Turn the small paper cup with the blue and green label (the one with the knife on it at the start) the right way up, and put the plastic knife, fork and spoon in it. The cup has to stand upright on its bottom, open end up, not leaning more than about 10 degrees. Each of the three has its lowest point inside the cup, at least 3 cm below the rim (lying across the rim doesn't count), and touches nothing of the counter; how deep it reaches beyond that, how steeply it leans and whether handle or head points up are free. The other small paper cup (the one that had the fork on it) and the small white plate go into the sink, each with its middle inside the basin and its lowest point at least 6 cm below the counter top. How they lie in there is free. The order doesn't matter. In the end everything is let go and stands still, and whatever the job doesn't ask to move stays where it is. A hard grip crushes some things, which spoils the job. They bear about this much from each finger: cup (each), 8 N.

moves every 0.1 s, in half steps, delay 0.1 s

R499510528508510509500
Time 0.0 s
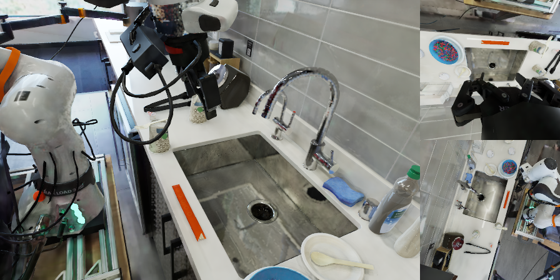C535 R498567373521596520455492589088e365505358

R499518557516520519500
R497526584519526524460
R498530598520526525460
R498532604518526526460
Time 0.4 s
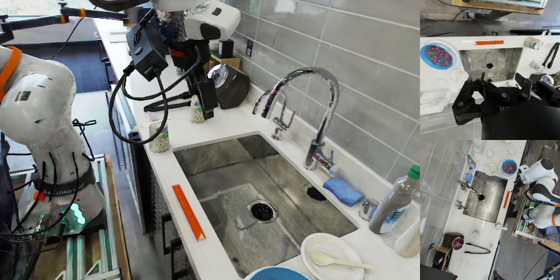C535 R498570382515596525465481592075e368502358

R500532602519530527468
R502532602519534530478
R502532602520538532488
R504532600518540534500
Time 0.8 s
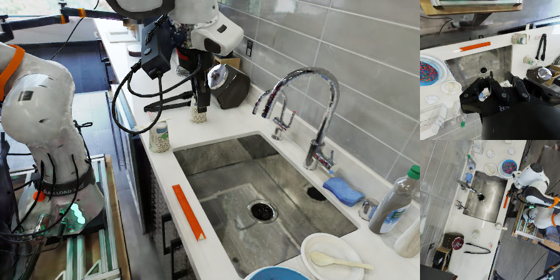C535 R496575396505594533483468593042e375498359

R504532600516540534500
R504530600513542534500
R504530600510542535500
R504530600510544535500
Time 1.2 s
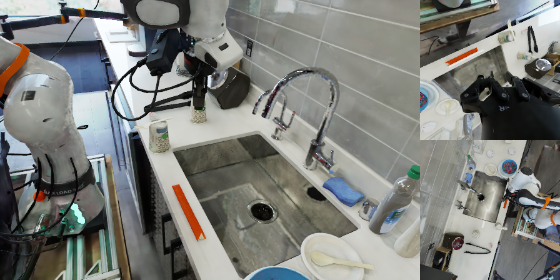C535 R495581410496592540508461592042e383493361

R504530600508540531500
R505530599505536528500
R504530600503534524500
R504530600504536527500
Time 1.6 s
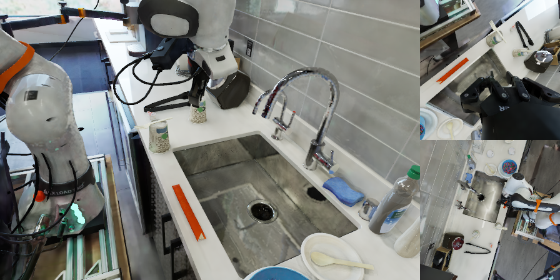C535 R494586424491590544530461587042e390490364

R502530602502542528500
R504530600501544530500
R505530602500546531500
R504530603498548530500
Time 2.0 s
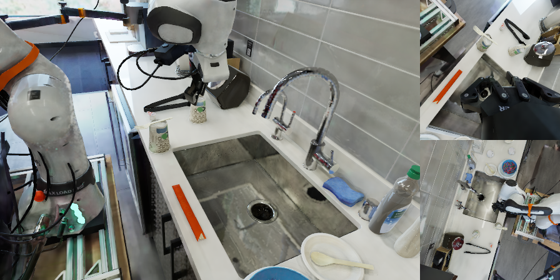C535 R493592440487588546555467577042e399487369

R504532603498550530500
R503532605496546526500
R501532603496542523500
R501532603496538520500
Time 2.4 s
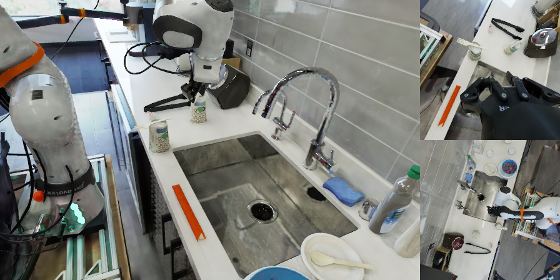C535 R492597452487587547572476565042e405485374

R501532606496542520500
R501534606495546522500
R501534606495550522500
R499534607493552520500
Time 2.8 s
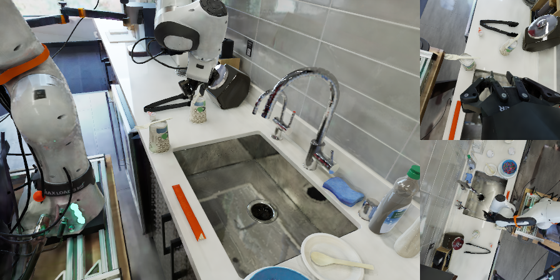C535 R491602465489588546586485549042e412485380

R499534607493554518500
R499534607493554518500
R497534608493550515500
R497534608495544512500
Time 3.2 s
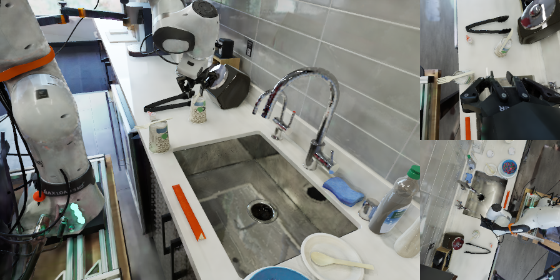C535 R490608479494589544596494526042e419486387

R500534602495540509500
R503526576496528507500
R504524566495528506500
R508520559495528506500
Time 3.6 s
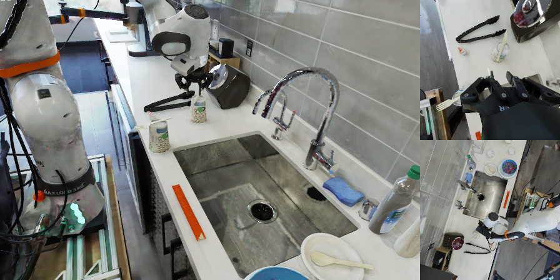C535 R489612491497590543599498510042e425487394

R505516556495528503500
R501514554496526505500
R501510543497518503500
R501508535499518502500
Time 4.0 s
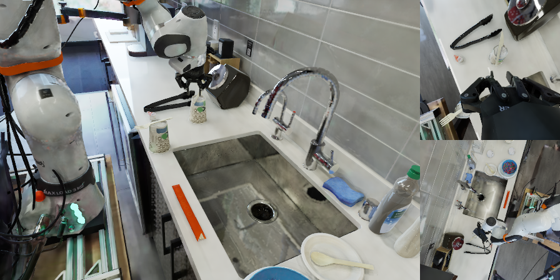C535 R488615497501592540600500498042e429489398

R504508529497518500500
R504506529497518500500
R502506528497518500500
R502506528497518500500
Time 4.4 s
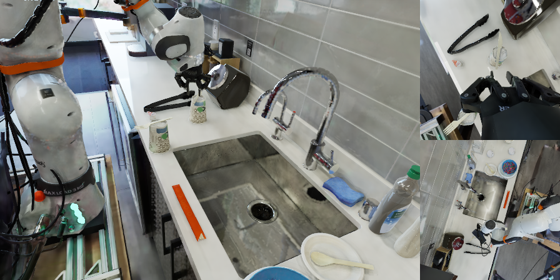C535 R488616500504592538600500490042e431490400

R504508527497518500500
R505506522499516502500
R506502518499510502500
R507500514500506500500
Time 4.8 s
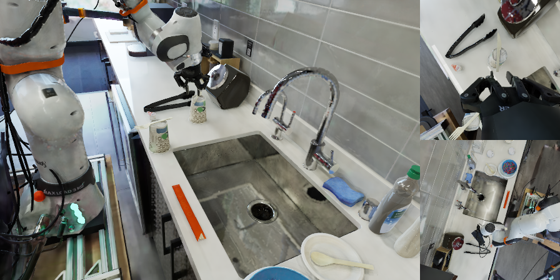C535 R488618502506593537599500484042e432490402

R509498511
R508496509
R506496508
R503496508
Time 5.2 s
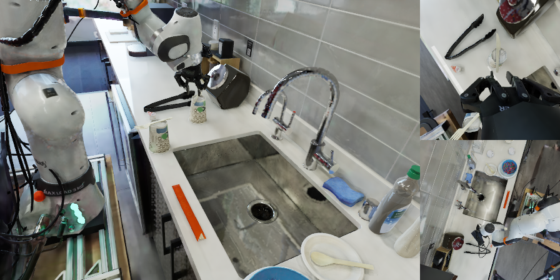C535 R489617503506593536598500482042e433491402

R502498507
hold
hold
hold
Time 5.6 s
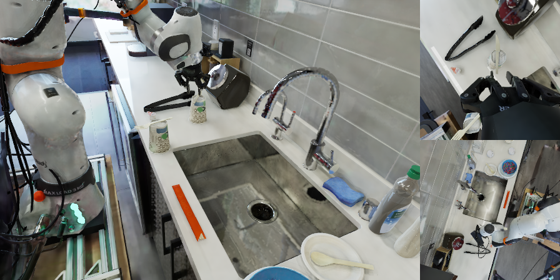C535 R489617504507593537598500482042e433491403

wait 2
R499528510
R500554521
R502568523500500500488
R502572523499500502488
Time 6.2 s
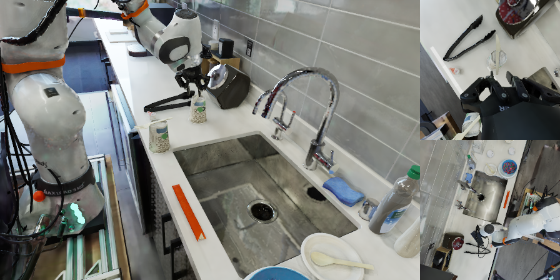C535 R489622505507593537598500482040e435493405

R504558517499500502491
R507542514
R505522510
R503508508
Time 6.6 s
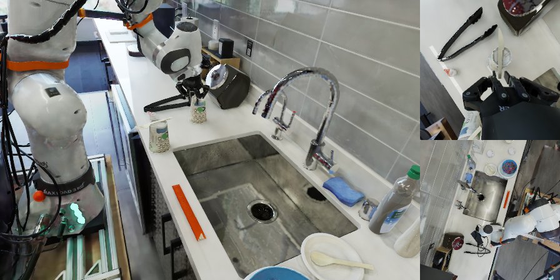C535 R489630507506593536598500482030e440496410

R502500504501500498470
R500496503501500498470
R500498500500500500474
R498498499500500500484
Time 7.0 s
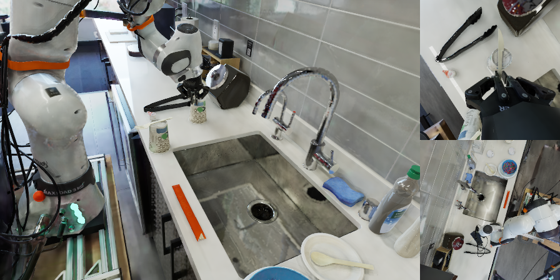C535 R489630507507593536598500482009e441497411

R500498497500500500492
R498498499500500500492
R500466497500502500492
R501432496500506500492
R517432470498508499492
R527442441496510499492
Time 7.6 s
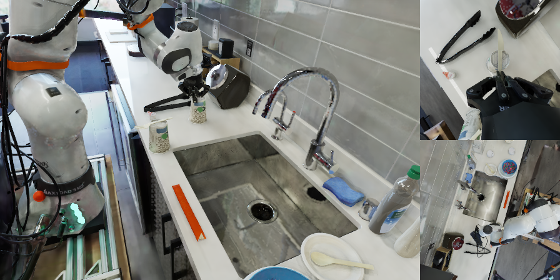C535 R491626508509592537598499480009e439496410

R532464422494510500492
R535492406493502502492
R536510402493496502492
R539520402495490503492
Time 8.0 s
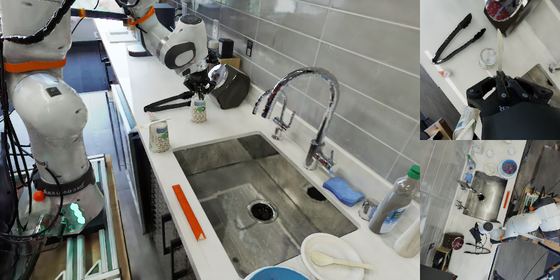C535 R499623499512593536597497476009e438493406

R538526403496482505492
R534530408499474504492
R530536415499468504492
R522550424500464506492
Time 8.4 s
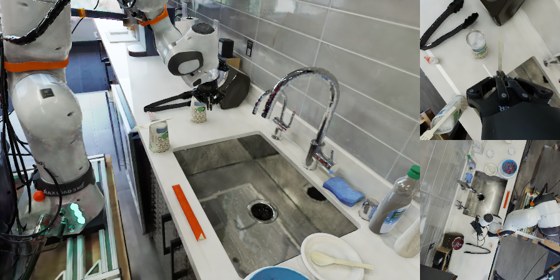C535 R507627486510593535599496484009e441494403

R515564434500460506492
R508572441502458507492
R500582450502450507492
R497582463503448508492
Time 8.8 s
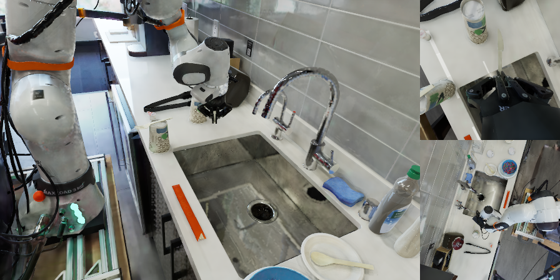C535 R510637474503594534600496503009e447496402

R496560483506458508492
R494554495508460509492
R493546502508460509492
R492542503509462508492
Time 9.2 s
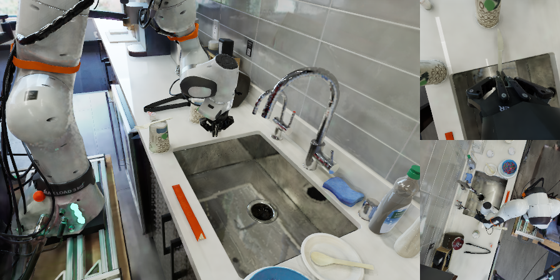C535 R510647470494594533597498523009e455500402

R493530505508472506492
R495526506506478505492
R494522508505482507492
R492520509505486507492
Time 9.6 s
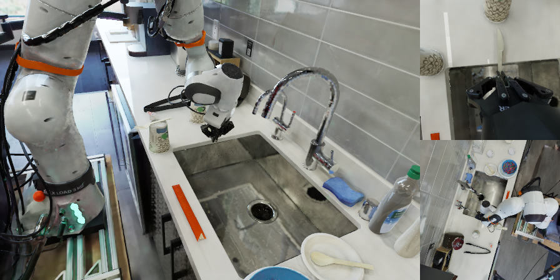C535 R510653470490594533594499533009e460504403

R492520506505488507492
R493520505506488505492
R495514503506490505492
R496512502505492504492
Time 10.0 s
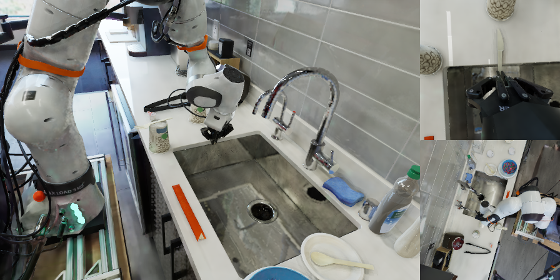C535 R510656470488594533594500535009e462506403

R496512505505492504492
R496508505505494504492
R496506505505494504522
R497502503506494502522
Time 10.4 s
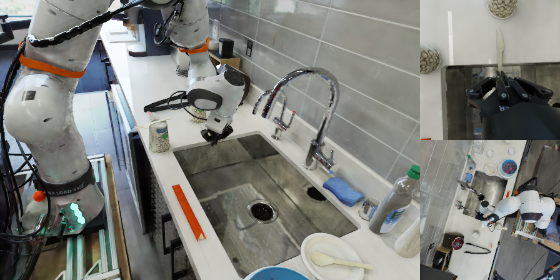C535 R510657470487594533593500536009e463507403

R497498503504494501521
R497498503504494501518
R497496503504494501508
R497498503503496503500
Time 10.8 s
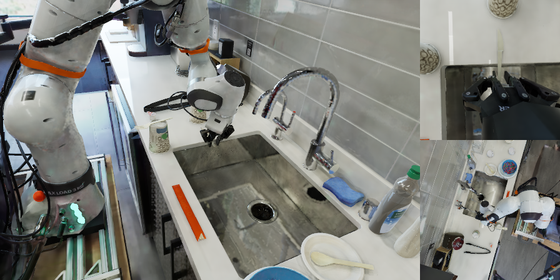C535 R510657470487593533593500537031e464507403

hold
hold
R496500502
R496498502
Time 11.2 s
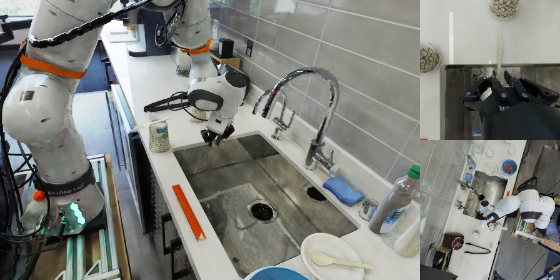C535 R510657470486593534592500538031e465507403

hold
hold
hold
hold
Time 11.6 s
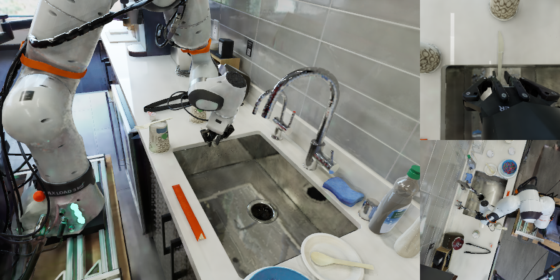C535 R510657471485593534592500538031e464507402

R499470502506500500500
R499442504508500499500
R489428528518502500540
R480422548526502501540
R470426563531502500540
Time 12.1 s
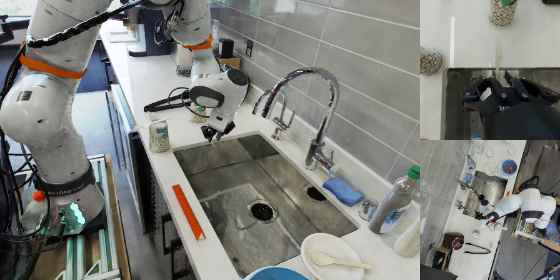C535 R510650475485590541592498538043e464505400

R463436568539500504540
R460444568542498507536
R464450567545496512527
R469454571545496515517
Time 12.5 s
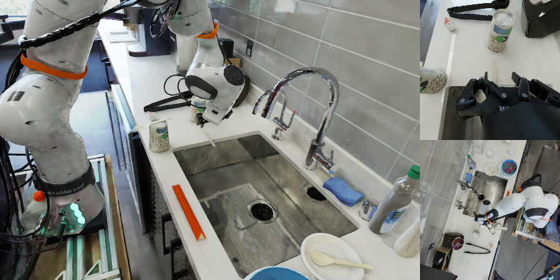C535 R503641487481579559592493539081e464504395

R474464570547496519508
R480472570547496522500
R480476570547498525500
R482476571546498526500
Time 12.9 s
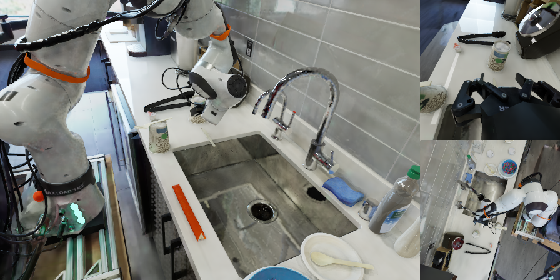C535 R499634498471560574591493541089e468507391

R487486555533500520500
R490488552528502519500
R488488548526502519500
R487486546524500518500
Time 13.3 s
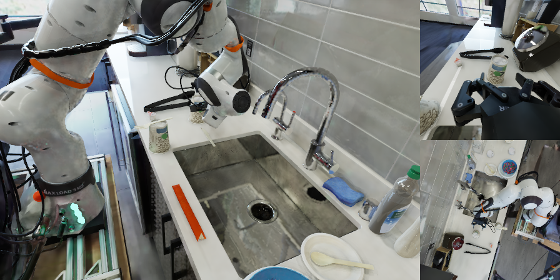C535 R497630506464543583591495542089e475513388

R490492533518502516500
R494496529517502514500
R495498525514502514500
R495498522512502513500
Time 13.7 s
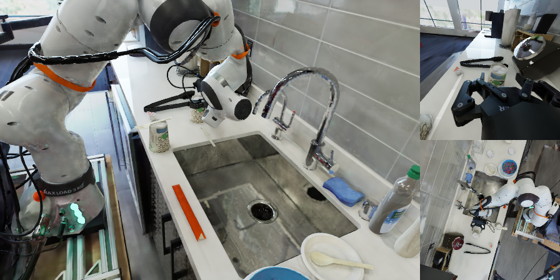C535 R496627510461532586590496543089e479518387

R493500520511502512500
R493500520509502511500
R492502519509502511500
R493502518508502512500
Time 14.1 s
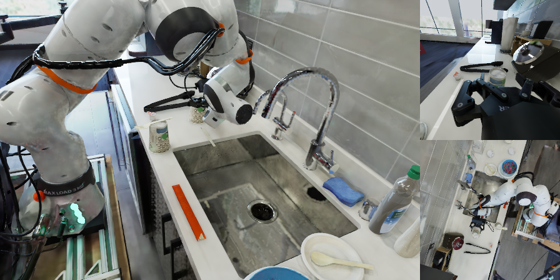C535 R495625513459525587590498543089e481521387

R494506513505504510500
R495510509502504507500
R495510503500504506500
R493510502
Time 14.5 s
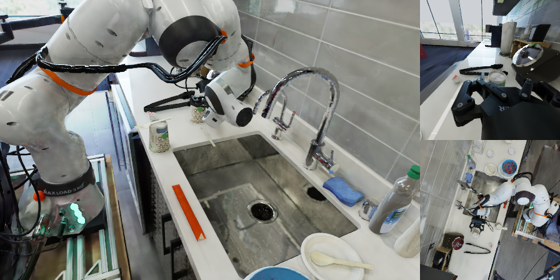C535 R495624514458521588590498543089e483523387

R494510500
R494512500
R493512499
R493510499
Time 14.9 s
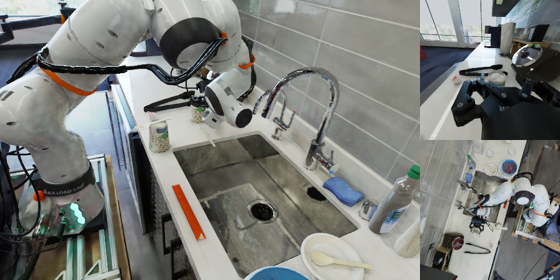C535 R495625515459520589591500542089e483524387

R494510498
R494508498
R497506497
R498506499
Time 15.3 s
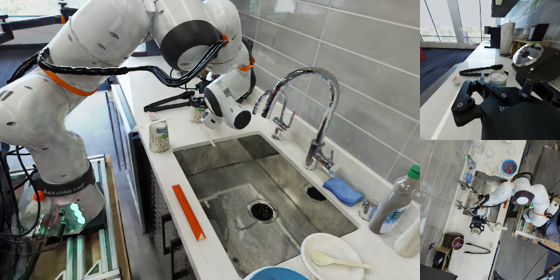C535 R495625515459520589591501542089e484525387

R501504498
R501504498
hold
hold
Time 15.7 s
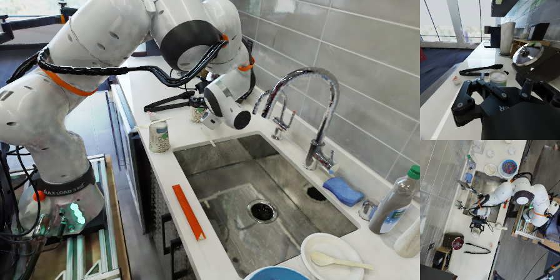C535 R495626515459520589591501542089e484524387

hold
hold
hold
hold
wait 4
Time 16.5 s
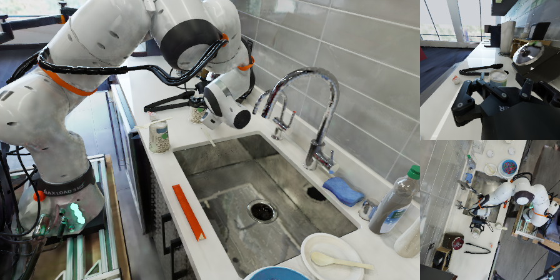C535 R495626515459521589591500542089e483524387

hold
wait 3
R497504503
R496508507
R495512512
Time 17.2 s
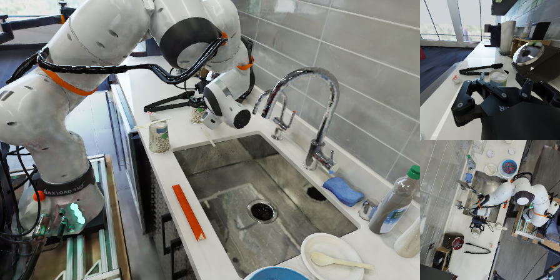C535 R494626515459521589591500542089e483524387

R495514515
R496516517
R499516517
R500516518
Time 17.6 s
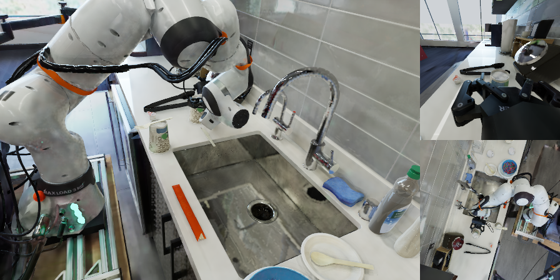C535 R493627516458522588591501543089e483524389

R503518518
R503520521
R503522524
R505524525
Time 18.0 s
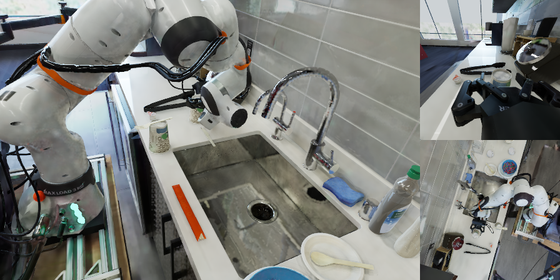C535 R491629517458523588590501543089e483525390

R508522525
R508522525
R508522528
R508524528
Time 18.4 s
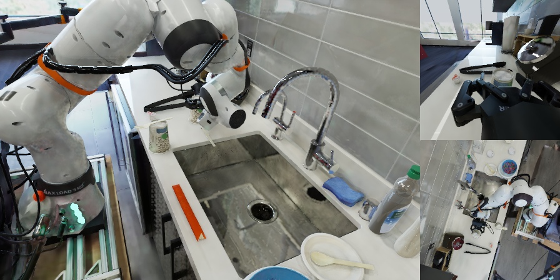C535 R490630518458523588590501543089e484526391

R507526529
R507526529
R506522526
R509518523
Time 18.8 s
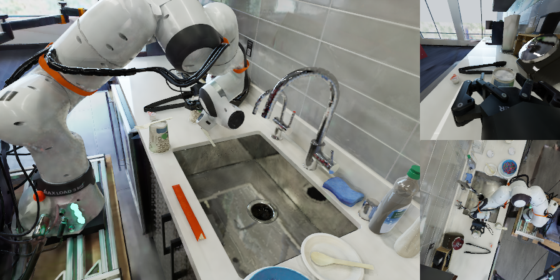C535 R490632520458523588590501543089e484528392

R512516520
R513520516504502501483
R513524516504502501483
R511530515504502501487
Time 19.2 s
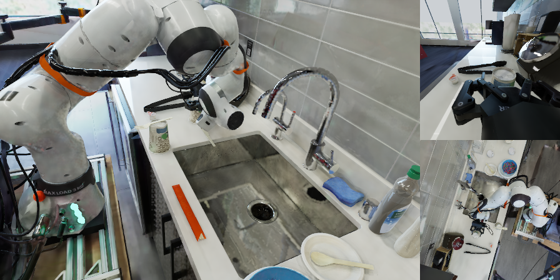C535 R490633520458523588590501543075e485529393

R510532516
R508534515
R510530516
R511528515
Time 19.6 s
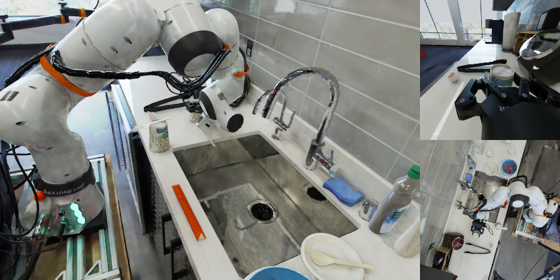C535 R490636520458523588590501543071e486531394

R511530515
R510532513
R508534515
R507534514
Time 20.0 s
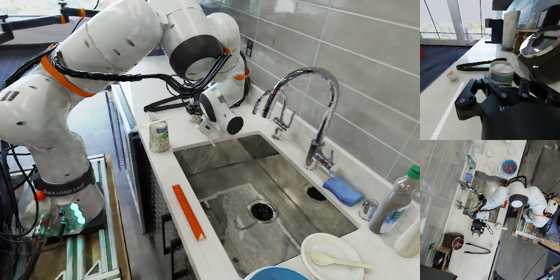C535 R490638520459523588591501542071e486532394

R508530515
R508530515
R508532515
R507534514
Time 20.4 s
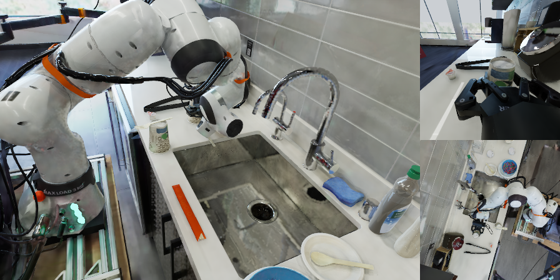C535 R490641521459523588591501542071e487534395

R505536512
R505536512
R505532512
R505534512
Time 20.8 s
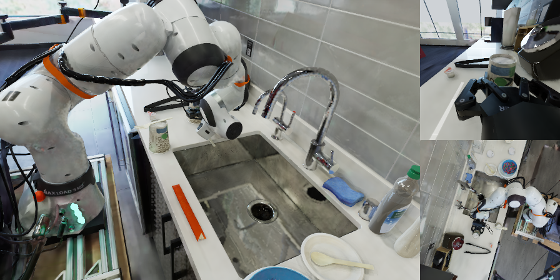C535 R490643521459523588591501542072e488536396

R507538511
R507542511
R500500500500500500500
R500500500
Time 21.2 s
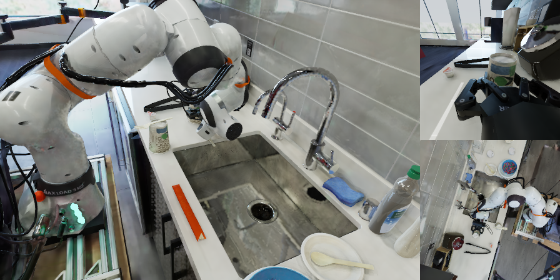C535 R490643521459522588591501542072e488536396

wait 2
R498478499
R498458499
R497434500
R497416497
R497432495
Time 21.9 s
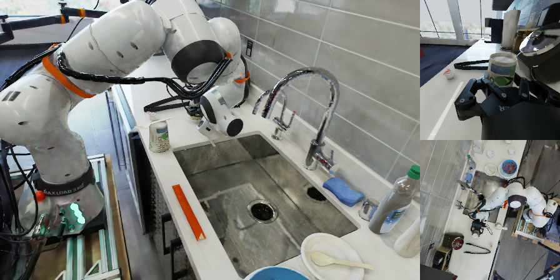C535 R491637522459523588591499542072e486533395

R498456490
R496478489
R497490492500502506500
R498494493502502507500
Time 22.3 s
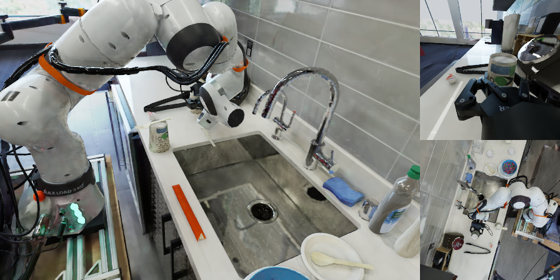C535 R490632522459524588590498543072e484528395

R500494494502502507500
R501492498502502507500
R502492501
R500496503
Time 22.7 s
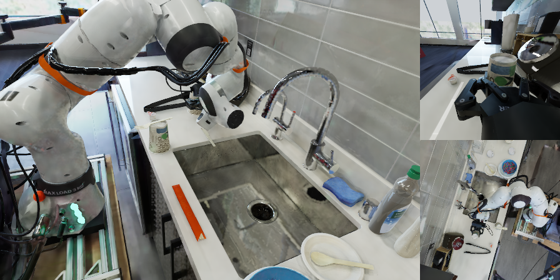C535 R491632521459523588591501542072e484527394

R499498504
R499502504
R499502504
hold
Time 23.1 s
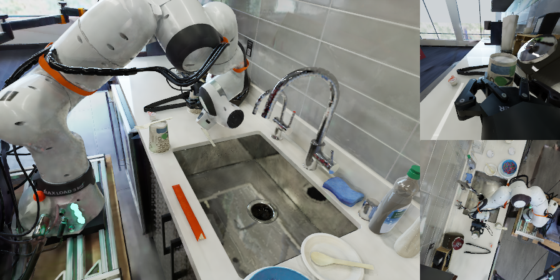C535 R490631521459523588591501542072e484527393

hold
hold
R503498503
R504498501
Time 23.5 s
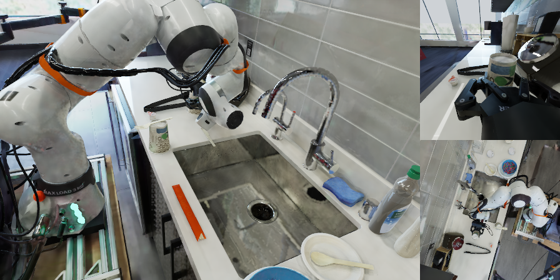C535 R490632521459523588591502542072e484528393

hold
hold
hold
hold
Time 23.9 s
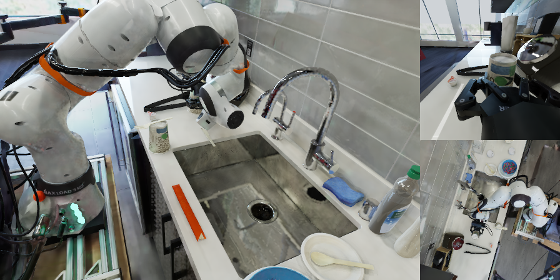C535 R490631521459522589591502542072e484528393

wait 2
R498500499
R498500499519488456500
R498500499536480418500
R500500500535482422500
R500500500542478407500
R500500500548474394500
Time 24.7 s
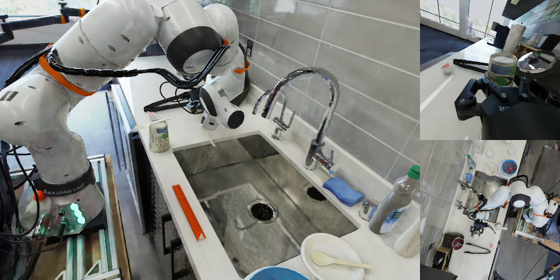C535 R491631521459522588580462547072e485528393

R498502499538480412500
R500502500543478403500
R499504502547476393500
R497506500538480409500
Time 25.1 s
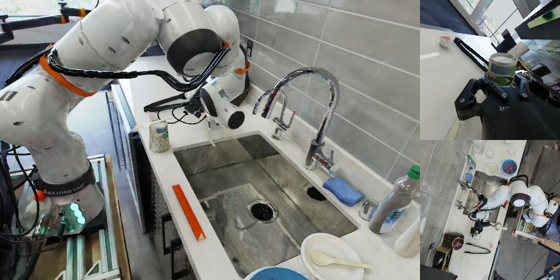C535 R491630521459521589539416538072e485529392

R499508502543478400500
R500508500547476390500
R500508500535482409500
R502508501542480399500
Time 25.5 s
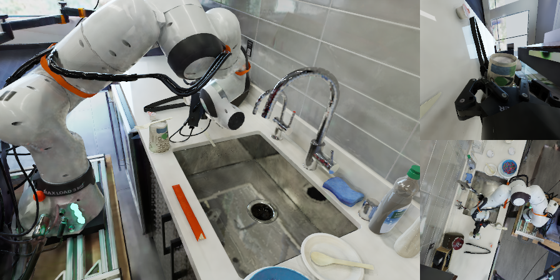C535 R490630521459520589491402518072e486530390

R500510500545478389500
R499510502537482408500
R498510499542480399500
R498510499546476387500
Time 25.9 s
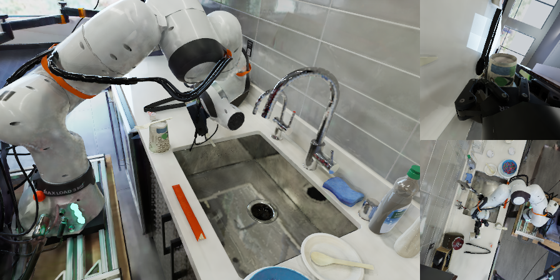C535 R491631521459520589451413497072e487531389

R498508499537480408500
R500510469524494429500
R501512440514504446500
R501512422508512454500
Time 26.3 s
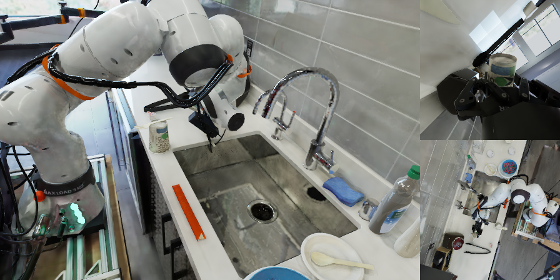C535 R491631519461520590422441479072e488532385

R499502405510514454500
R498492398512514449500
R486490393517510446500
R473494390520506446500
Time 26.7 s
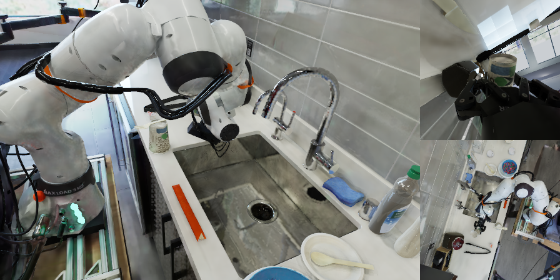C535 R493631507471517594410461480072e487531374

R464500404526498451500
R458502420533492458500
R459516434538486464500
R460530445539484470500e524618404
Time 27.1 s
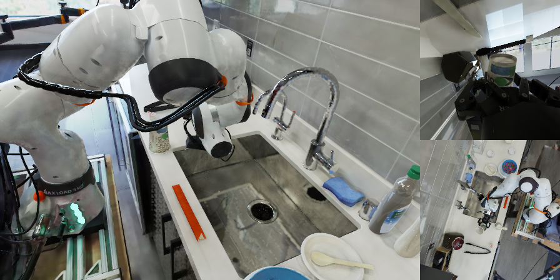C535 R488632493470507595405487471072e487535361

R469530466531488479500e522626406
R485530484529494488500
R503532500523500491500
R503534508518500491500e512608461
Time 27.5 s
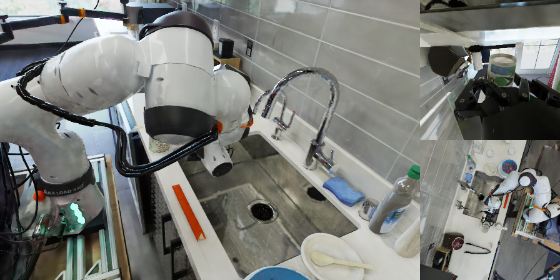C535 R485635488465497594406495465072e489546353

R502528510512498492500e506588468
R502526510506500492500
R508524509
R509524508e495558472
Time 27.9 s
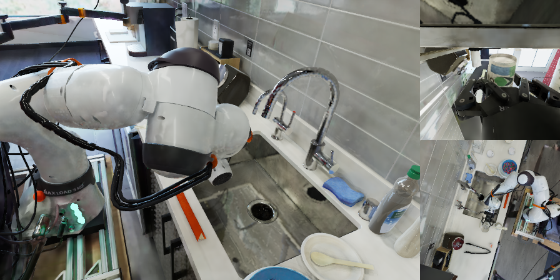C535 R484639488464491593407499464072e489557348

R506520508e492556469
R508520506
R508518506
R506516505e491542479
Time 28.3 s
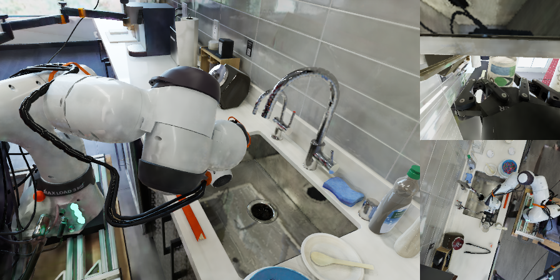C535 R484641488464492593407500464072e489563345

R505514507e495532485
R505508507496502499517
R508504506496502499517
R506504505496502499513e493520486
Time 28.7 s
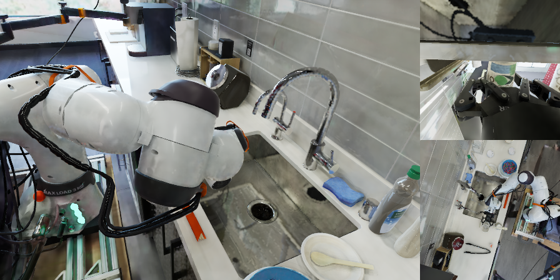C535 R484642488464491593407500464084e488567343

R506506505e495516488
R505502504
R499502502
R496502499
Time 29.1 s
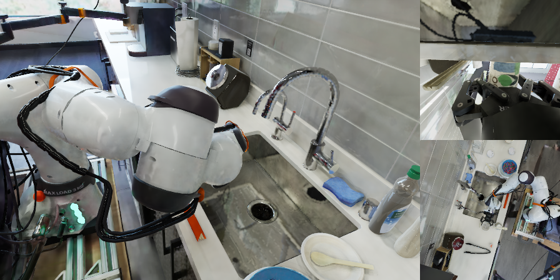C535 R486643489465493593406500465088e487569342

R494500498
R494498498
R497498497
hold
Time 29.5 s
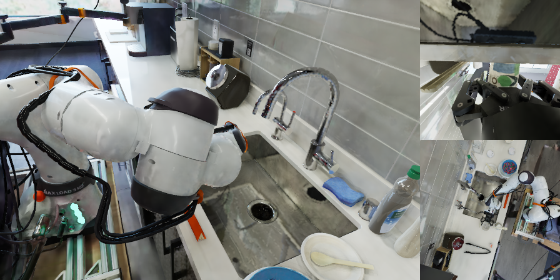C535 R485643489465493593406500465088e487570342

hold
hold
R509500474
R518500447
R527498426497498497500
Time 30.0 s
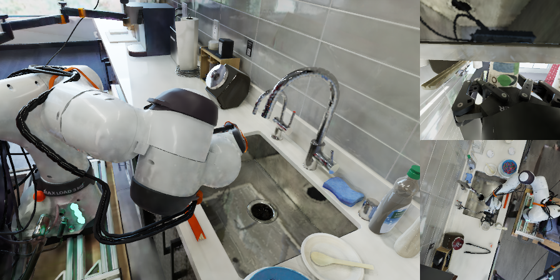C535 R487643487466493594406500466088e485569339

R530492410e467464443
R534496411481494494460e471432454
R537500419467494490460
R539490433455494485460
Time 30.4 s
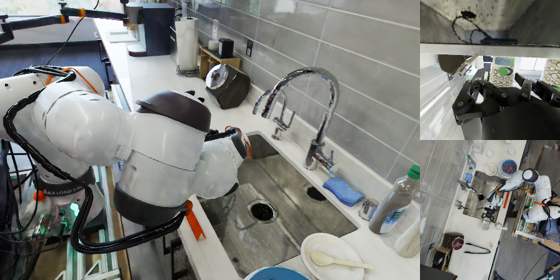C535 R493643476467499594406500467075e482564334

R538482446447492482468
R538486459443488478478
R537496463440488478488
R523506473452488483500
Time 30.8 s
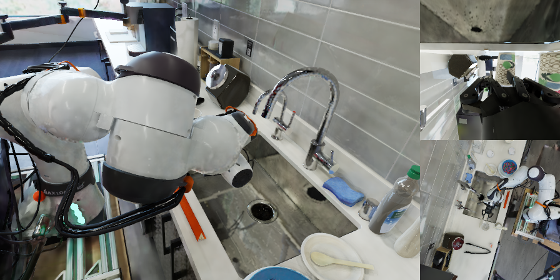C535 R502640470468522592406500467042e480549334

R522516480456490484500
R523520485459492483500
R526522488463492484500
R519516490471494488500
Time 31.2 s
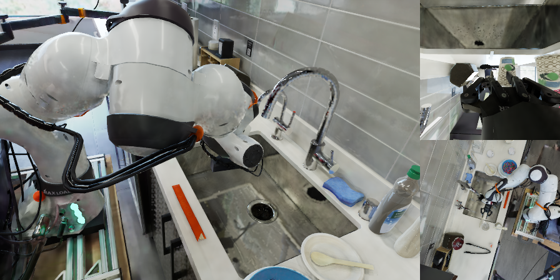C535 R506642468468540586406500465042e480535341

R518516491472494489500
R521518491474496491500
R521520491472496489500
R522520493473496488500
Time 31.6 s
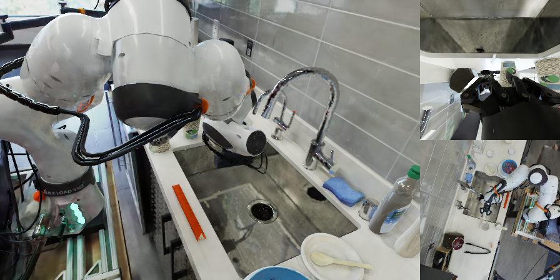C535 R508644468469551581407500464042e480529348

R524518494473494488500
R521514494477494491500
R518510494482496493500
R517506496487498494500
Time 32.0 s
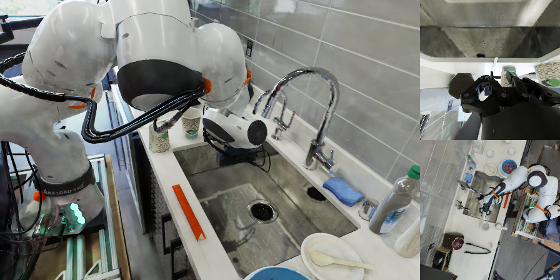C535 R509645467470557576407500463042e480526352

R515504495491498495500
R512504495493498496500
R511504496494498498500
R510502498494498498500
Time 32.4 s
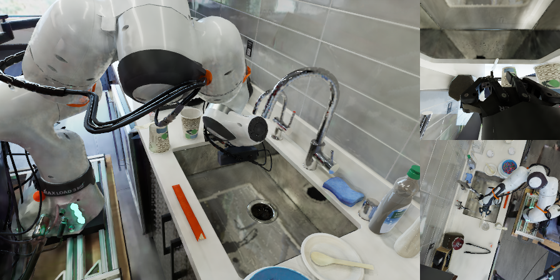C535 R510646467471560575407501463042e479524354

R506498502
R503496503
hold
hold
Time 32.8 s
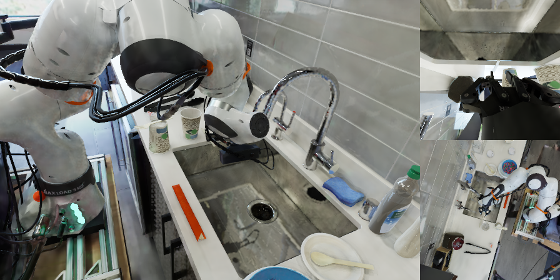C535 R511646467471562573408502462042e479522356

hold
R496498499
R496498502
R497496503
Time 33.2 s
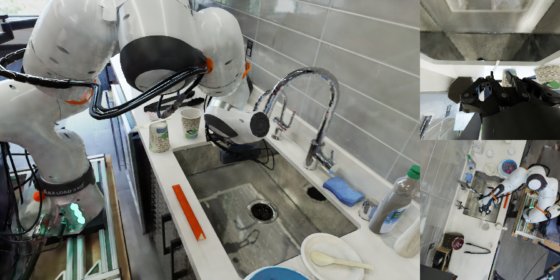C535 R511646467470562573408501462042e479522357

hold
hold
hold
hold
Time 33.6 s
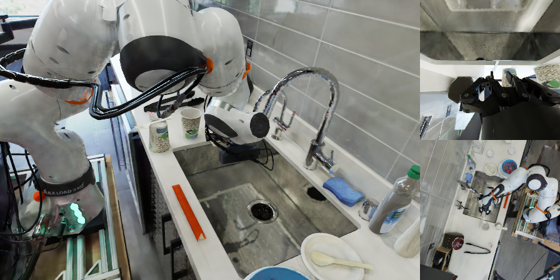C535 R511646467470561573407500462042e480523357

R498524512
R497552521503502500500
R494566529503502500488
R494574535501504498488
R498568533503504497492
R501556530
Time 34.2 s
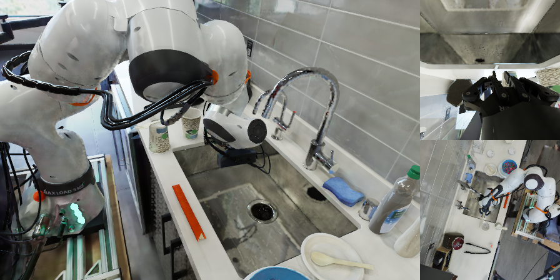C535 R509653469469561573407499462030e483527358

R506540521
R508530515
R509522511500502494470
R508520509500500494470
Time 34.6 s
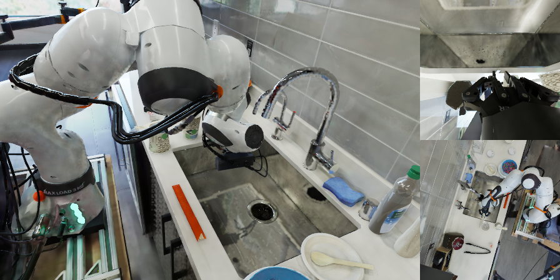C535 R509655471470559574407499463027e485531358

R506520508497500495474
R505520507497500495483
R502520507498500496493
R500518503498500496493
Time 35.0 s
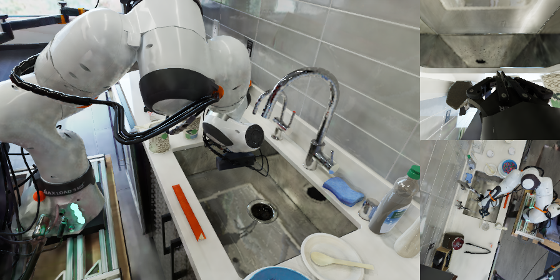C535 R509656472470560574407500463008e485532358

R499484502497504497493
R500448500495506496493
R503412521488516492493
R502378538479522490493
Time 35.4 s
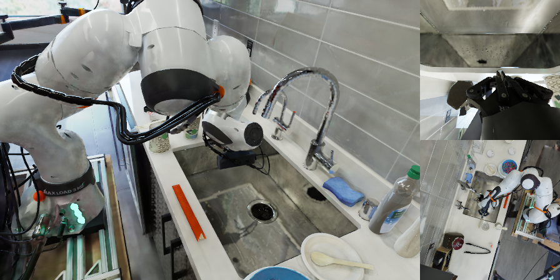C535 R511653474474561575406503466008e484529361

R494382550470524493493
R487402552463522494493
R485428555459520496493
R483428567451520495493
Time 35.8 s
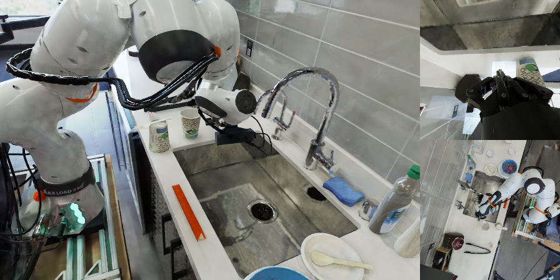C535 R512639486484569570403503475008e478518372

R482418577444522495493
R484398568441522492493
R479378556438520492493
R470364529437520494493
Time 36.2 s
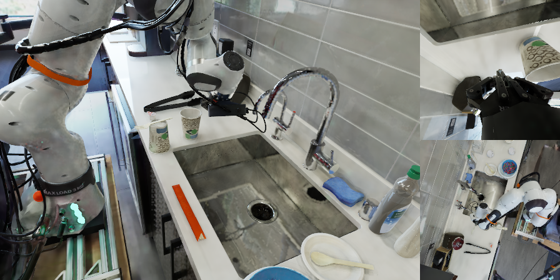C535 R508631501491585552402500482008e463504394

R468366504436520495493
R466376479437522497493
R465388467436522498493
R464398453436520498493
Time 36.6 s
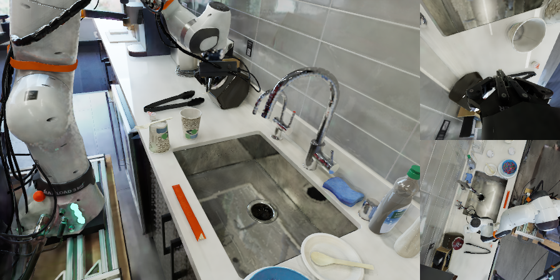C535 R501611507496597526401499487008e445495403

R462402446434518497493
R457408421436516495493
R452412399434516494493
R461438385437516494493
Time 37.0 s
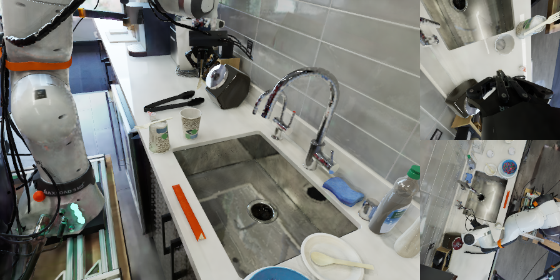C535 R492596501497600497401497490008e439493404

R472458384442514490493
R485478400452512491493
R494494411460512492493
R498500422465512491493
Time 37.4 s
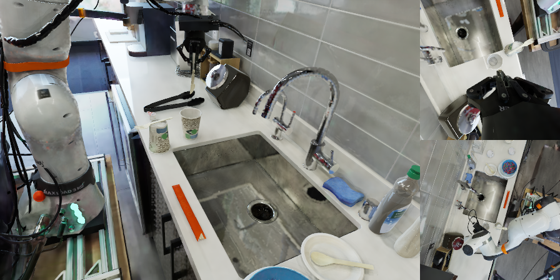C535 R487592490499597475400497492008e436492404

R502502430470510493493
R502504439474510494493
R503506444477508493493
R503506450478508495493
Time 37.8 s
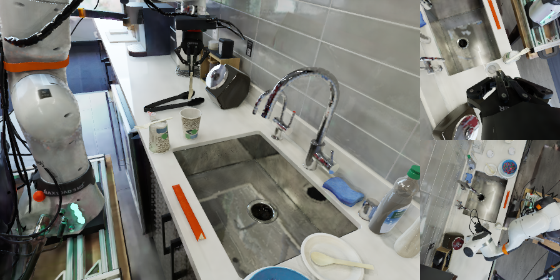C535 R486592484500594466400497493008e436492405

R503506450480508493493
R502506452480510493493
R502504452480510493493
R504502456482508493493
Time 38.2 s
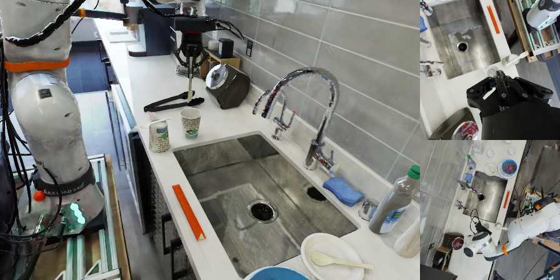C535 R486593481500592461400497494008e436493405

R504502461485508493493
R506500465487508491493
R506500465488508492493
R504500467488508492493
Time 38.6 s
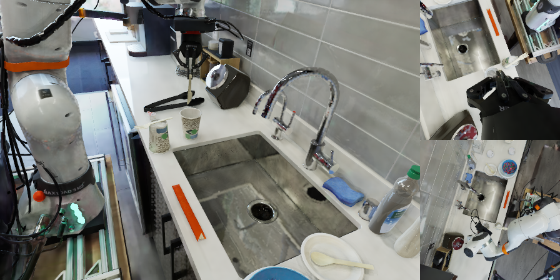C535 R485593481500592460400497494008e436493405

R504500467488508492493
R505500473491506495493
R504500483494504498493
R503498490
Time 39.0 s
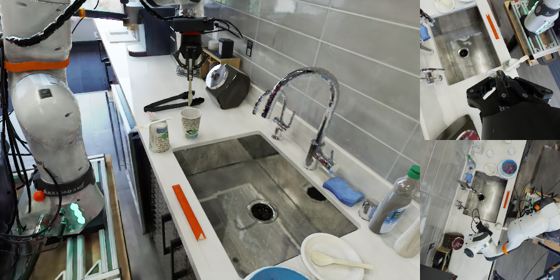C535 R486593477501590456400500497008e436493405

R504498495
hold
hold
hold
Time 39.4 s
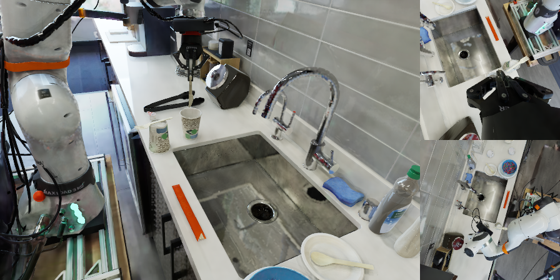C535 R486593476501589455400500498008e437493405

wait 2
R499530502
R499560502
R502588501
R503606505
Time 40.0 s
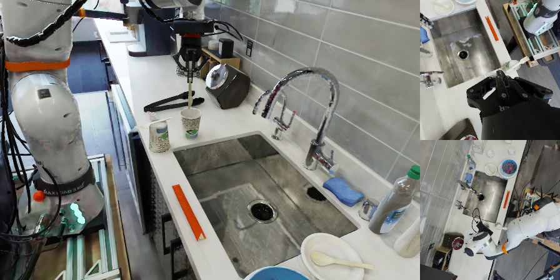C535 R486598476501589454400499497008e438494406

R503608508
R503604508
R503600508
R503582508
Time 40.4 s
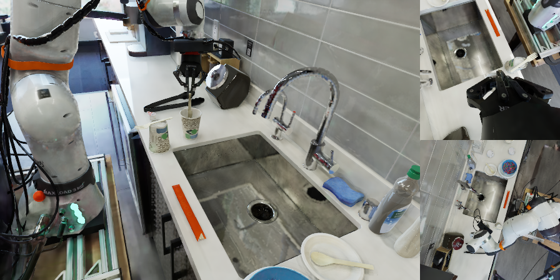C535 R486613476500589453400499497008e443497409

R503566508
R503542508
R505524510505500497493
R506512508505500497523
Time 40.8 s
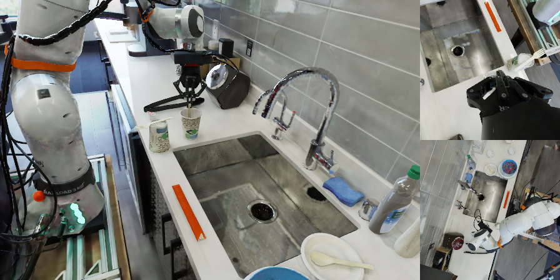C535 R486620476500588453400498497008e446499411

R505506507505500497523
R505506507505500497521
R505506507505500497511
R503478508505506497500
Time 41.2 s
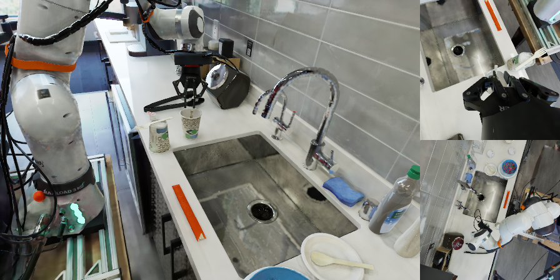C535 R486621477501589455400499497031e446499411

R502450510505512497500
R488446505507526495512
R470448501508538497512
R451466490510548498509
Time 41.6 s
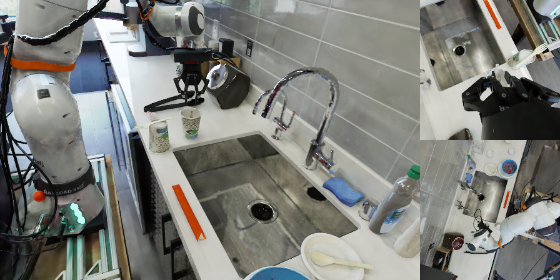C535 R486616478500591458400503506043e444498410

R439482477511552499500
R434486470513552498500
R437484470514554496500
R439478469515554495500
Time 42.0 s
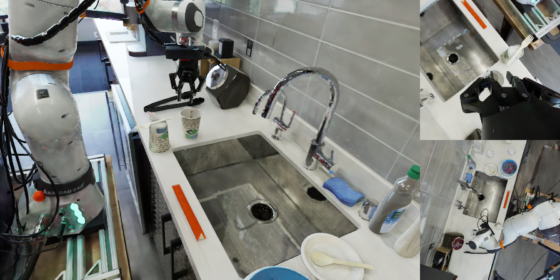C535 R479615476492593463405504531043e440494406

R442474469515554495500
R446480467516554493500
R450488466516552493500
R462492470512538495500
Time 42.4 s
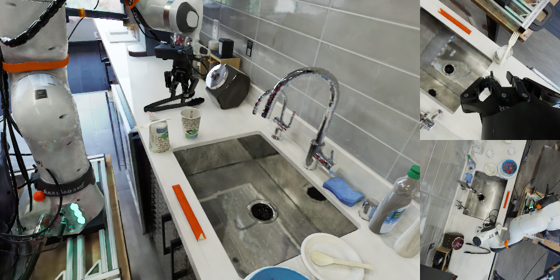C535 R473614473486595473417504555043e433490400

R470500474510534495500
R476506479511534496500
R479508485511534496500
R482504487510526498500
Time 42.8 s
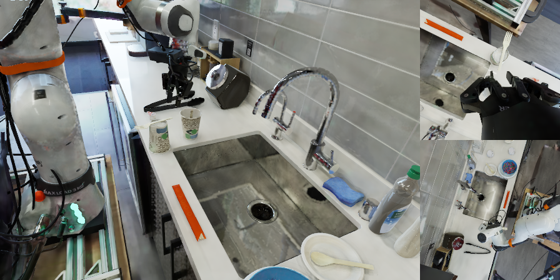C535 R470616470486597479427504568043e427488397

R485504490510524498500
R485504495510524498500
R487506497510526498500
R487506497510528498500
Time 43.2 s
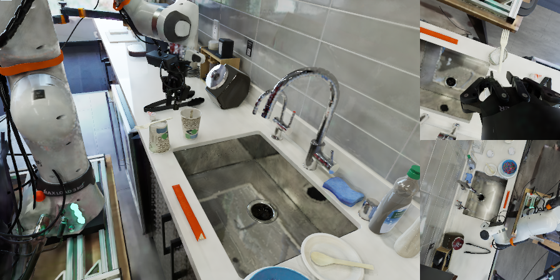C535 R470618469486598484435503576043e425487395

R488502495508520499500
R490496497507514501500
R490490499504508501500
R492488501504506501500
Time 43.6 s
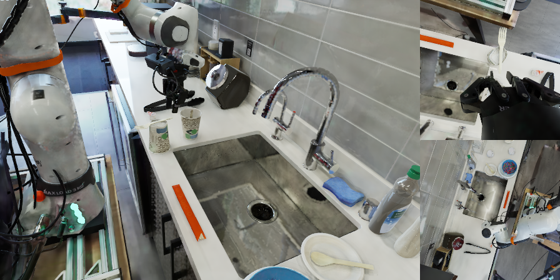C535 R469620468485598487441502581043e424487395

R490488502
R490488502
R493490502
R494492500
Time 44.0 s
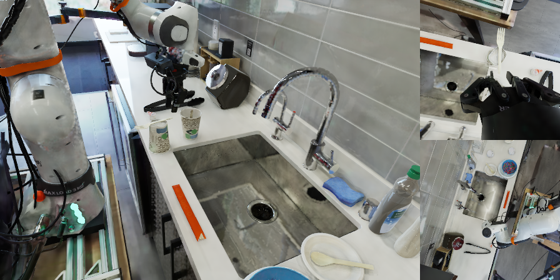C535 R468618469485598489443501582043e423487394

R497496500
hold
hold
hold
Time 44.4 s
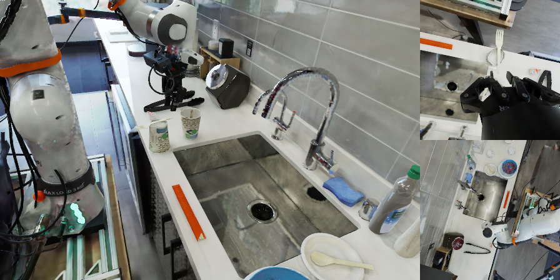C535 R468618469485598489443501582043e422487393

hold
hold
hold
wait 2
R496528502
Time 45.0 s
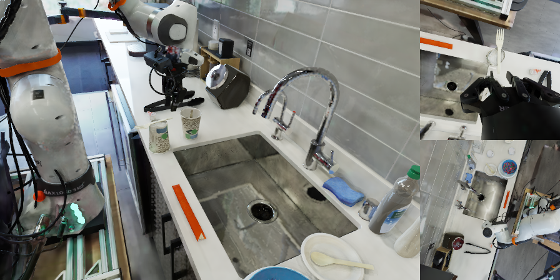C535 R468618468485598489442500582043e422487394

R492554503500498500500
R492568503500498500488
R494574500500498500488
R500562500498498499491
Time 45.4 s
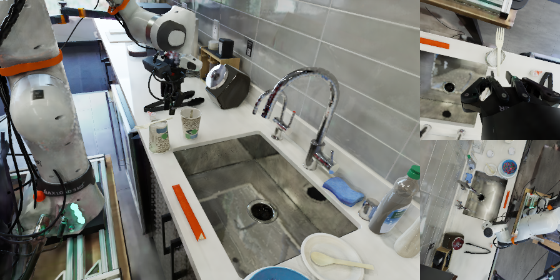C535 R466625469484598490442499581031e425487395

R506550500
R507532501
R509518502
R509512502497500495470
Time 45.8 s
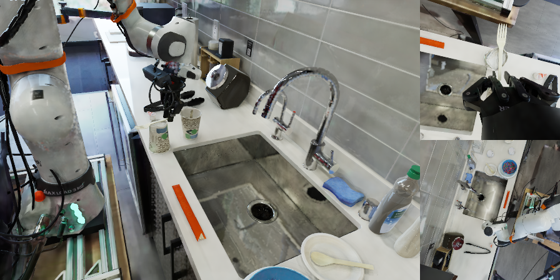C535 R466630468483598490441498581031e429488397

R509508502497500495470
R509508502497502495474
R509508502497502495484
R506508502497502497492
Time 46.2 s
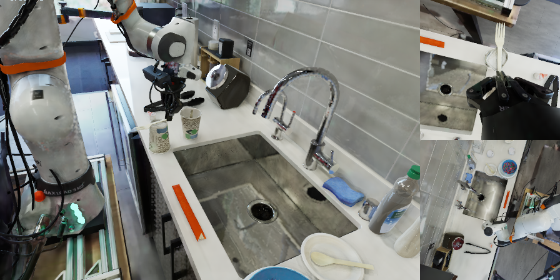C535 R466630468484598489441499581009e429489397

R505508504498502499492
R506474505501500498492
R506442505504498498492
R520404517516490493492
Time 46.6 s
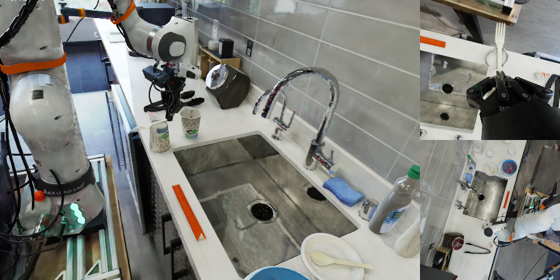C535 R467629469486598489441500581009e427488396

R530372526528480489492
R534364534536474486492
R534370537541470483492
R530394542544468479492
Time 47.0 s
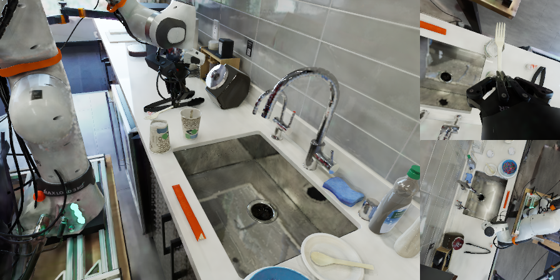C535 R474614476493600503434493575009e419486392

R529416543545468478492
R523436541545468478492
R517446541545468478492
R513450540545466478492
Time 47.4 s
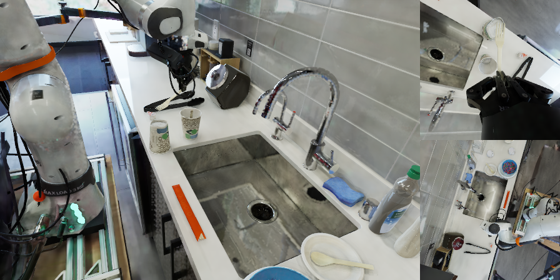C535 R480603484502597525423486562009e413485388

R512450539546466476492e490496463
R508448533545468475492
R507446529545468475492
R505444522543468474492
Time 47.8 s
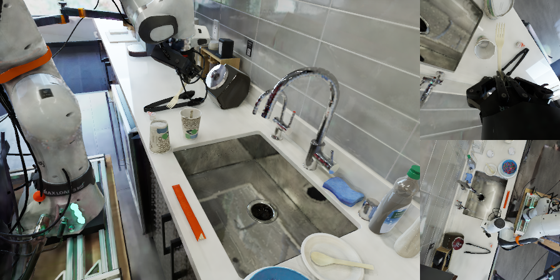C535 R483598491508588547413483546009e413485385

R504442517545468472492
R504440511545468472492
R502440507546468471492
R503438508546466471492
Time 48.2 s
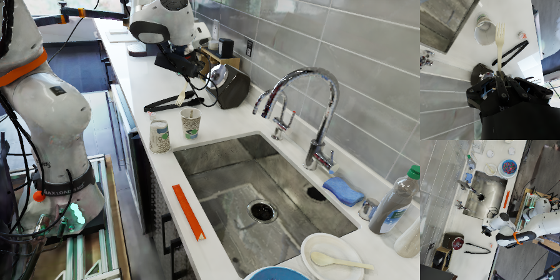C535 R485593493510576565405487530009e414485382

R504434511547466469492
R500448516547466472492
R499460517549466473492
R497470516539474478492
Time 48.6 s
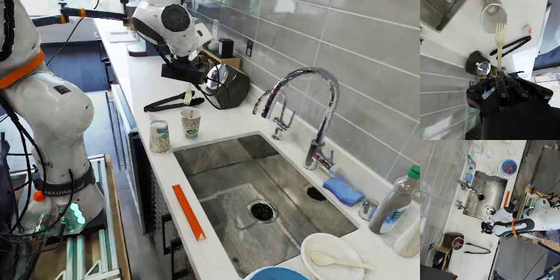C535 R487588493508560579401495513009e415485379

R497478510529484485492
R495482509518490491492
R492482509512494495492
R494482510511496496492
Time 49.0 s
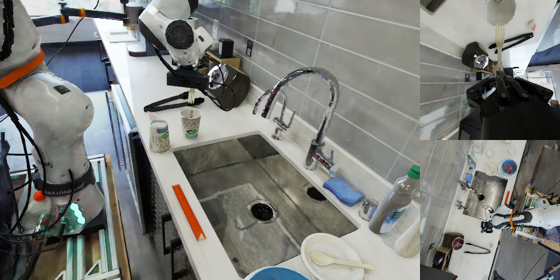C535 R487588494506554584400499507009e416485378

R495482509511496496492
R498484506508498497492
R499488502507498498492
R497490500
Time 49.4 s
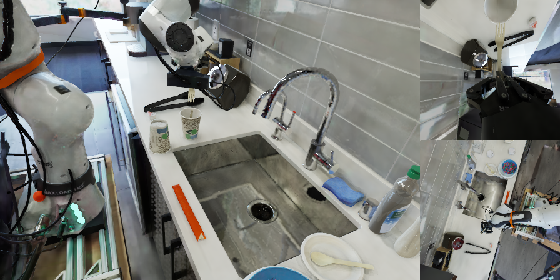C535 R487587495505551586400500506009e416485378

R497492500
R496494499
R496496499
R496498499
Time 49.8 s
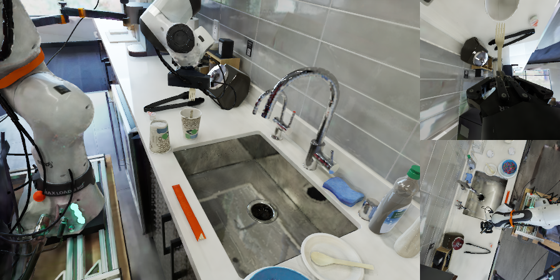C535 R487586495505549587400501506009e416485378

R496500499
R496502499
R497502497
hold
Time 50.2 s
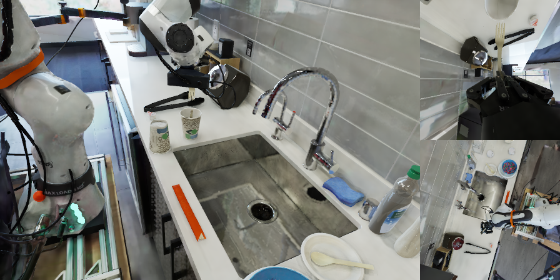C535 R487586495505549587400501505009e416485377

hold
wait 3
R503530503
R505560504
R505588504
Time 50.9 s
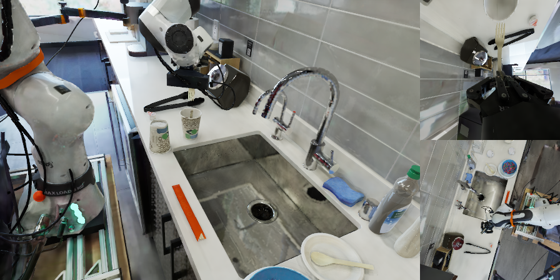C535 R486587494506549587400500506009e417485379

R506610505
R509618508
R513606509
R516590509497500500492
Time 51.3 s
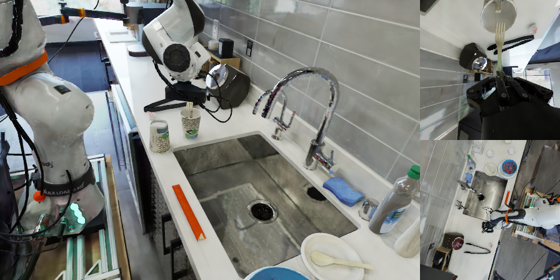C535 R485601494505549587400500506009e422486385

R519586508
R522588511
R522582511
R522576511
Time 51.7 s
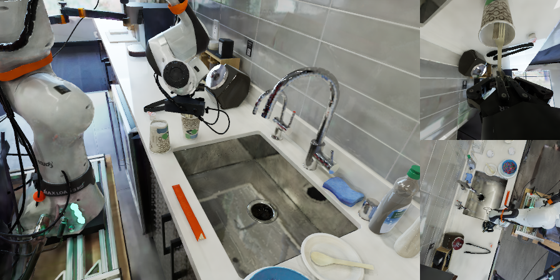C535 R484613494505550586400499506009e428487393

R522554511
R522534511
R522520511501500498522
R521512510501500498522
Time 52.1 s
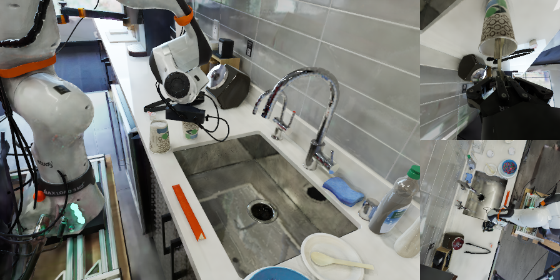C535 R485617494505551586400499506009e431489397

R519510508501500498521
R518512507501500498511
R512488495497502503500
R504464483492502506500
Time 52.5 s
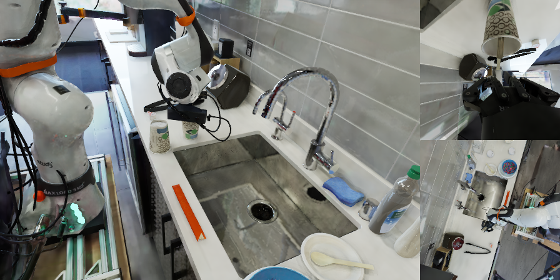C535 R487617494506550586400500507031e431489397

R487450466479504516540
R472442450466504524540
R457444437458508525540
R447450426455510525539
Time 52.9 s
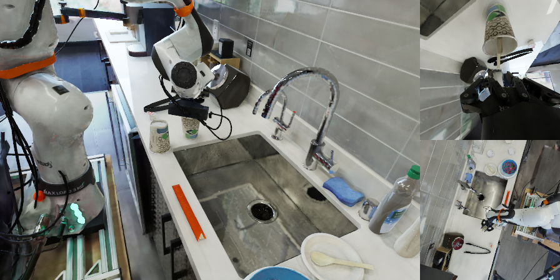C535 R487613490501560580401491508053e427487392

R444470415452510522530
R443486407451510521520
R450502405449512517511
R455514404449512514500
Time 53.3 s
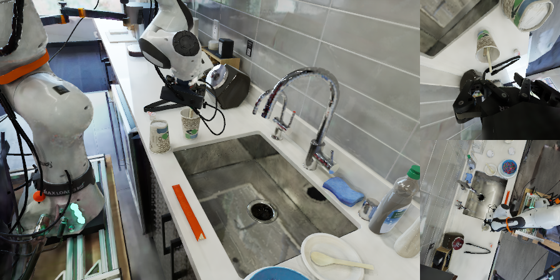C535 R478612478492580560403480514083e419485383

R457520408448514508500
R456524413448514506500
R444522424449514501500
R434518436449514498500
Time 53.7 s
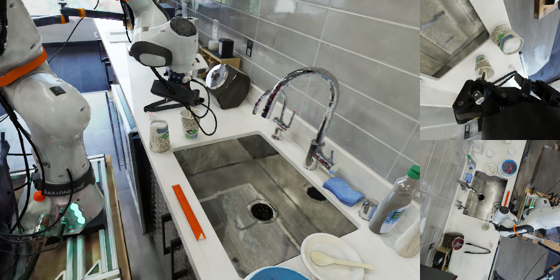C535 R473617468490591540404480521083e414485380

R448504453464512496500
R452500464468512491500
R456498468471510491500
R459498471469510490500
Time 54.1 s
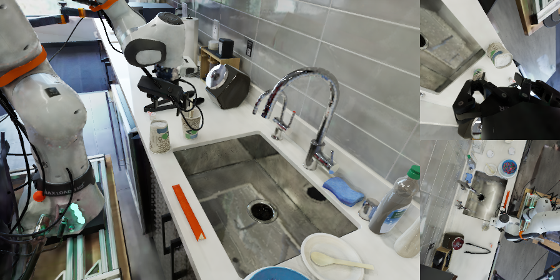C535 R464621463491597522405485528083e410485380

R471494475477510491500
R481498479481510489500
R488500480482510487500
R491502482482508487500
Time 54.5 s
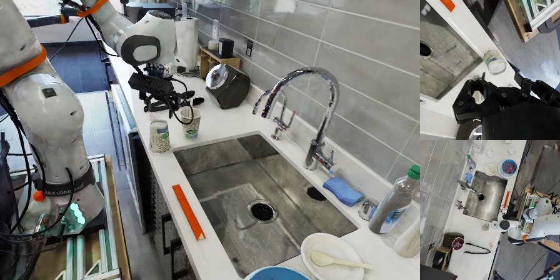C535 R459623461493599512406490531083e407485381

R492502485483508489500
R493502489486508488500
R495504490486508488500
R497506492485506490500
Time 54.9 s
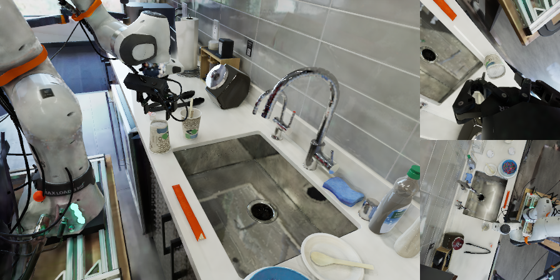C535 R457624460496600505406495534083e406485383

R498504493488506490500
R501500498491504492500
R504496501495504493500
R506492502497504495500
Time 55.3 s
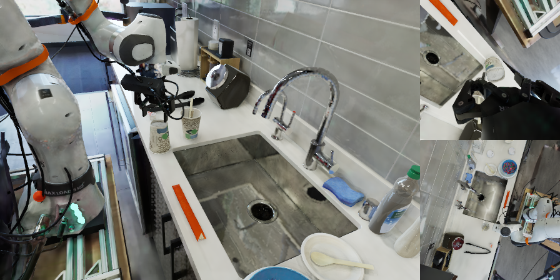C535 R456626459498600501406498535083e406485384

R507490504498504493500
R507490504498504493500
R507490504500502494500
R505492504
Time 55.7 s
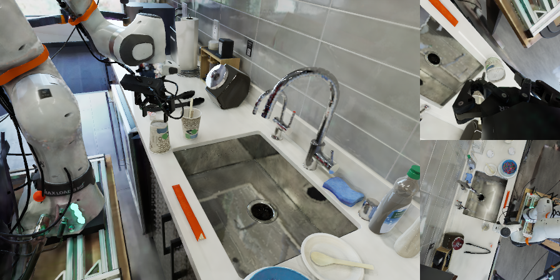C535 R456626459499600500407499536083e406485384

R504492501
R503494500
R501496498
R500496497
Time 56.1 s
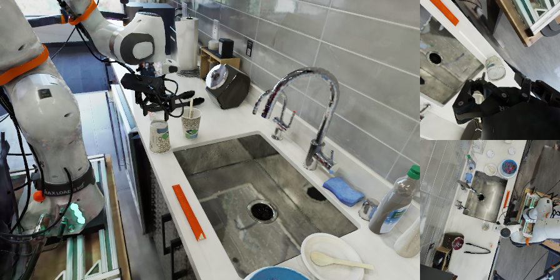C535 R457625459500600501407500536083e405485384

R500498497
R498500496
R498502496
R498502496
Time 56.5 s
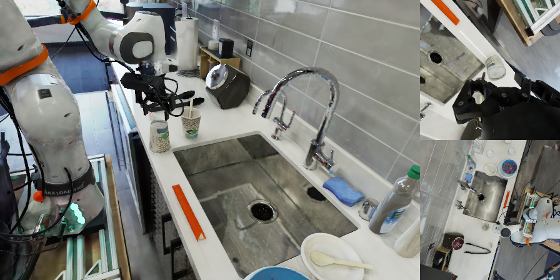C535 R457625459501600501407500536083e405486383

R498502496
R498502496
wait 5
R502506501
R502512501
R503518503
R506522505
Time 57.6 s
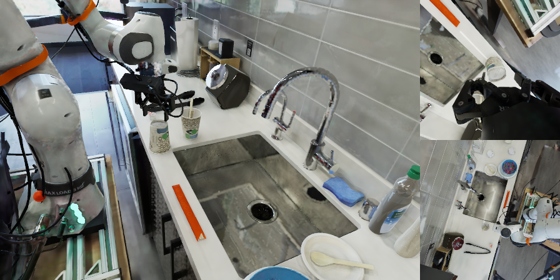C535 R456625458501600500407501536083e405486384

R506526508
R508526512
R508530512
R508532515
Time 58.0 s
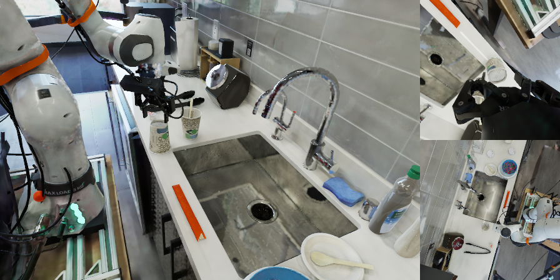C535 R457627458501600499406501535083e406486385

R508534515
R508534515
R508534515
R507530516
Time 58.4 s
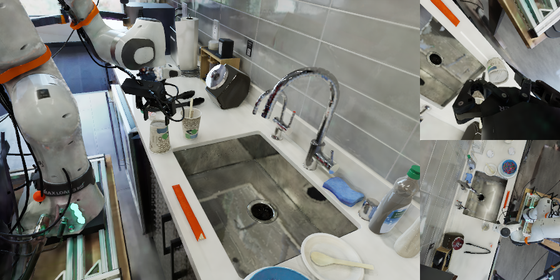C535 R457630458501600499406501535083e409485387

R507530516
R506530518
R506532518
R506532518
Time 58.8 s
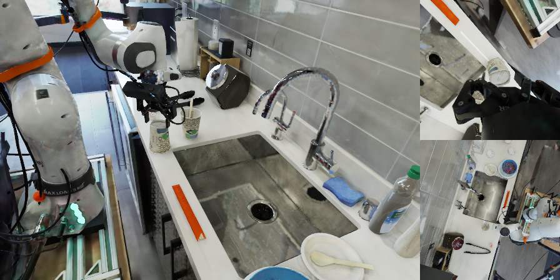C535 R458632458501600499406501535083e411486389

R506532518502502501485
R506534518503502503485
R504534520503502503489
R503534521
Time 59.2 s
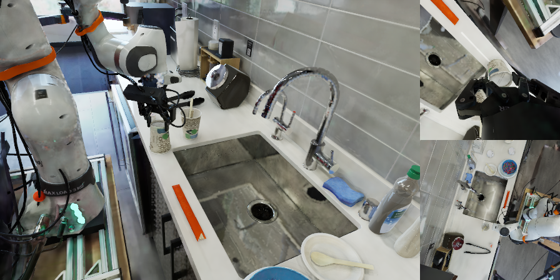C535 R458635457501600498406502535067e414486391

R502534523
R502530523
R502528523
R502530523506502502500
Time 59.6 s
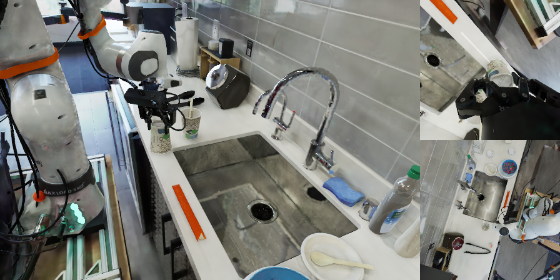C535 R458638457501600498406502535068e418486393

R502530523506502502500
R502532523
R500534521
R500530521
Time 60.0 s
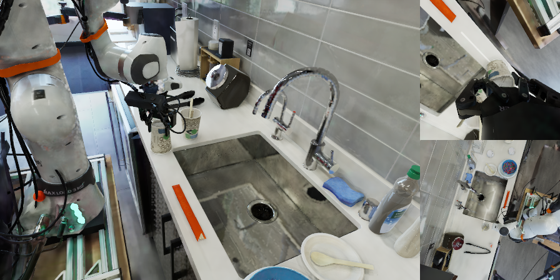C535 R459640457502600498406502535068e421487394

R500530521505502504500
R500532521505502504500
R499538520505502504500
R500500500500500500500
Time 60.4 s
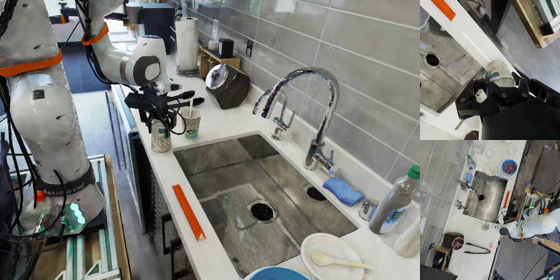C535 R459641458504600498406504535069e423487395

R500500500
hold
hold
R499478502
R497456500
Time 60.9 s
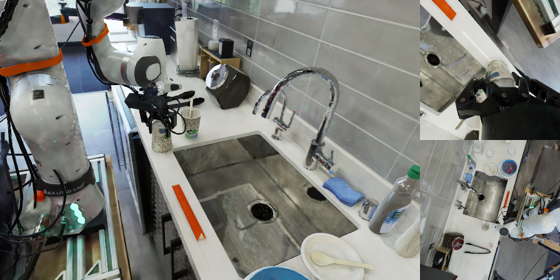C535 R459641458503600498407504536068e421487394

R499432502
R499416504
R496432507
R495454509
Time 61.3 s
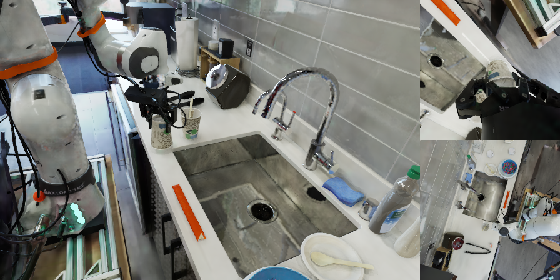C535 R460632457503600497407504536068e414486390

R495476506
R493492505
R495500503
R497502503
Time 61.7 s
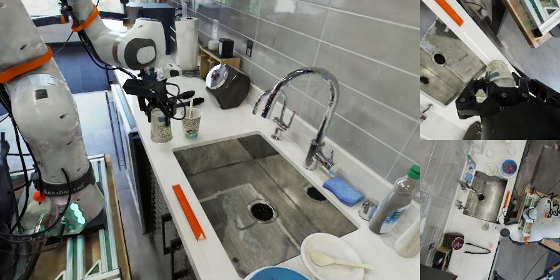C535 R459629458504600498406504535068e409486387

R499504502
R499504502
R499504502
R499504502
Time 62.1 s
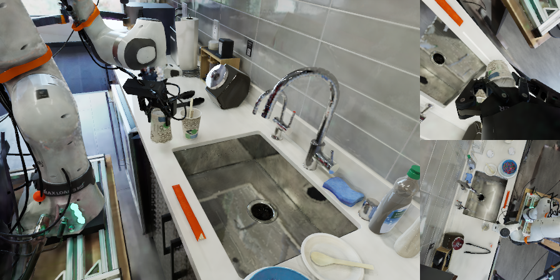C535 R459629458503600498406504535068e409485387

R499504502
R499504502
R499504502
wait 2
R502500504
R502498504
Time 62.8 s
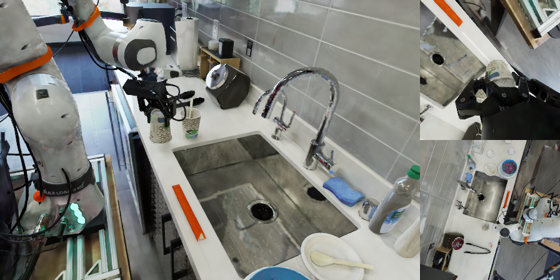C535 R459629458503600498406503535068e410485387

R502498504
R502498504
R502498504
R502498504
R502498504
R502500504
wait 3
R531498495503510500500
R559494490507518501500
R580492484509524502500
R592504478507528504500
R596516477508526506500
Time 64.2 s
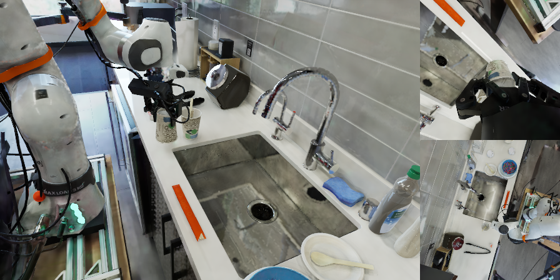C535 R468628456503600501411502545068e412485387

R596526477508526506500
R595538475508524506500
R590548474508522506500
R587554475506520505500
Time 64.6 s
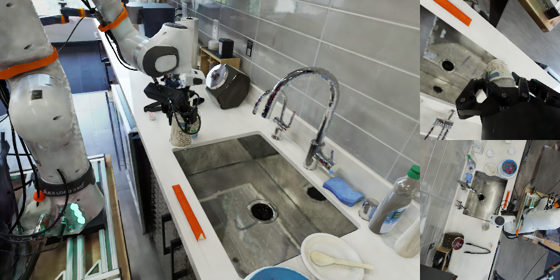C535 R481631452501600505418498557068e421486390

R579564472505520507500
R573572470505522507500
R563580467503518505500
R555586463502514504500
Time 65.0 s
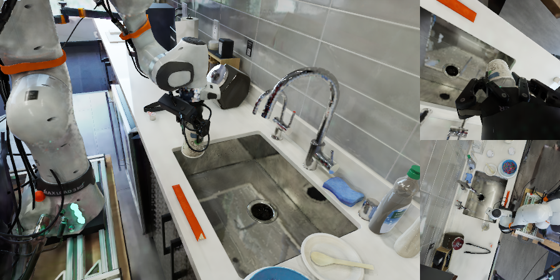C535 R492640448499600508426494567068e434489393

R548590462502510504500
R543590458500506503500
R542590454
R542590451497502500500
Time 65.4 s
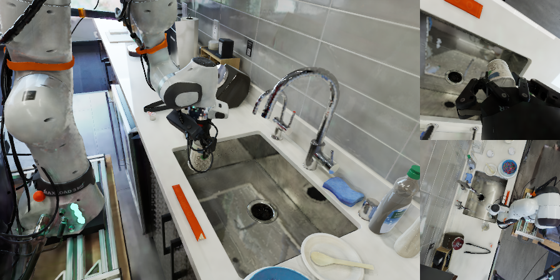C535 R497652441498600509431492572068e448495396

R543588450496498499500
R543588450494494498500
R542586451493488496500
R539586454491486498500
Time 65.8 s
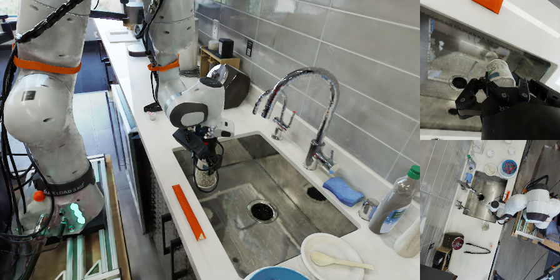C535 R503664433499600507432494573068e459502399

R534580460490484497500
R526564472493486496500
R519556484493486496500
R512550492495486496500
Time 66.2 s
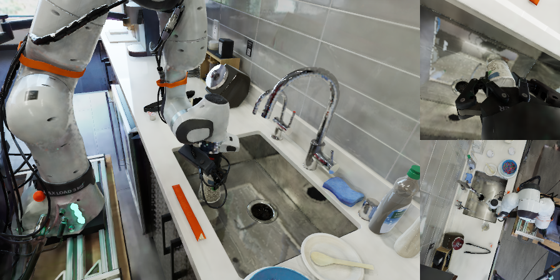C535 R507674427499600503429498570068e467509402

R510544495495486496500
R508540497495486496500
R507534495496488499500
R505524497497490497500
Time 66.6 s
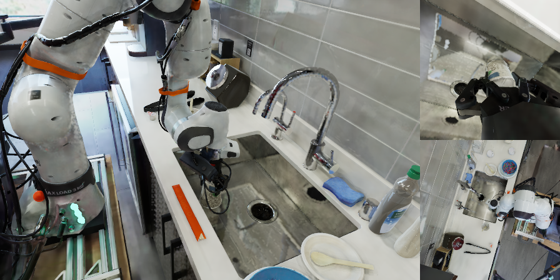C535 R508680426500600501426500567068e470514405

R504520498498492499500
R504518498498492499500
R503520500498494499500
R503522500498494499500
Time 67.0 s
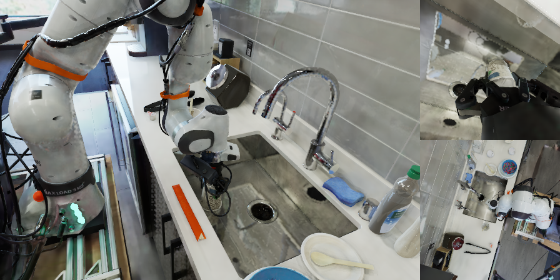C535 R509683426501600500425500567068e472516407

R500518500498494499500
R500514500500494500500
R500508500500494500500
R500504500500494500518
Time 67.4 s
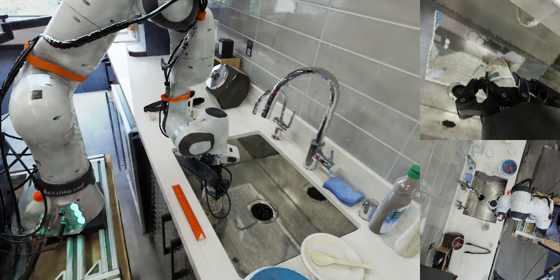C535 R509685426500600500425500566068e473518408

R500502500500494500518
R500500500500494500515
R498500499500496500506
hold
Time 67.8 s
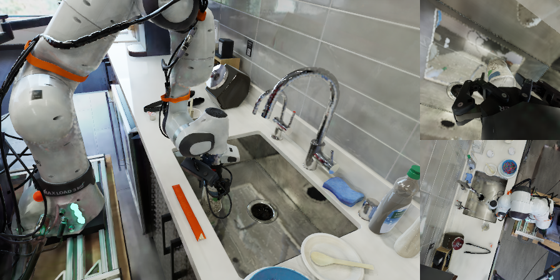C535 R509685426501600500424500565086e473518408

hold
hold
hold
hold
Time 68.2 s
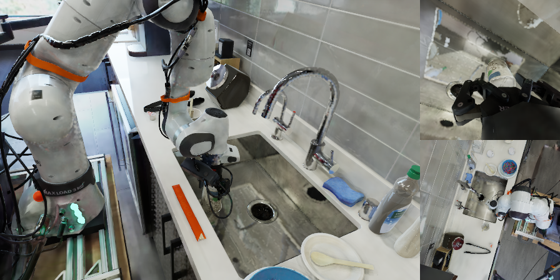C535 R509685426501600500423501564087e472517406

R500458500
R500416500
R518388482506506505500
R529370459511512515500
R540382437513518519460
R548402422513522522460
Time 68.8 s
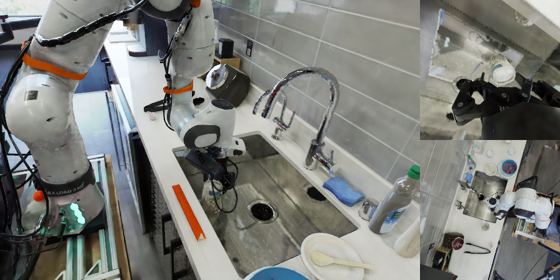C535 R515672424498600504427496568083e469510398

R545426425512522523460
R544444443510522522469
R548452456509524521479
R550454463506524521490
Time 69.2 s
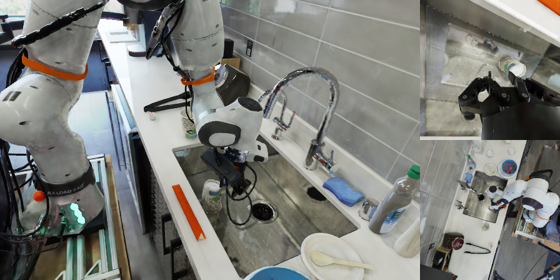C535 R524664409491599508436488576044e468505384

R551454465506526521500
R555454460504528520500
R558456457503530518500
R559458456500532516500
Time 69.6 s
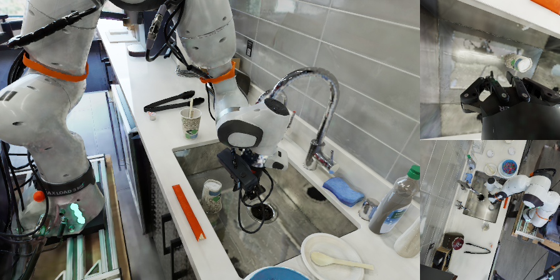C535 R534658400486598510447484583043e468505380

R560464457499534517500
R561468460499536517500
R562474461496540517500
R566476459494544516500
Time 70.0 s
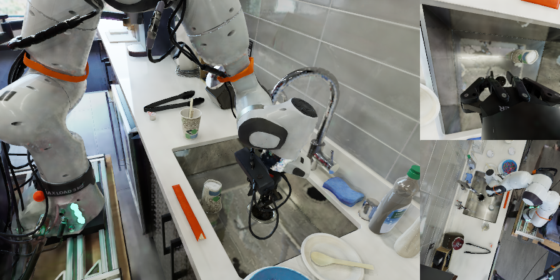C535 R543653390483598509462485591043e469507378

R566480459493542515500
R568482458494540513500
R568484458492536512500
R569486459494532510500
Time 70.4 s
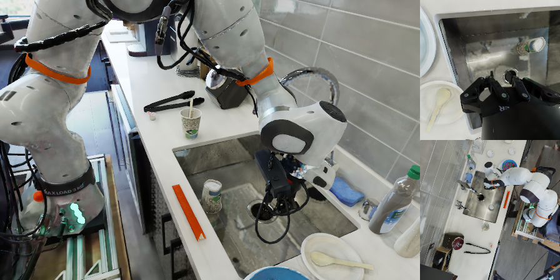C535 R554649378481598508482489598043e474511376

R570486457494530510500
R570486457492530509500
R572486456492528509500
R572488456494526508500
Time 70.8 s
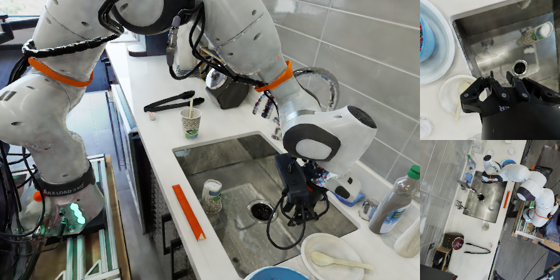C535 R563647369481598506495493600043e478515375

R572488456494524508500
R573488454495524509500
R574490453495522509500
R577490453496522507500
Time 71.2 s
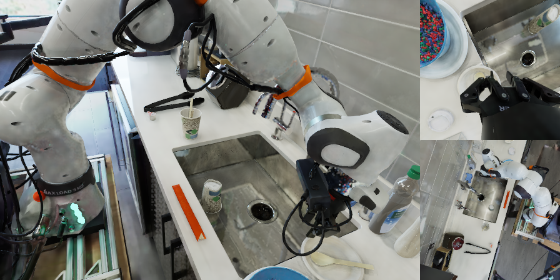C535 R573645359481598504505497600043e482522373

R577492453498518506500
R572492459498516506500
R565494466500514506500
R558496478500512506500
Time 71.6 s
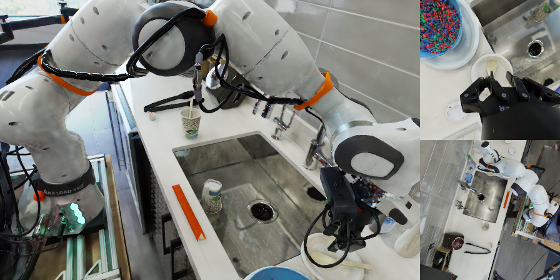C535 R583644349480598502513500599043e487531370

R544498495500508506500
R536500501502506504500
R530498505502506504500
R527496505503506505500
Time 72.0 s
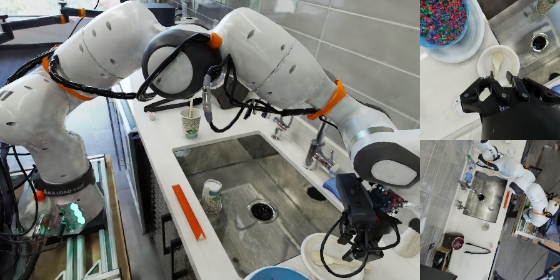C535 R589644344480598501516502599043e490540367

R523496507503506505500
R520496507505506504500
R519498508503506503500
R518498510503504503500
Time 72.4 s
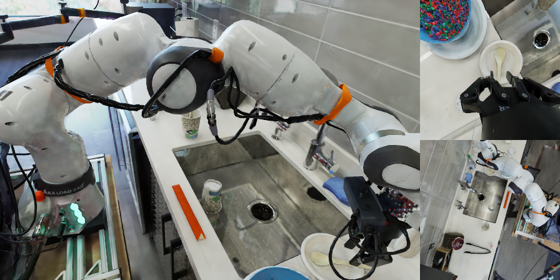C535 R591644341480598501517502599043e492545366

R517496511505504504500
R511496518503504505500
R509496521505504504500
R506496524505504504500
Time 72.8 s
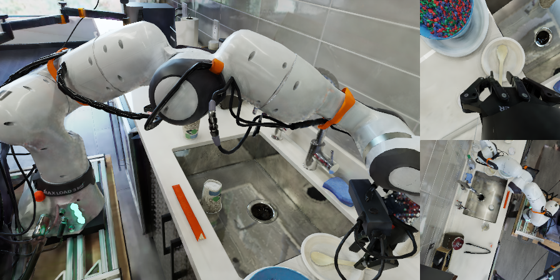C535 R593644340480598501517502598043e493549365

R502496525505504504500
R499494526505504504500
R499494526505502504500
R501494524
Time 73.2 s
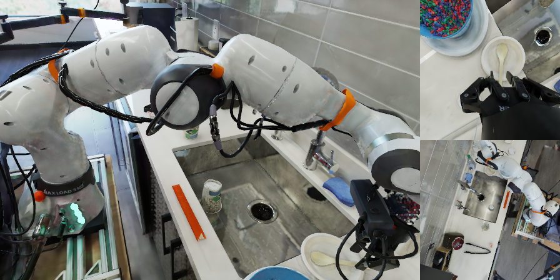C535 R593644340479598501518503598043e493550365

R502498523
R503500518
R501502511
R499502504
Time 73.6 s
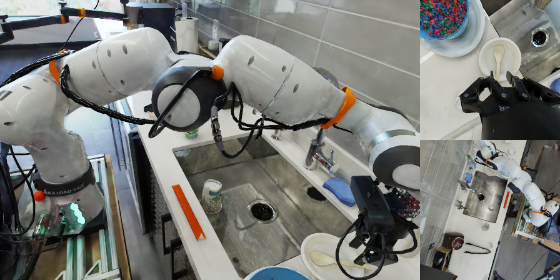C535 R593644343478598503518501598043e493551365

hold
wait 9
R493520499
R486542501
R489550501500500500483
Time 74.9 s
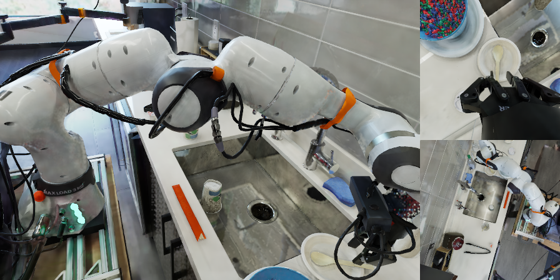C535 R592646343478597503519501598043e493552365

R492548501498500499483
R500536503500498497487
R506528502
R507524504
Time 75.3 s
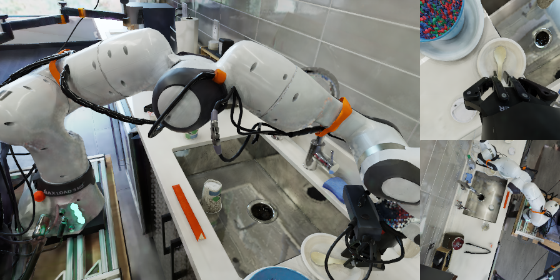C535 R590651342477597504520501598026e493552365

R510524503
R510524503
R510524503
R512520505
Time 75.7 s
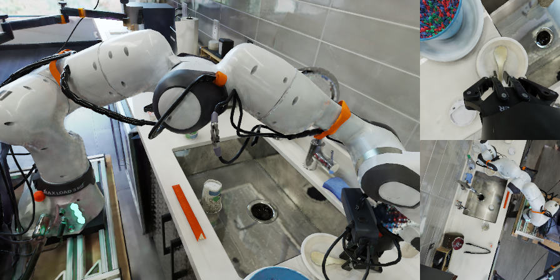C535 R590654343477597504520501598026e493553365

R512514505
R513512503498498496475
R513510503498498496475
R513510503498498496479
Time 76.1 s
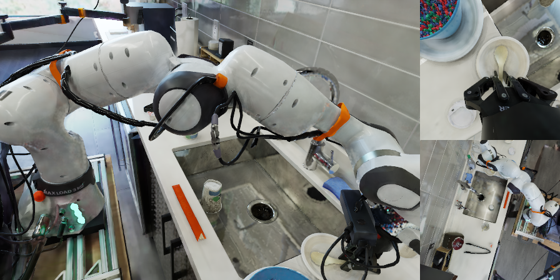C535 R590654342477597504520501598012e494553365

R513510503500498497489
R512510505500498497490
R510508503500498497490
R492494506500498497490
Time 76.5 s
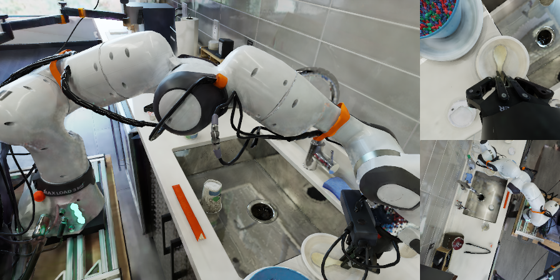C535 R591654343478597504520501598011e493552366

R472478508
R468478507
R465480507
R466480506
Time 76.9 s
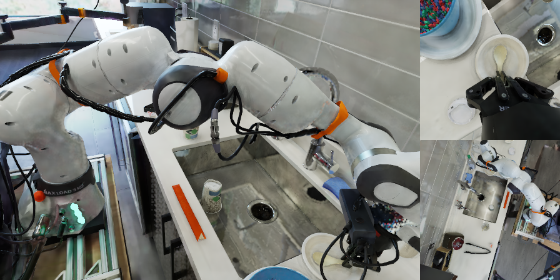C535 R591654343480598503520501598011e493550366

R469480502
R473480501
R474480499
R476482501
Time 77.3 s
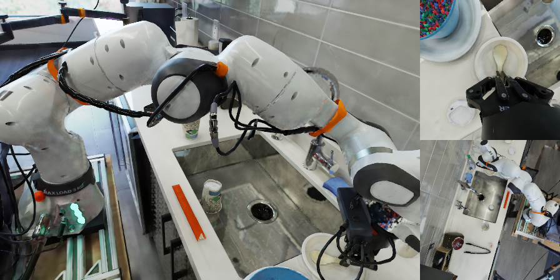C535 R590653344480598503519501598011e492547367

R479488500
R482498500
R486506501
R493508499
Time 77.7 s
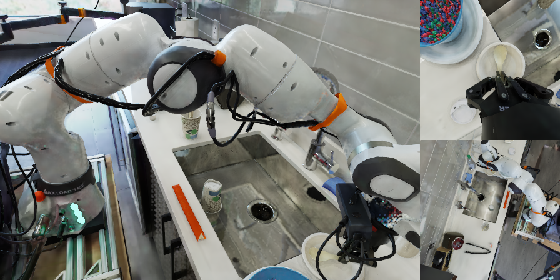C535 R587651344479598503519501598011e492544367

R500508500
R506504500
R508502499
R507500498
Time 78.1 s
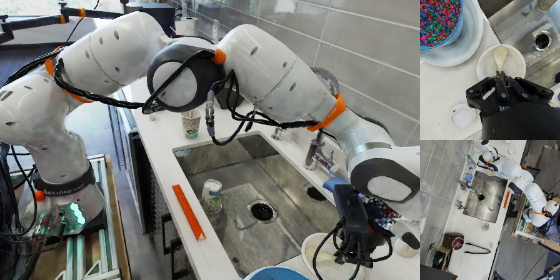C535 R587651344479598503519501598011e492543367

R507502498
R506502500
R506502500
R506502500
R506502500
R504502498
R503502500
R501504498
R501504498
R501504498
hold
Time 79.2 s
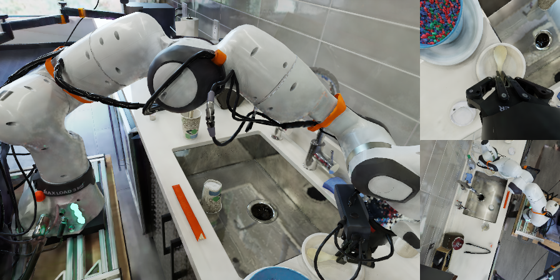C535 R587652344479598503519501598011e492544367

hold
R490472512498502499490
R478446526498502496490
R461436548498504493490
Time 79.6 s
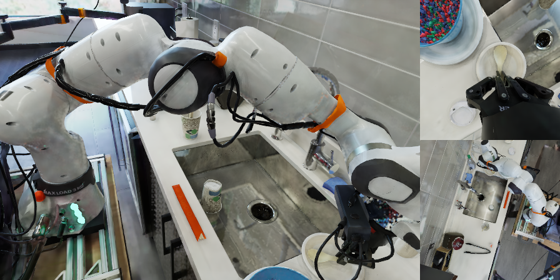C535 R588651344480598503518501598011e491542368

R444434568497508492490
R426438581495510490490
R410446587495512490490
R402452587493512489490
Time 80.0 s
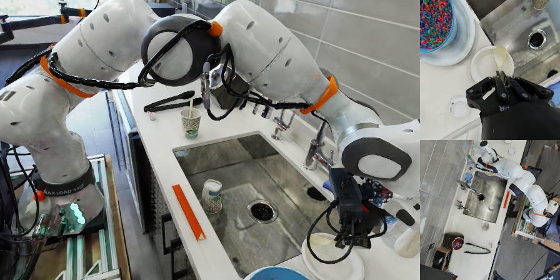C535 R586644354485599501520502598011e487531373

R398454586495512488490
R395456584495512488490
R396454582495512488490
R394454581495512488490
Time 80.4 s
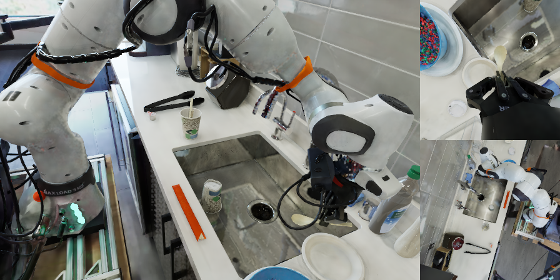C535 R578639366491600500525502597011e479517380

R397454581493510486490
R399454579492508485490
R400454578489508485490
R400454578489508485490
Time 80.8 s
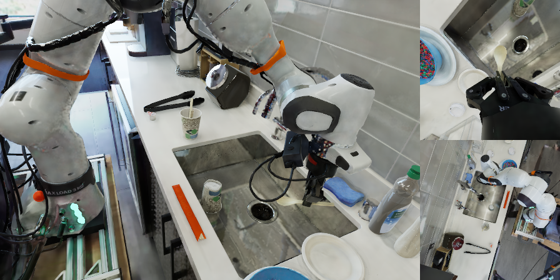C535 R569634378498600498529503596011e469507385

R401454576490506484490
R402454574490506484490
R402454574491506482490
R405454574491506482490
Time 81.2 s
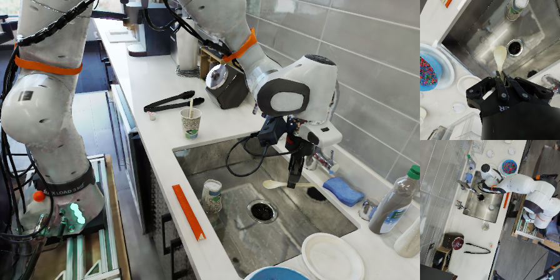C535 R559629390506600493534505594011e457498388

R405456574491506482490
R407456576491504482490
R407456576493504481490
R408456577493504481490
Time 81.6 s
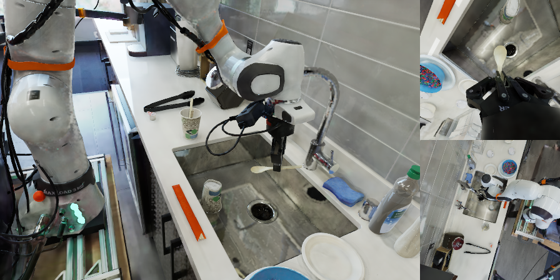C535 R552624400513598488537507593011e449493389

R408458577494502479490
R411458577494502479490
R411458577494502479490
R413460578494502476490
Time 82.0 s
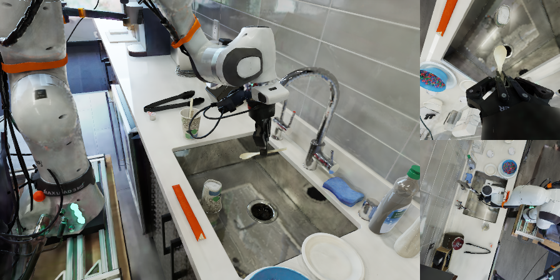C535 R544619412521596483540507592011e440490388

R413460578491502474490
R411460577491500474490
R411460574490500475490
R412458569490500478490
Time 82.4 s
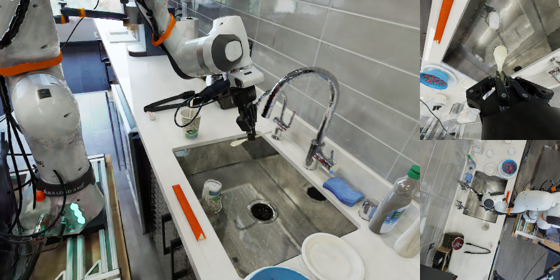C535 R534614426534592479542506591011e432488387

R416456565490500478490
R417456563488500477490
R418456562488498477490
R421458562487498476490
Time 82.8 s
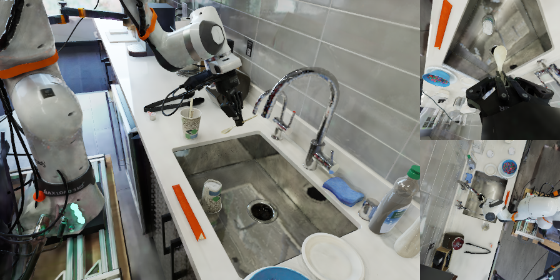C535 R527610437541588476543505590011e428487387

R424460561488498474490
R427460561488496474490
R431458562488496471490
R436456563488494471490
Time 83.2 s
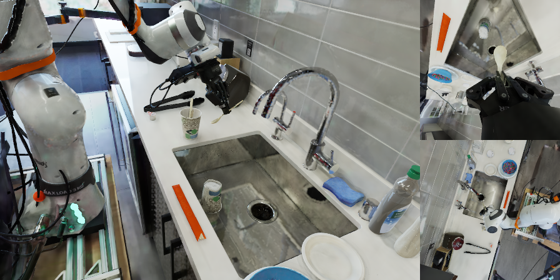C535 R517606448549583472543505590011e424486389

R440456564488494471490
R443456567489494470490
R446460570489494470490
R446464572489492470490
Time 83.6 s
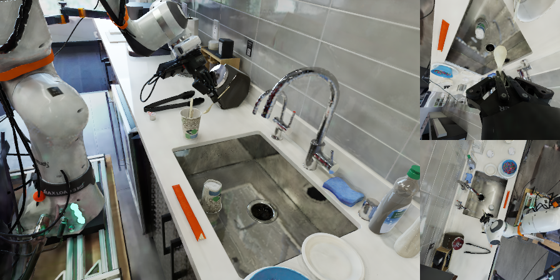C535 R508600459558575469542504591011e422486391

R446472575489490470490
R451478573491490471490
R459482567492492472490
R466484558492492475490
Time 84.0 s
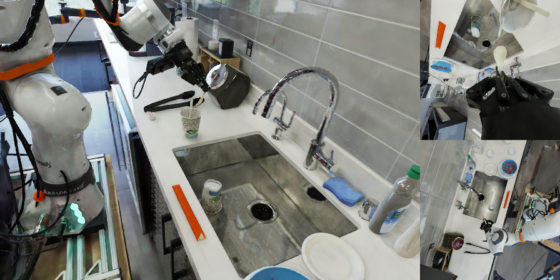C535 R500597470567567469539503592011e422487395

R479488540496494480490
R483492533496494480490
R485496527496492480490
R484496525496492480490
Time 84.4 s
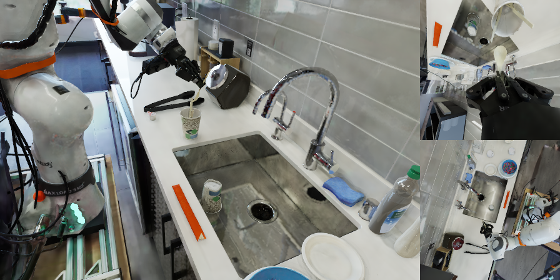C535 R497597475572562469538503592011e423488400

R484498525496492480490
R483496523497492482490
R486496522497492482490
R485496521497492482490
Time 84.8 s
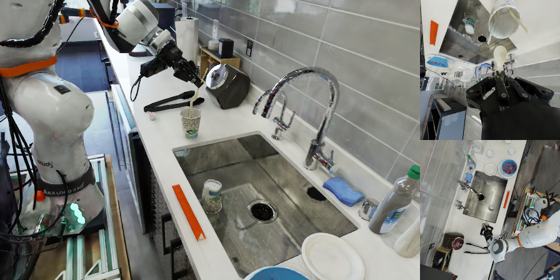C535 R495598478575558469537502593011e424489403

R485494521497492485490
R487494518499492486490
R491492513499494489490
R494490508499494489490
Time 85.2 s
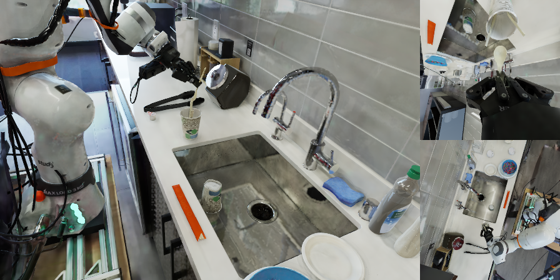C535 R494598480577556470536501593011e425490405

R495488506498494490490
R493488505498494490490
R493488505499494492490
R493492505501496493490
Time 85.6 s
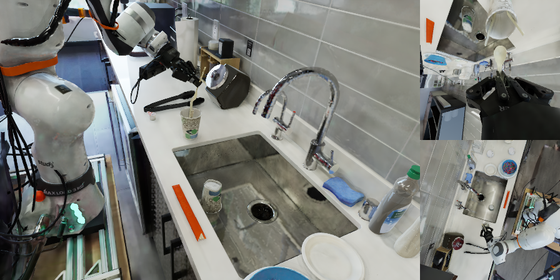C535 R494598481579554470535501594011e425490405

R494496500500496494490
R498498496
R500502494
R500502494
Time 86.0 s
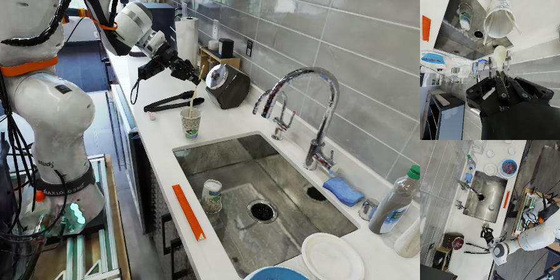C535 R494597481581552471533501594011e424490405

R500500494
hold
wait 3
R498528499
R498558499
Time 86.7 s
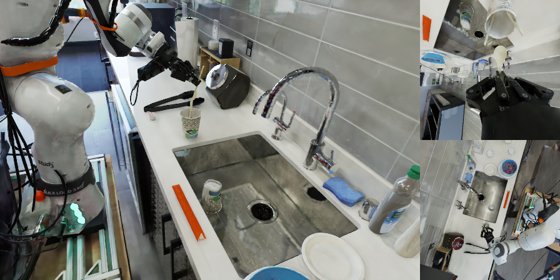C535 R494598481581552471533501594011e425491406

R497586500
R498606506
R498598512
R500600513
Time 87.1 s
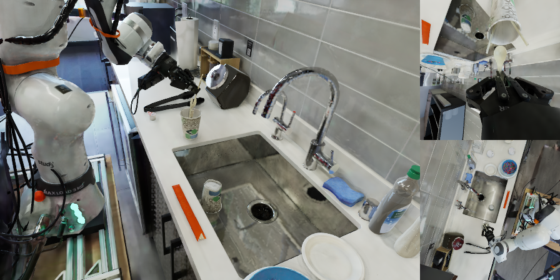C535 R493608479582550471533501594011e428493411

R501600517
R503588518503500505490
R504576520503500505490
R503552521503500505490
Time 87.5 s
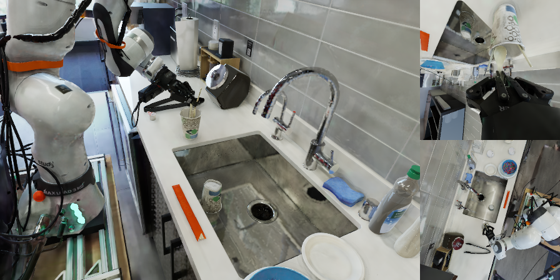C535 R493619478582550471533501594011e431497416

R503534521
R503520521503500505520
R503514518503500505520
R503514518503500505520
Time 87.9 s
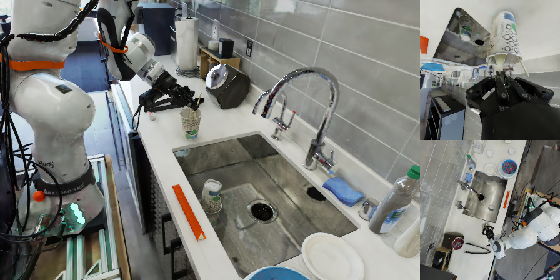C535 R493622479581551471533501594021e433498419

R502514513502500504509
R492482506
R482446503496500505500
R496440473494500508508
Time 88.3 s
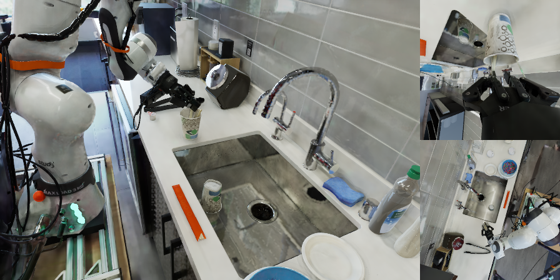C535 R493621482581552472533500594032e432498418

R514438444491500511508
R530448415488500511506
R541468396488500514500
R545482389489500517500
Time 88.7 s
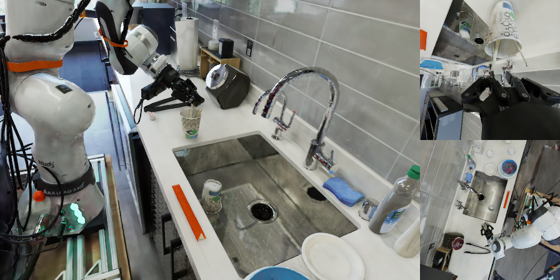C535 R497616476579553470533504594039e431495413

R546490387489498517500
R545496391489498517500
R547498396489496517500
R549498400487494515500
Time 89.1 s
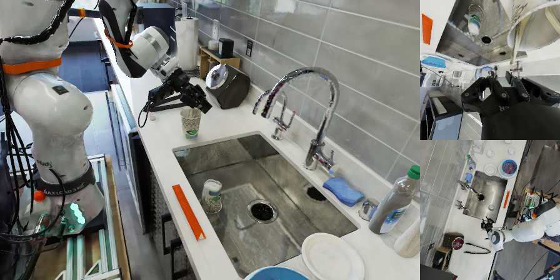C535 R506617463575558467534511594039e431492406

R549500402490492515500
R549502402490492515500
R549504402490492515500
R548504404491494516500
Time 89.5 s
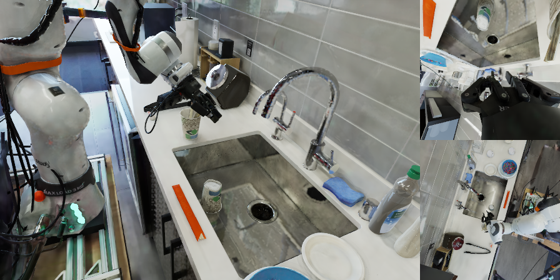C535 R515619450571561465531517593039e433491402

R548506407490494518500
R547508408490492518500
R547508408490490521500
R545510410491490523500
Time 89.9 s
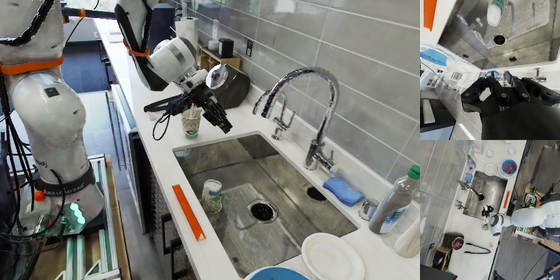C535 R524622439566566464528524593039e435490398

R545512410492490525500
R545512410493490523500
R546514413495490522500
R547516414496490520500
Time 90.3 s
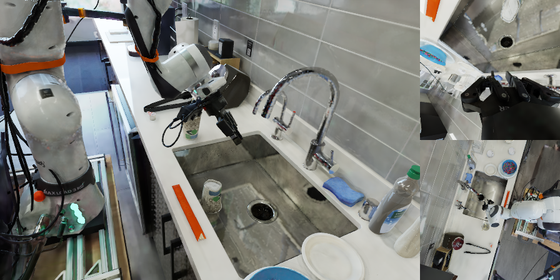C535 R532625426559572463522529593039e438490395

R547518417496490520500
R550522419497488521500
R553524422496488523500
R556526422498488524500
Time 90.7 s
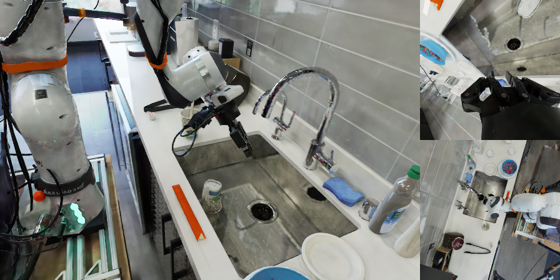C535 R540628412552578465514532594039e443491391

R556526422498488524500
R555526423502488525500
R555526423504488527500
R555524423504488527500
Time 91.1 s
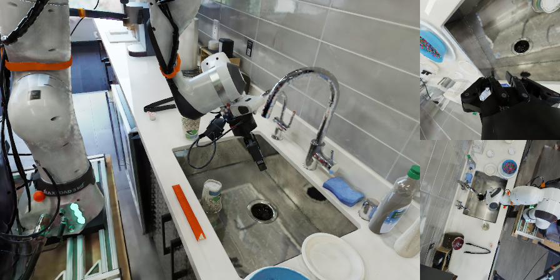C535 R548631401546583468507533594039e448493389

R555522423505486528500
R555522426506484526500
R555522426508482528500
R555522426511478530500
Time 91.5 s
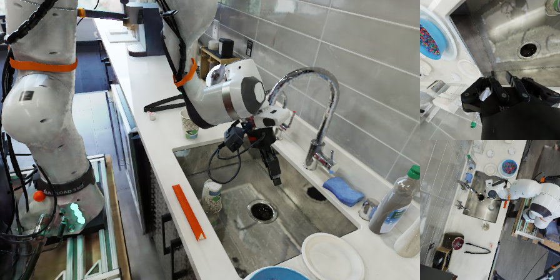C535 R556633389536589472496531595039e455496385

R551522431513476534500
R539518454512480526500
R539518452512480523500
R538520449510480525500
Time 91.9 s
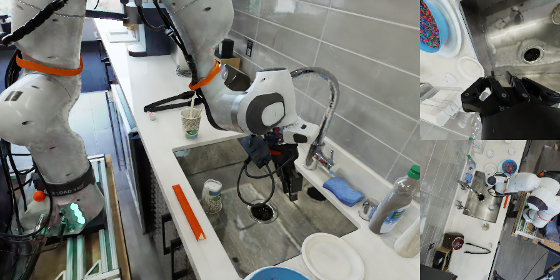C535 R563636379527594480483525595039e461500379

R542520438511478528500
R532514453509484523500
R532514456512482523500
R527514465513480524500
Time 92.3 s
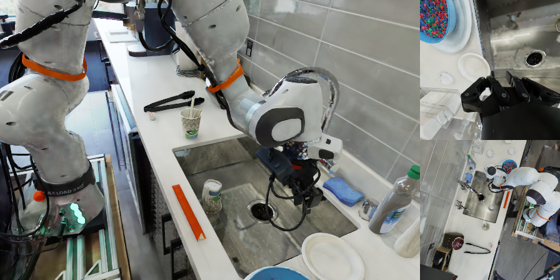C535 R569638369519597486472519594039e466504373

R524512468515478526500
R519508477512484520500
R517510483513486519500
R512510489513486516500
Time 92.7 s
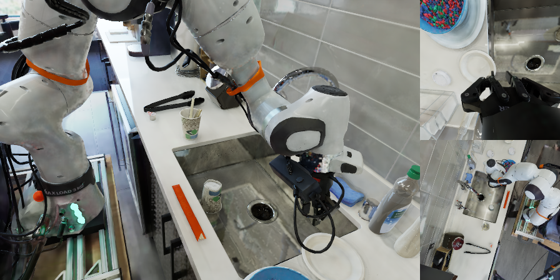C535 R573640363512599491463513592039e470508368

R509510492513486516500
R508508494511488515500
R506506492511490515500
R507504495512490513500
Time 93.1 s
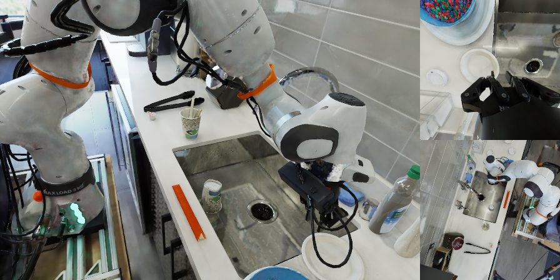C535 R575642360507600494456508589039e473511365

R505504497512490513500
R504502498512492513500
R502500501511494509500
R498496506509498508500
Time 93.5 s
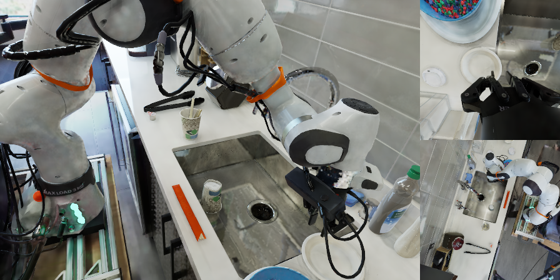C535 R577643359504600496453505588039e474513364

R495494509508498506500
R491492511508498506500
R491492511508498506500
R491492511508500506500
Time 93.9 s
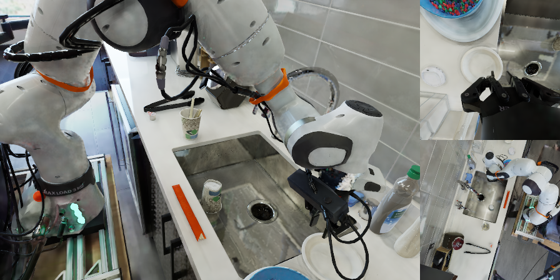C535 R577643359503600497452504588039e475514363

R494492508507500504500
R495494503
R496498502
R497498500
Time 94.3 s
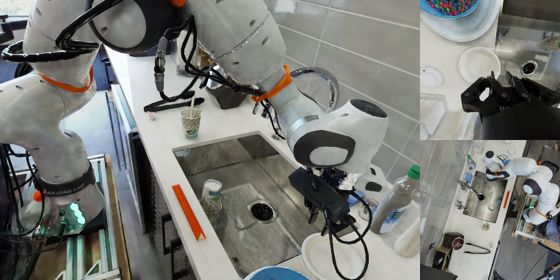C535 R576642360501600500452501588039e475514362

R497500500
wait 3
R502528501
R503556503
R505570504
R510574501
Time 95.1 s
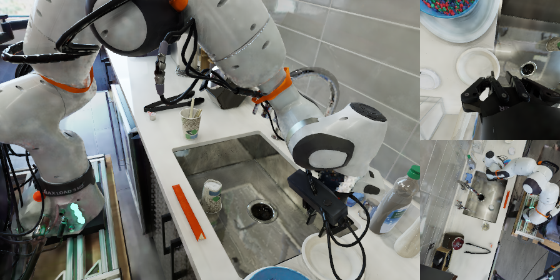C535 R575647361499600501452499588039e476516361

R515558497
R521544494495500496500
R521528494494500495500
R522522493494500495500
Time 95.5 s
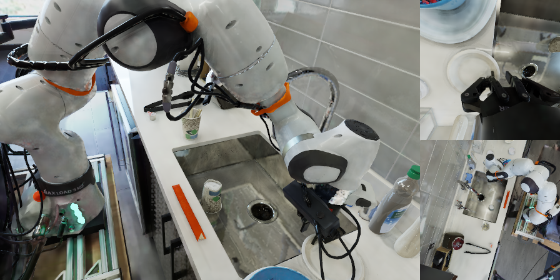C535 R574654361498600502453497588039e479520360

R518514497495500493500
R514510502495500493500
R512508505479500485500
R510510506464500477500
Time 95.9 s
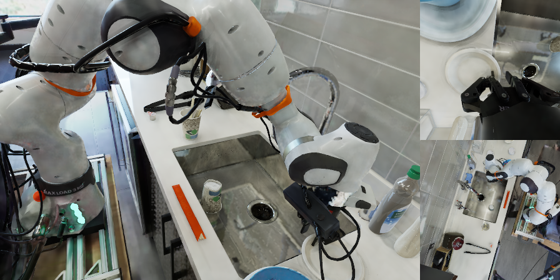C535 R575655361499600502452498588039e480520363

R503512505451500471500
R495506509445500469500
R492496506446500467500
R492494503448500466500
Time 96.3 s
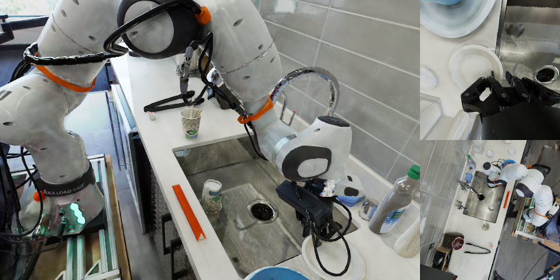C535 R577658361511596476453526584039e481520375

R493490499449500467490
R496488499450500466490
R500490500452500464487
R504494501453498465494
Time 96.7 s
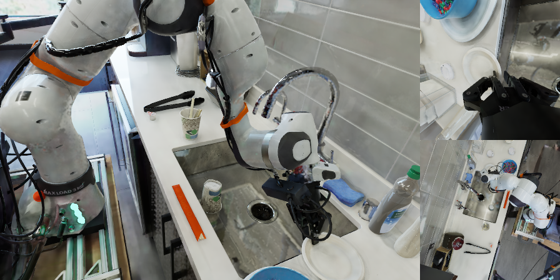C535 R576656360524584451459555573027e480521393

R507496501468498473488e489532593
R510494498483496483492
R509494492493498489481
R510490488497498492486
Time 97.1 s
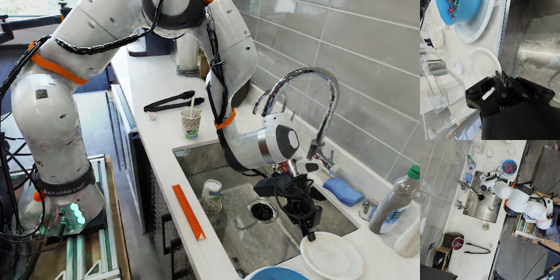C535 R576656361531574440464567565011e478524405

R509492492498498493490
R503500500500498494492
R500502506501498496492
R500502506501498496492
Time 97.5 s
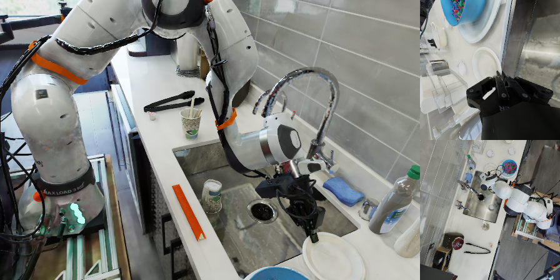C535 R577655359532573439465569564009e478524405

R495478515
R491454523
R489454522
R486460520
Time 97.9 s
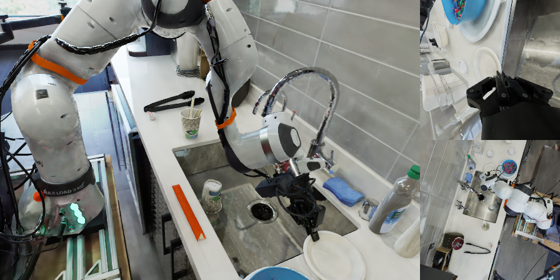C535 R578653361534572440466569564008e478523406

R482470509
R480478502
R483482499
R484482500
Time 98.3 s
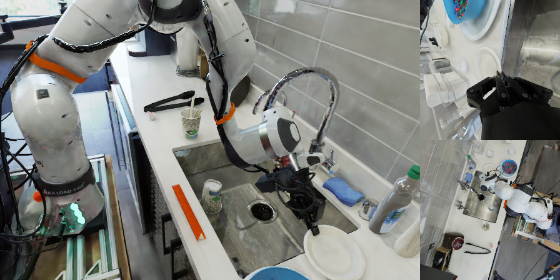C535 R577651362534573441466569564008e476521405

R487482500
R492486501
R494490500
R498496499
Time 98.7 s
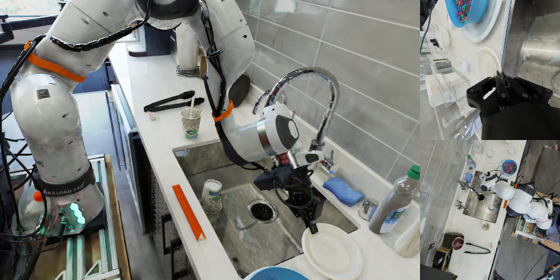C535 R576649362534573440466569564008e475519405

hold
R503502497
R503504500
R503504500
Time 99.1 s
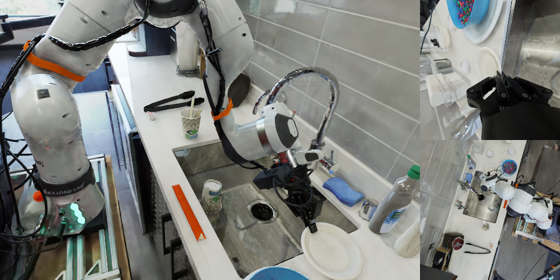C535 R575648362533573440466569564008e474519405

R503504500
R503504500
R503504500
R503504500
R503504500
R503504500
R503504500
R503504500
R503504500
R503504500
R504502501
R504500501
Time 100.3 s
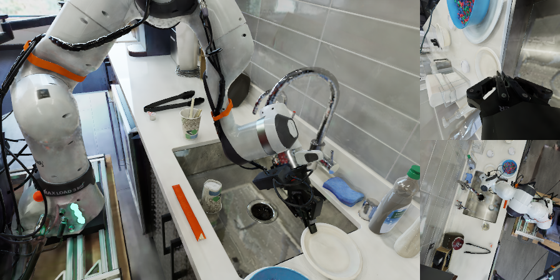C535 R575649362533573440465569564008e475519405

R504500501
R504500501
R504500501
hold
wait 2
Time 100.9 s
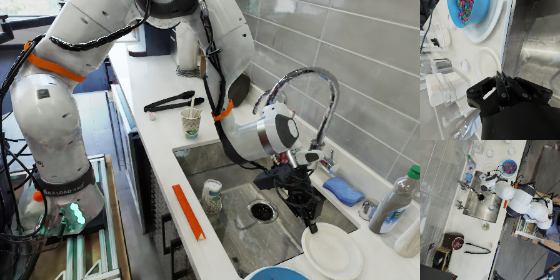C535 R576649362534572440465569564008e474519406

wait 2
R491478513495488493493
R485454527492476485493
R467466551490468481493
R443488573493468481493
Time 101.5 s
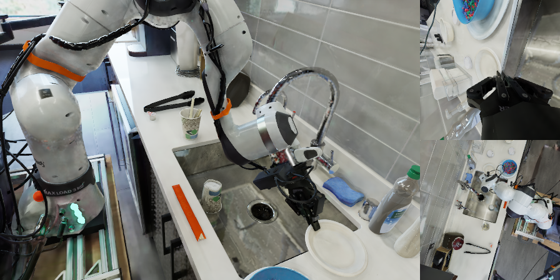C535 R577645364543567440463574556008e472519410

R430510579495472485493
R424526577493470484493
R425536570491466482493
R433550561493468486493
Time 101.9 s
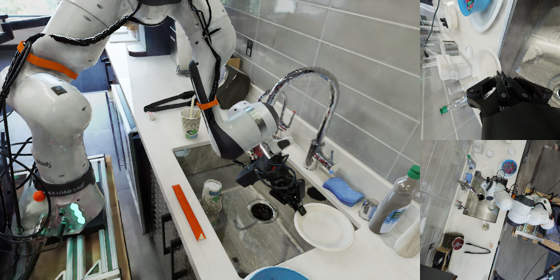C535 R569647377559560446461580545008e465520421

R440562552495474490493
R451564545495480490493
R463574537495484493493
R473582532497486497493e517546520
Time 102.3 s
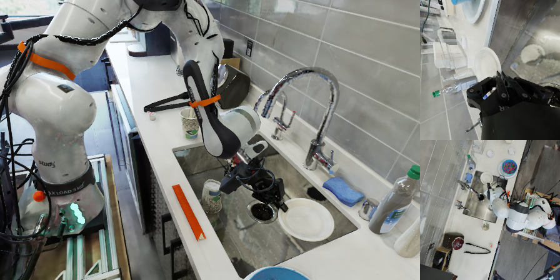C535 R561658386568555452458583537008e462526430

R479590527498486499493e525552514
R490596521500490503493
R497600513505494507493
R501604508505498510493
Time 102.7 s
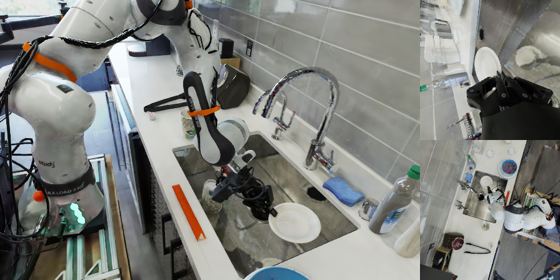C535 R558669389570555455455583533008e465533433

R502606504510504516493
R500610503513508524493e562560464
R497614500516514527493e566560456
R498612499515516529493
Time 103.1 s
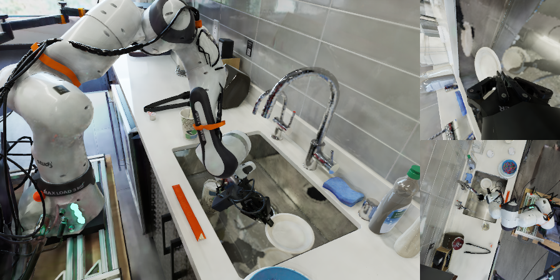C535 R558685390563563455450577538008e472543431

R498594499513512522493
R499578502508506515493
R495552506507502511516
R492532506505502507516
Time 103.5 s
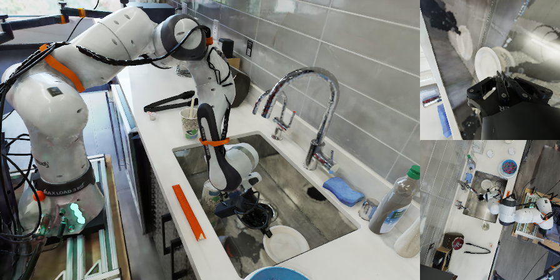C535 R559695389558568455447574542008e476549428

R491518508505502507515
R490510505505502507505
R469474518505502507500
R446440533503502505500
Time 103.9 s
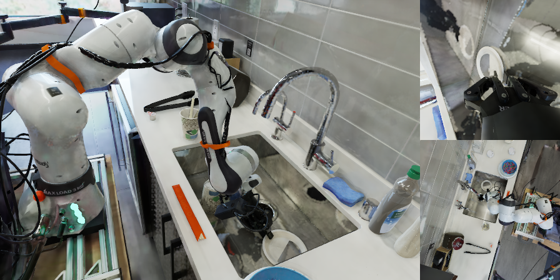C535 R559696390558568456446573543023e476549428

R450412525509502508540
R453390515515502507540e472372471
R464364493518502510540e473352445
R471346473518502510540
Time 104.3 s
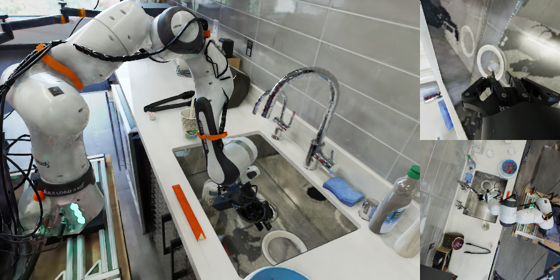C535 R556686394557571459445570546045e474540426

R473334464513502509535
R473330464508502506526
R469332468495500503516
R465334473483498499507e408362451
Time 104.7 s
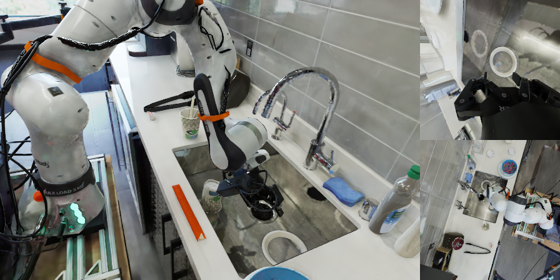C535 R559663388556573460445568549081e469523420

R459384489484498500500e423396464
R456432496490500499500
R457468495
R464484490
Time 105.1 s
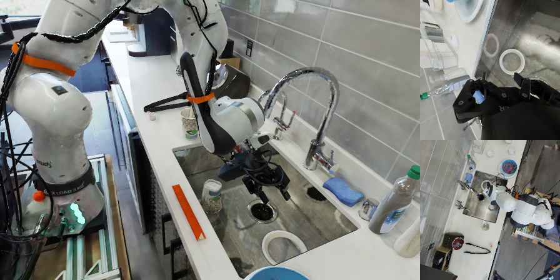C535 R558650387557570458445571544081e462512416

R472488492
R478488495
R483486499
R487488500
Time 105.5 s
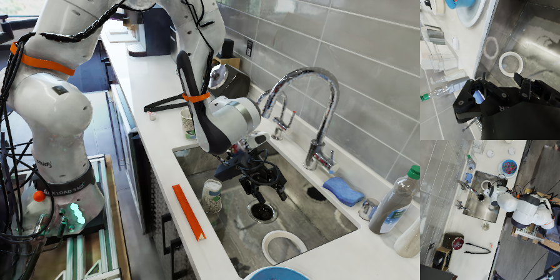C535 R555650386556570456445571544081e460511415

R493490499
R498494499
hold
hold
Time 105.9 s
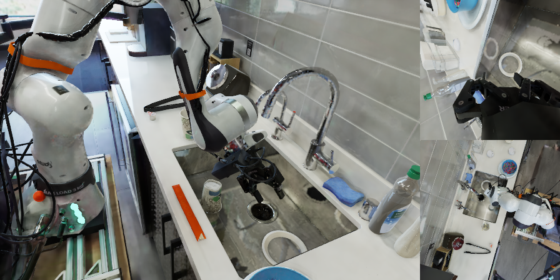C535 R554648386556570456445571544081e459509415

R503504500
R503504500
R503504500
R503504500
R503504500
R504504501
R503504500
R503504500
R504504501
R504504501
R504504501
R504504501
R503502503
hold
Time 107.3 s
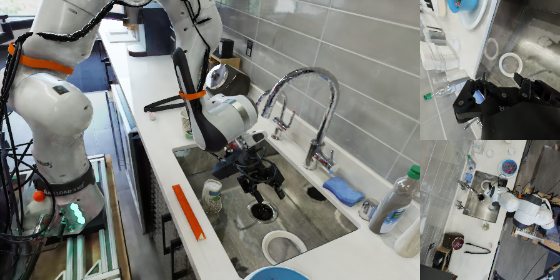C535 R554648386556570456445572543081e459509415

hold
hold
hold
hold
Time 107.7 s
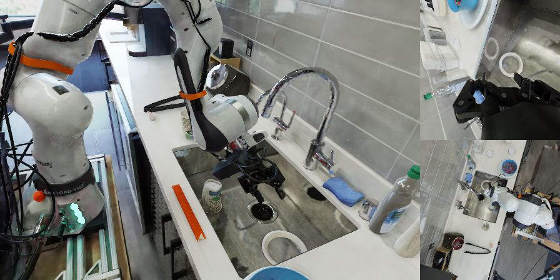C535 R554648386556570456445572543081e459509415

hold
hold
hold
hold
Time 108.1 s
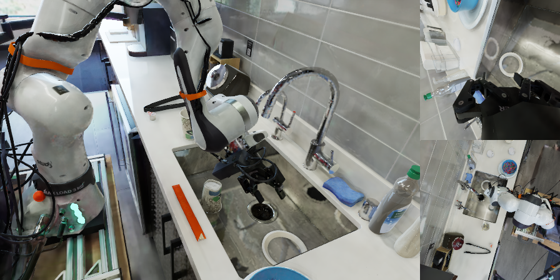C535 R554648386556570456446572543081e459509415

hold
hold
hold
hold
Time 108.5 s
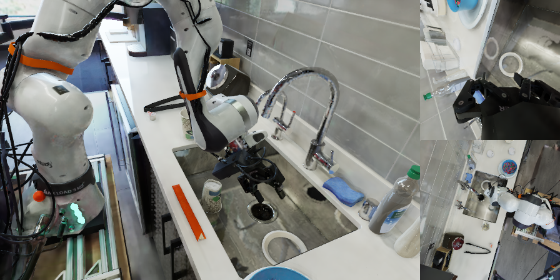C535 R554648386556570456445572543081e459509415

hold
hold
hold
hold
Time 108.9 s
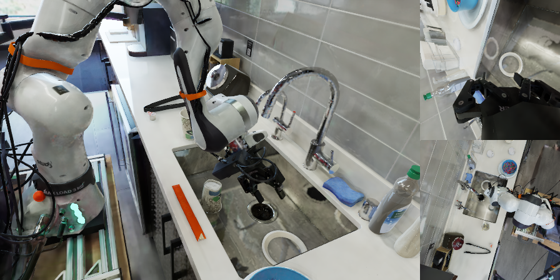C535 R554648386556570456445572543081e459509415

done
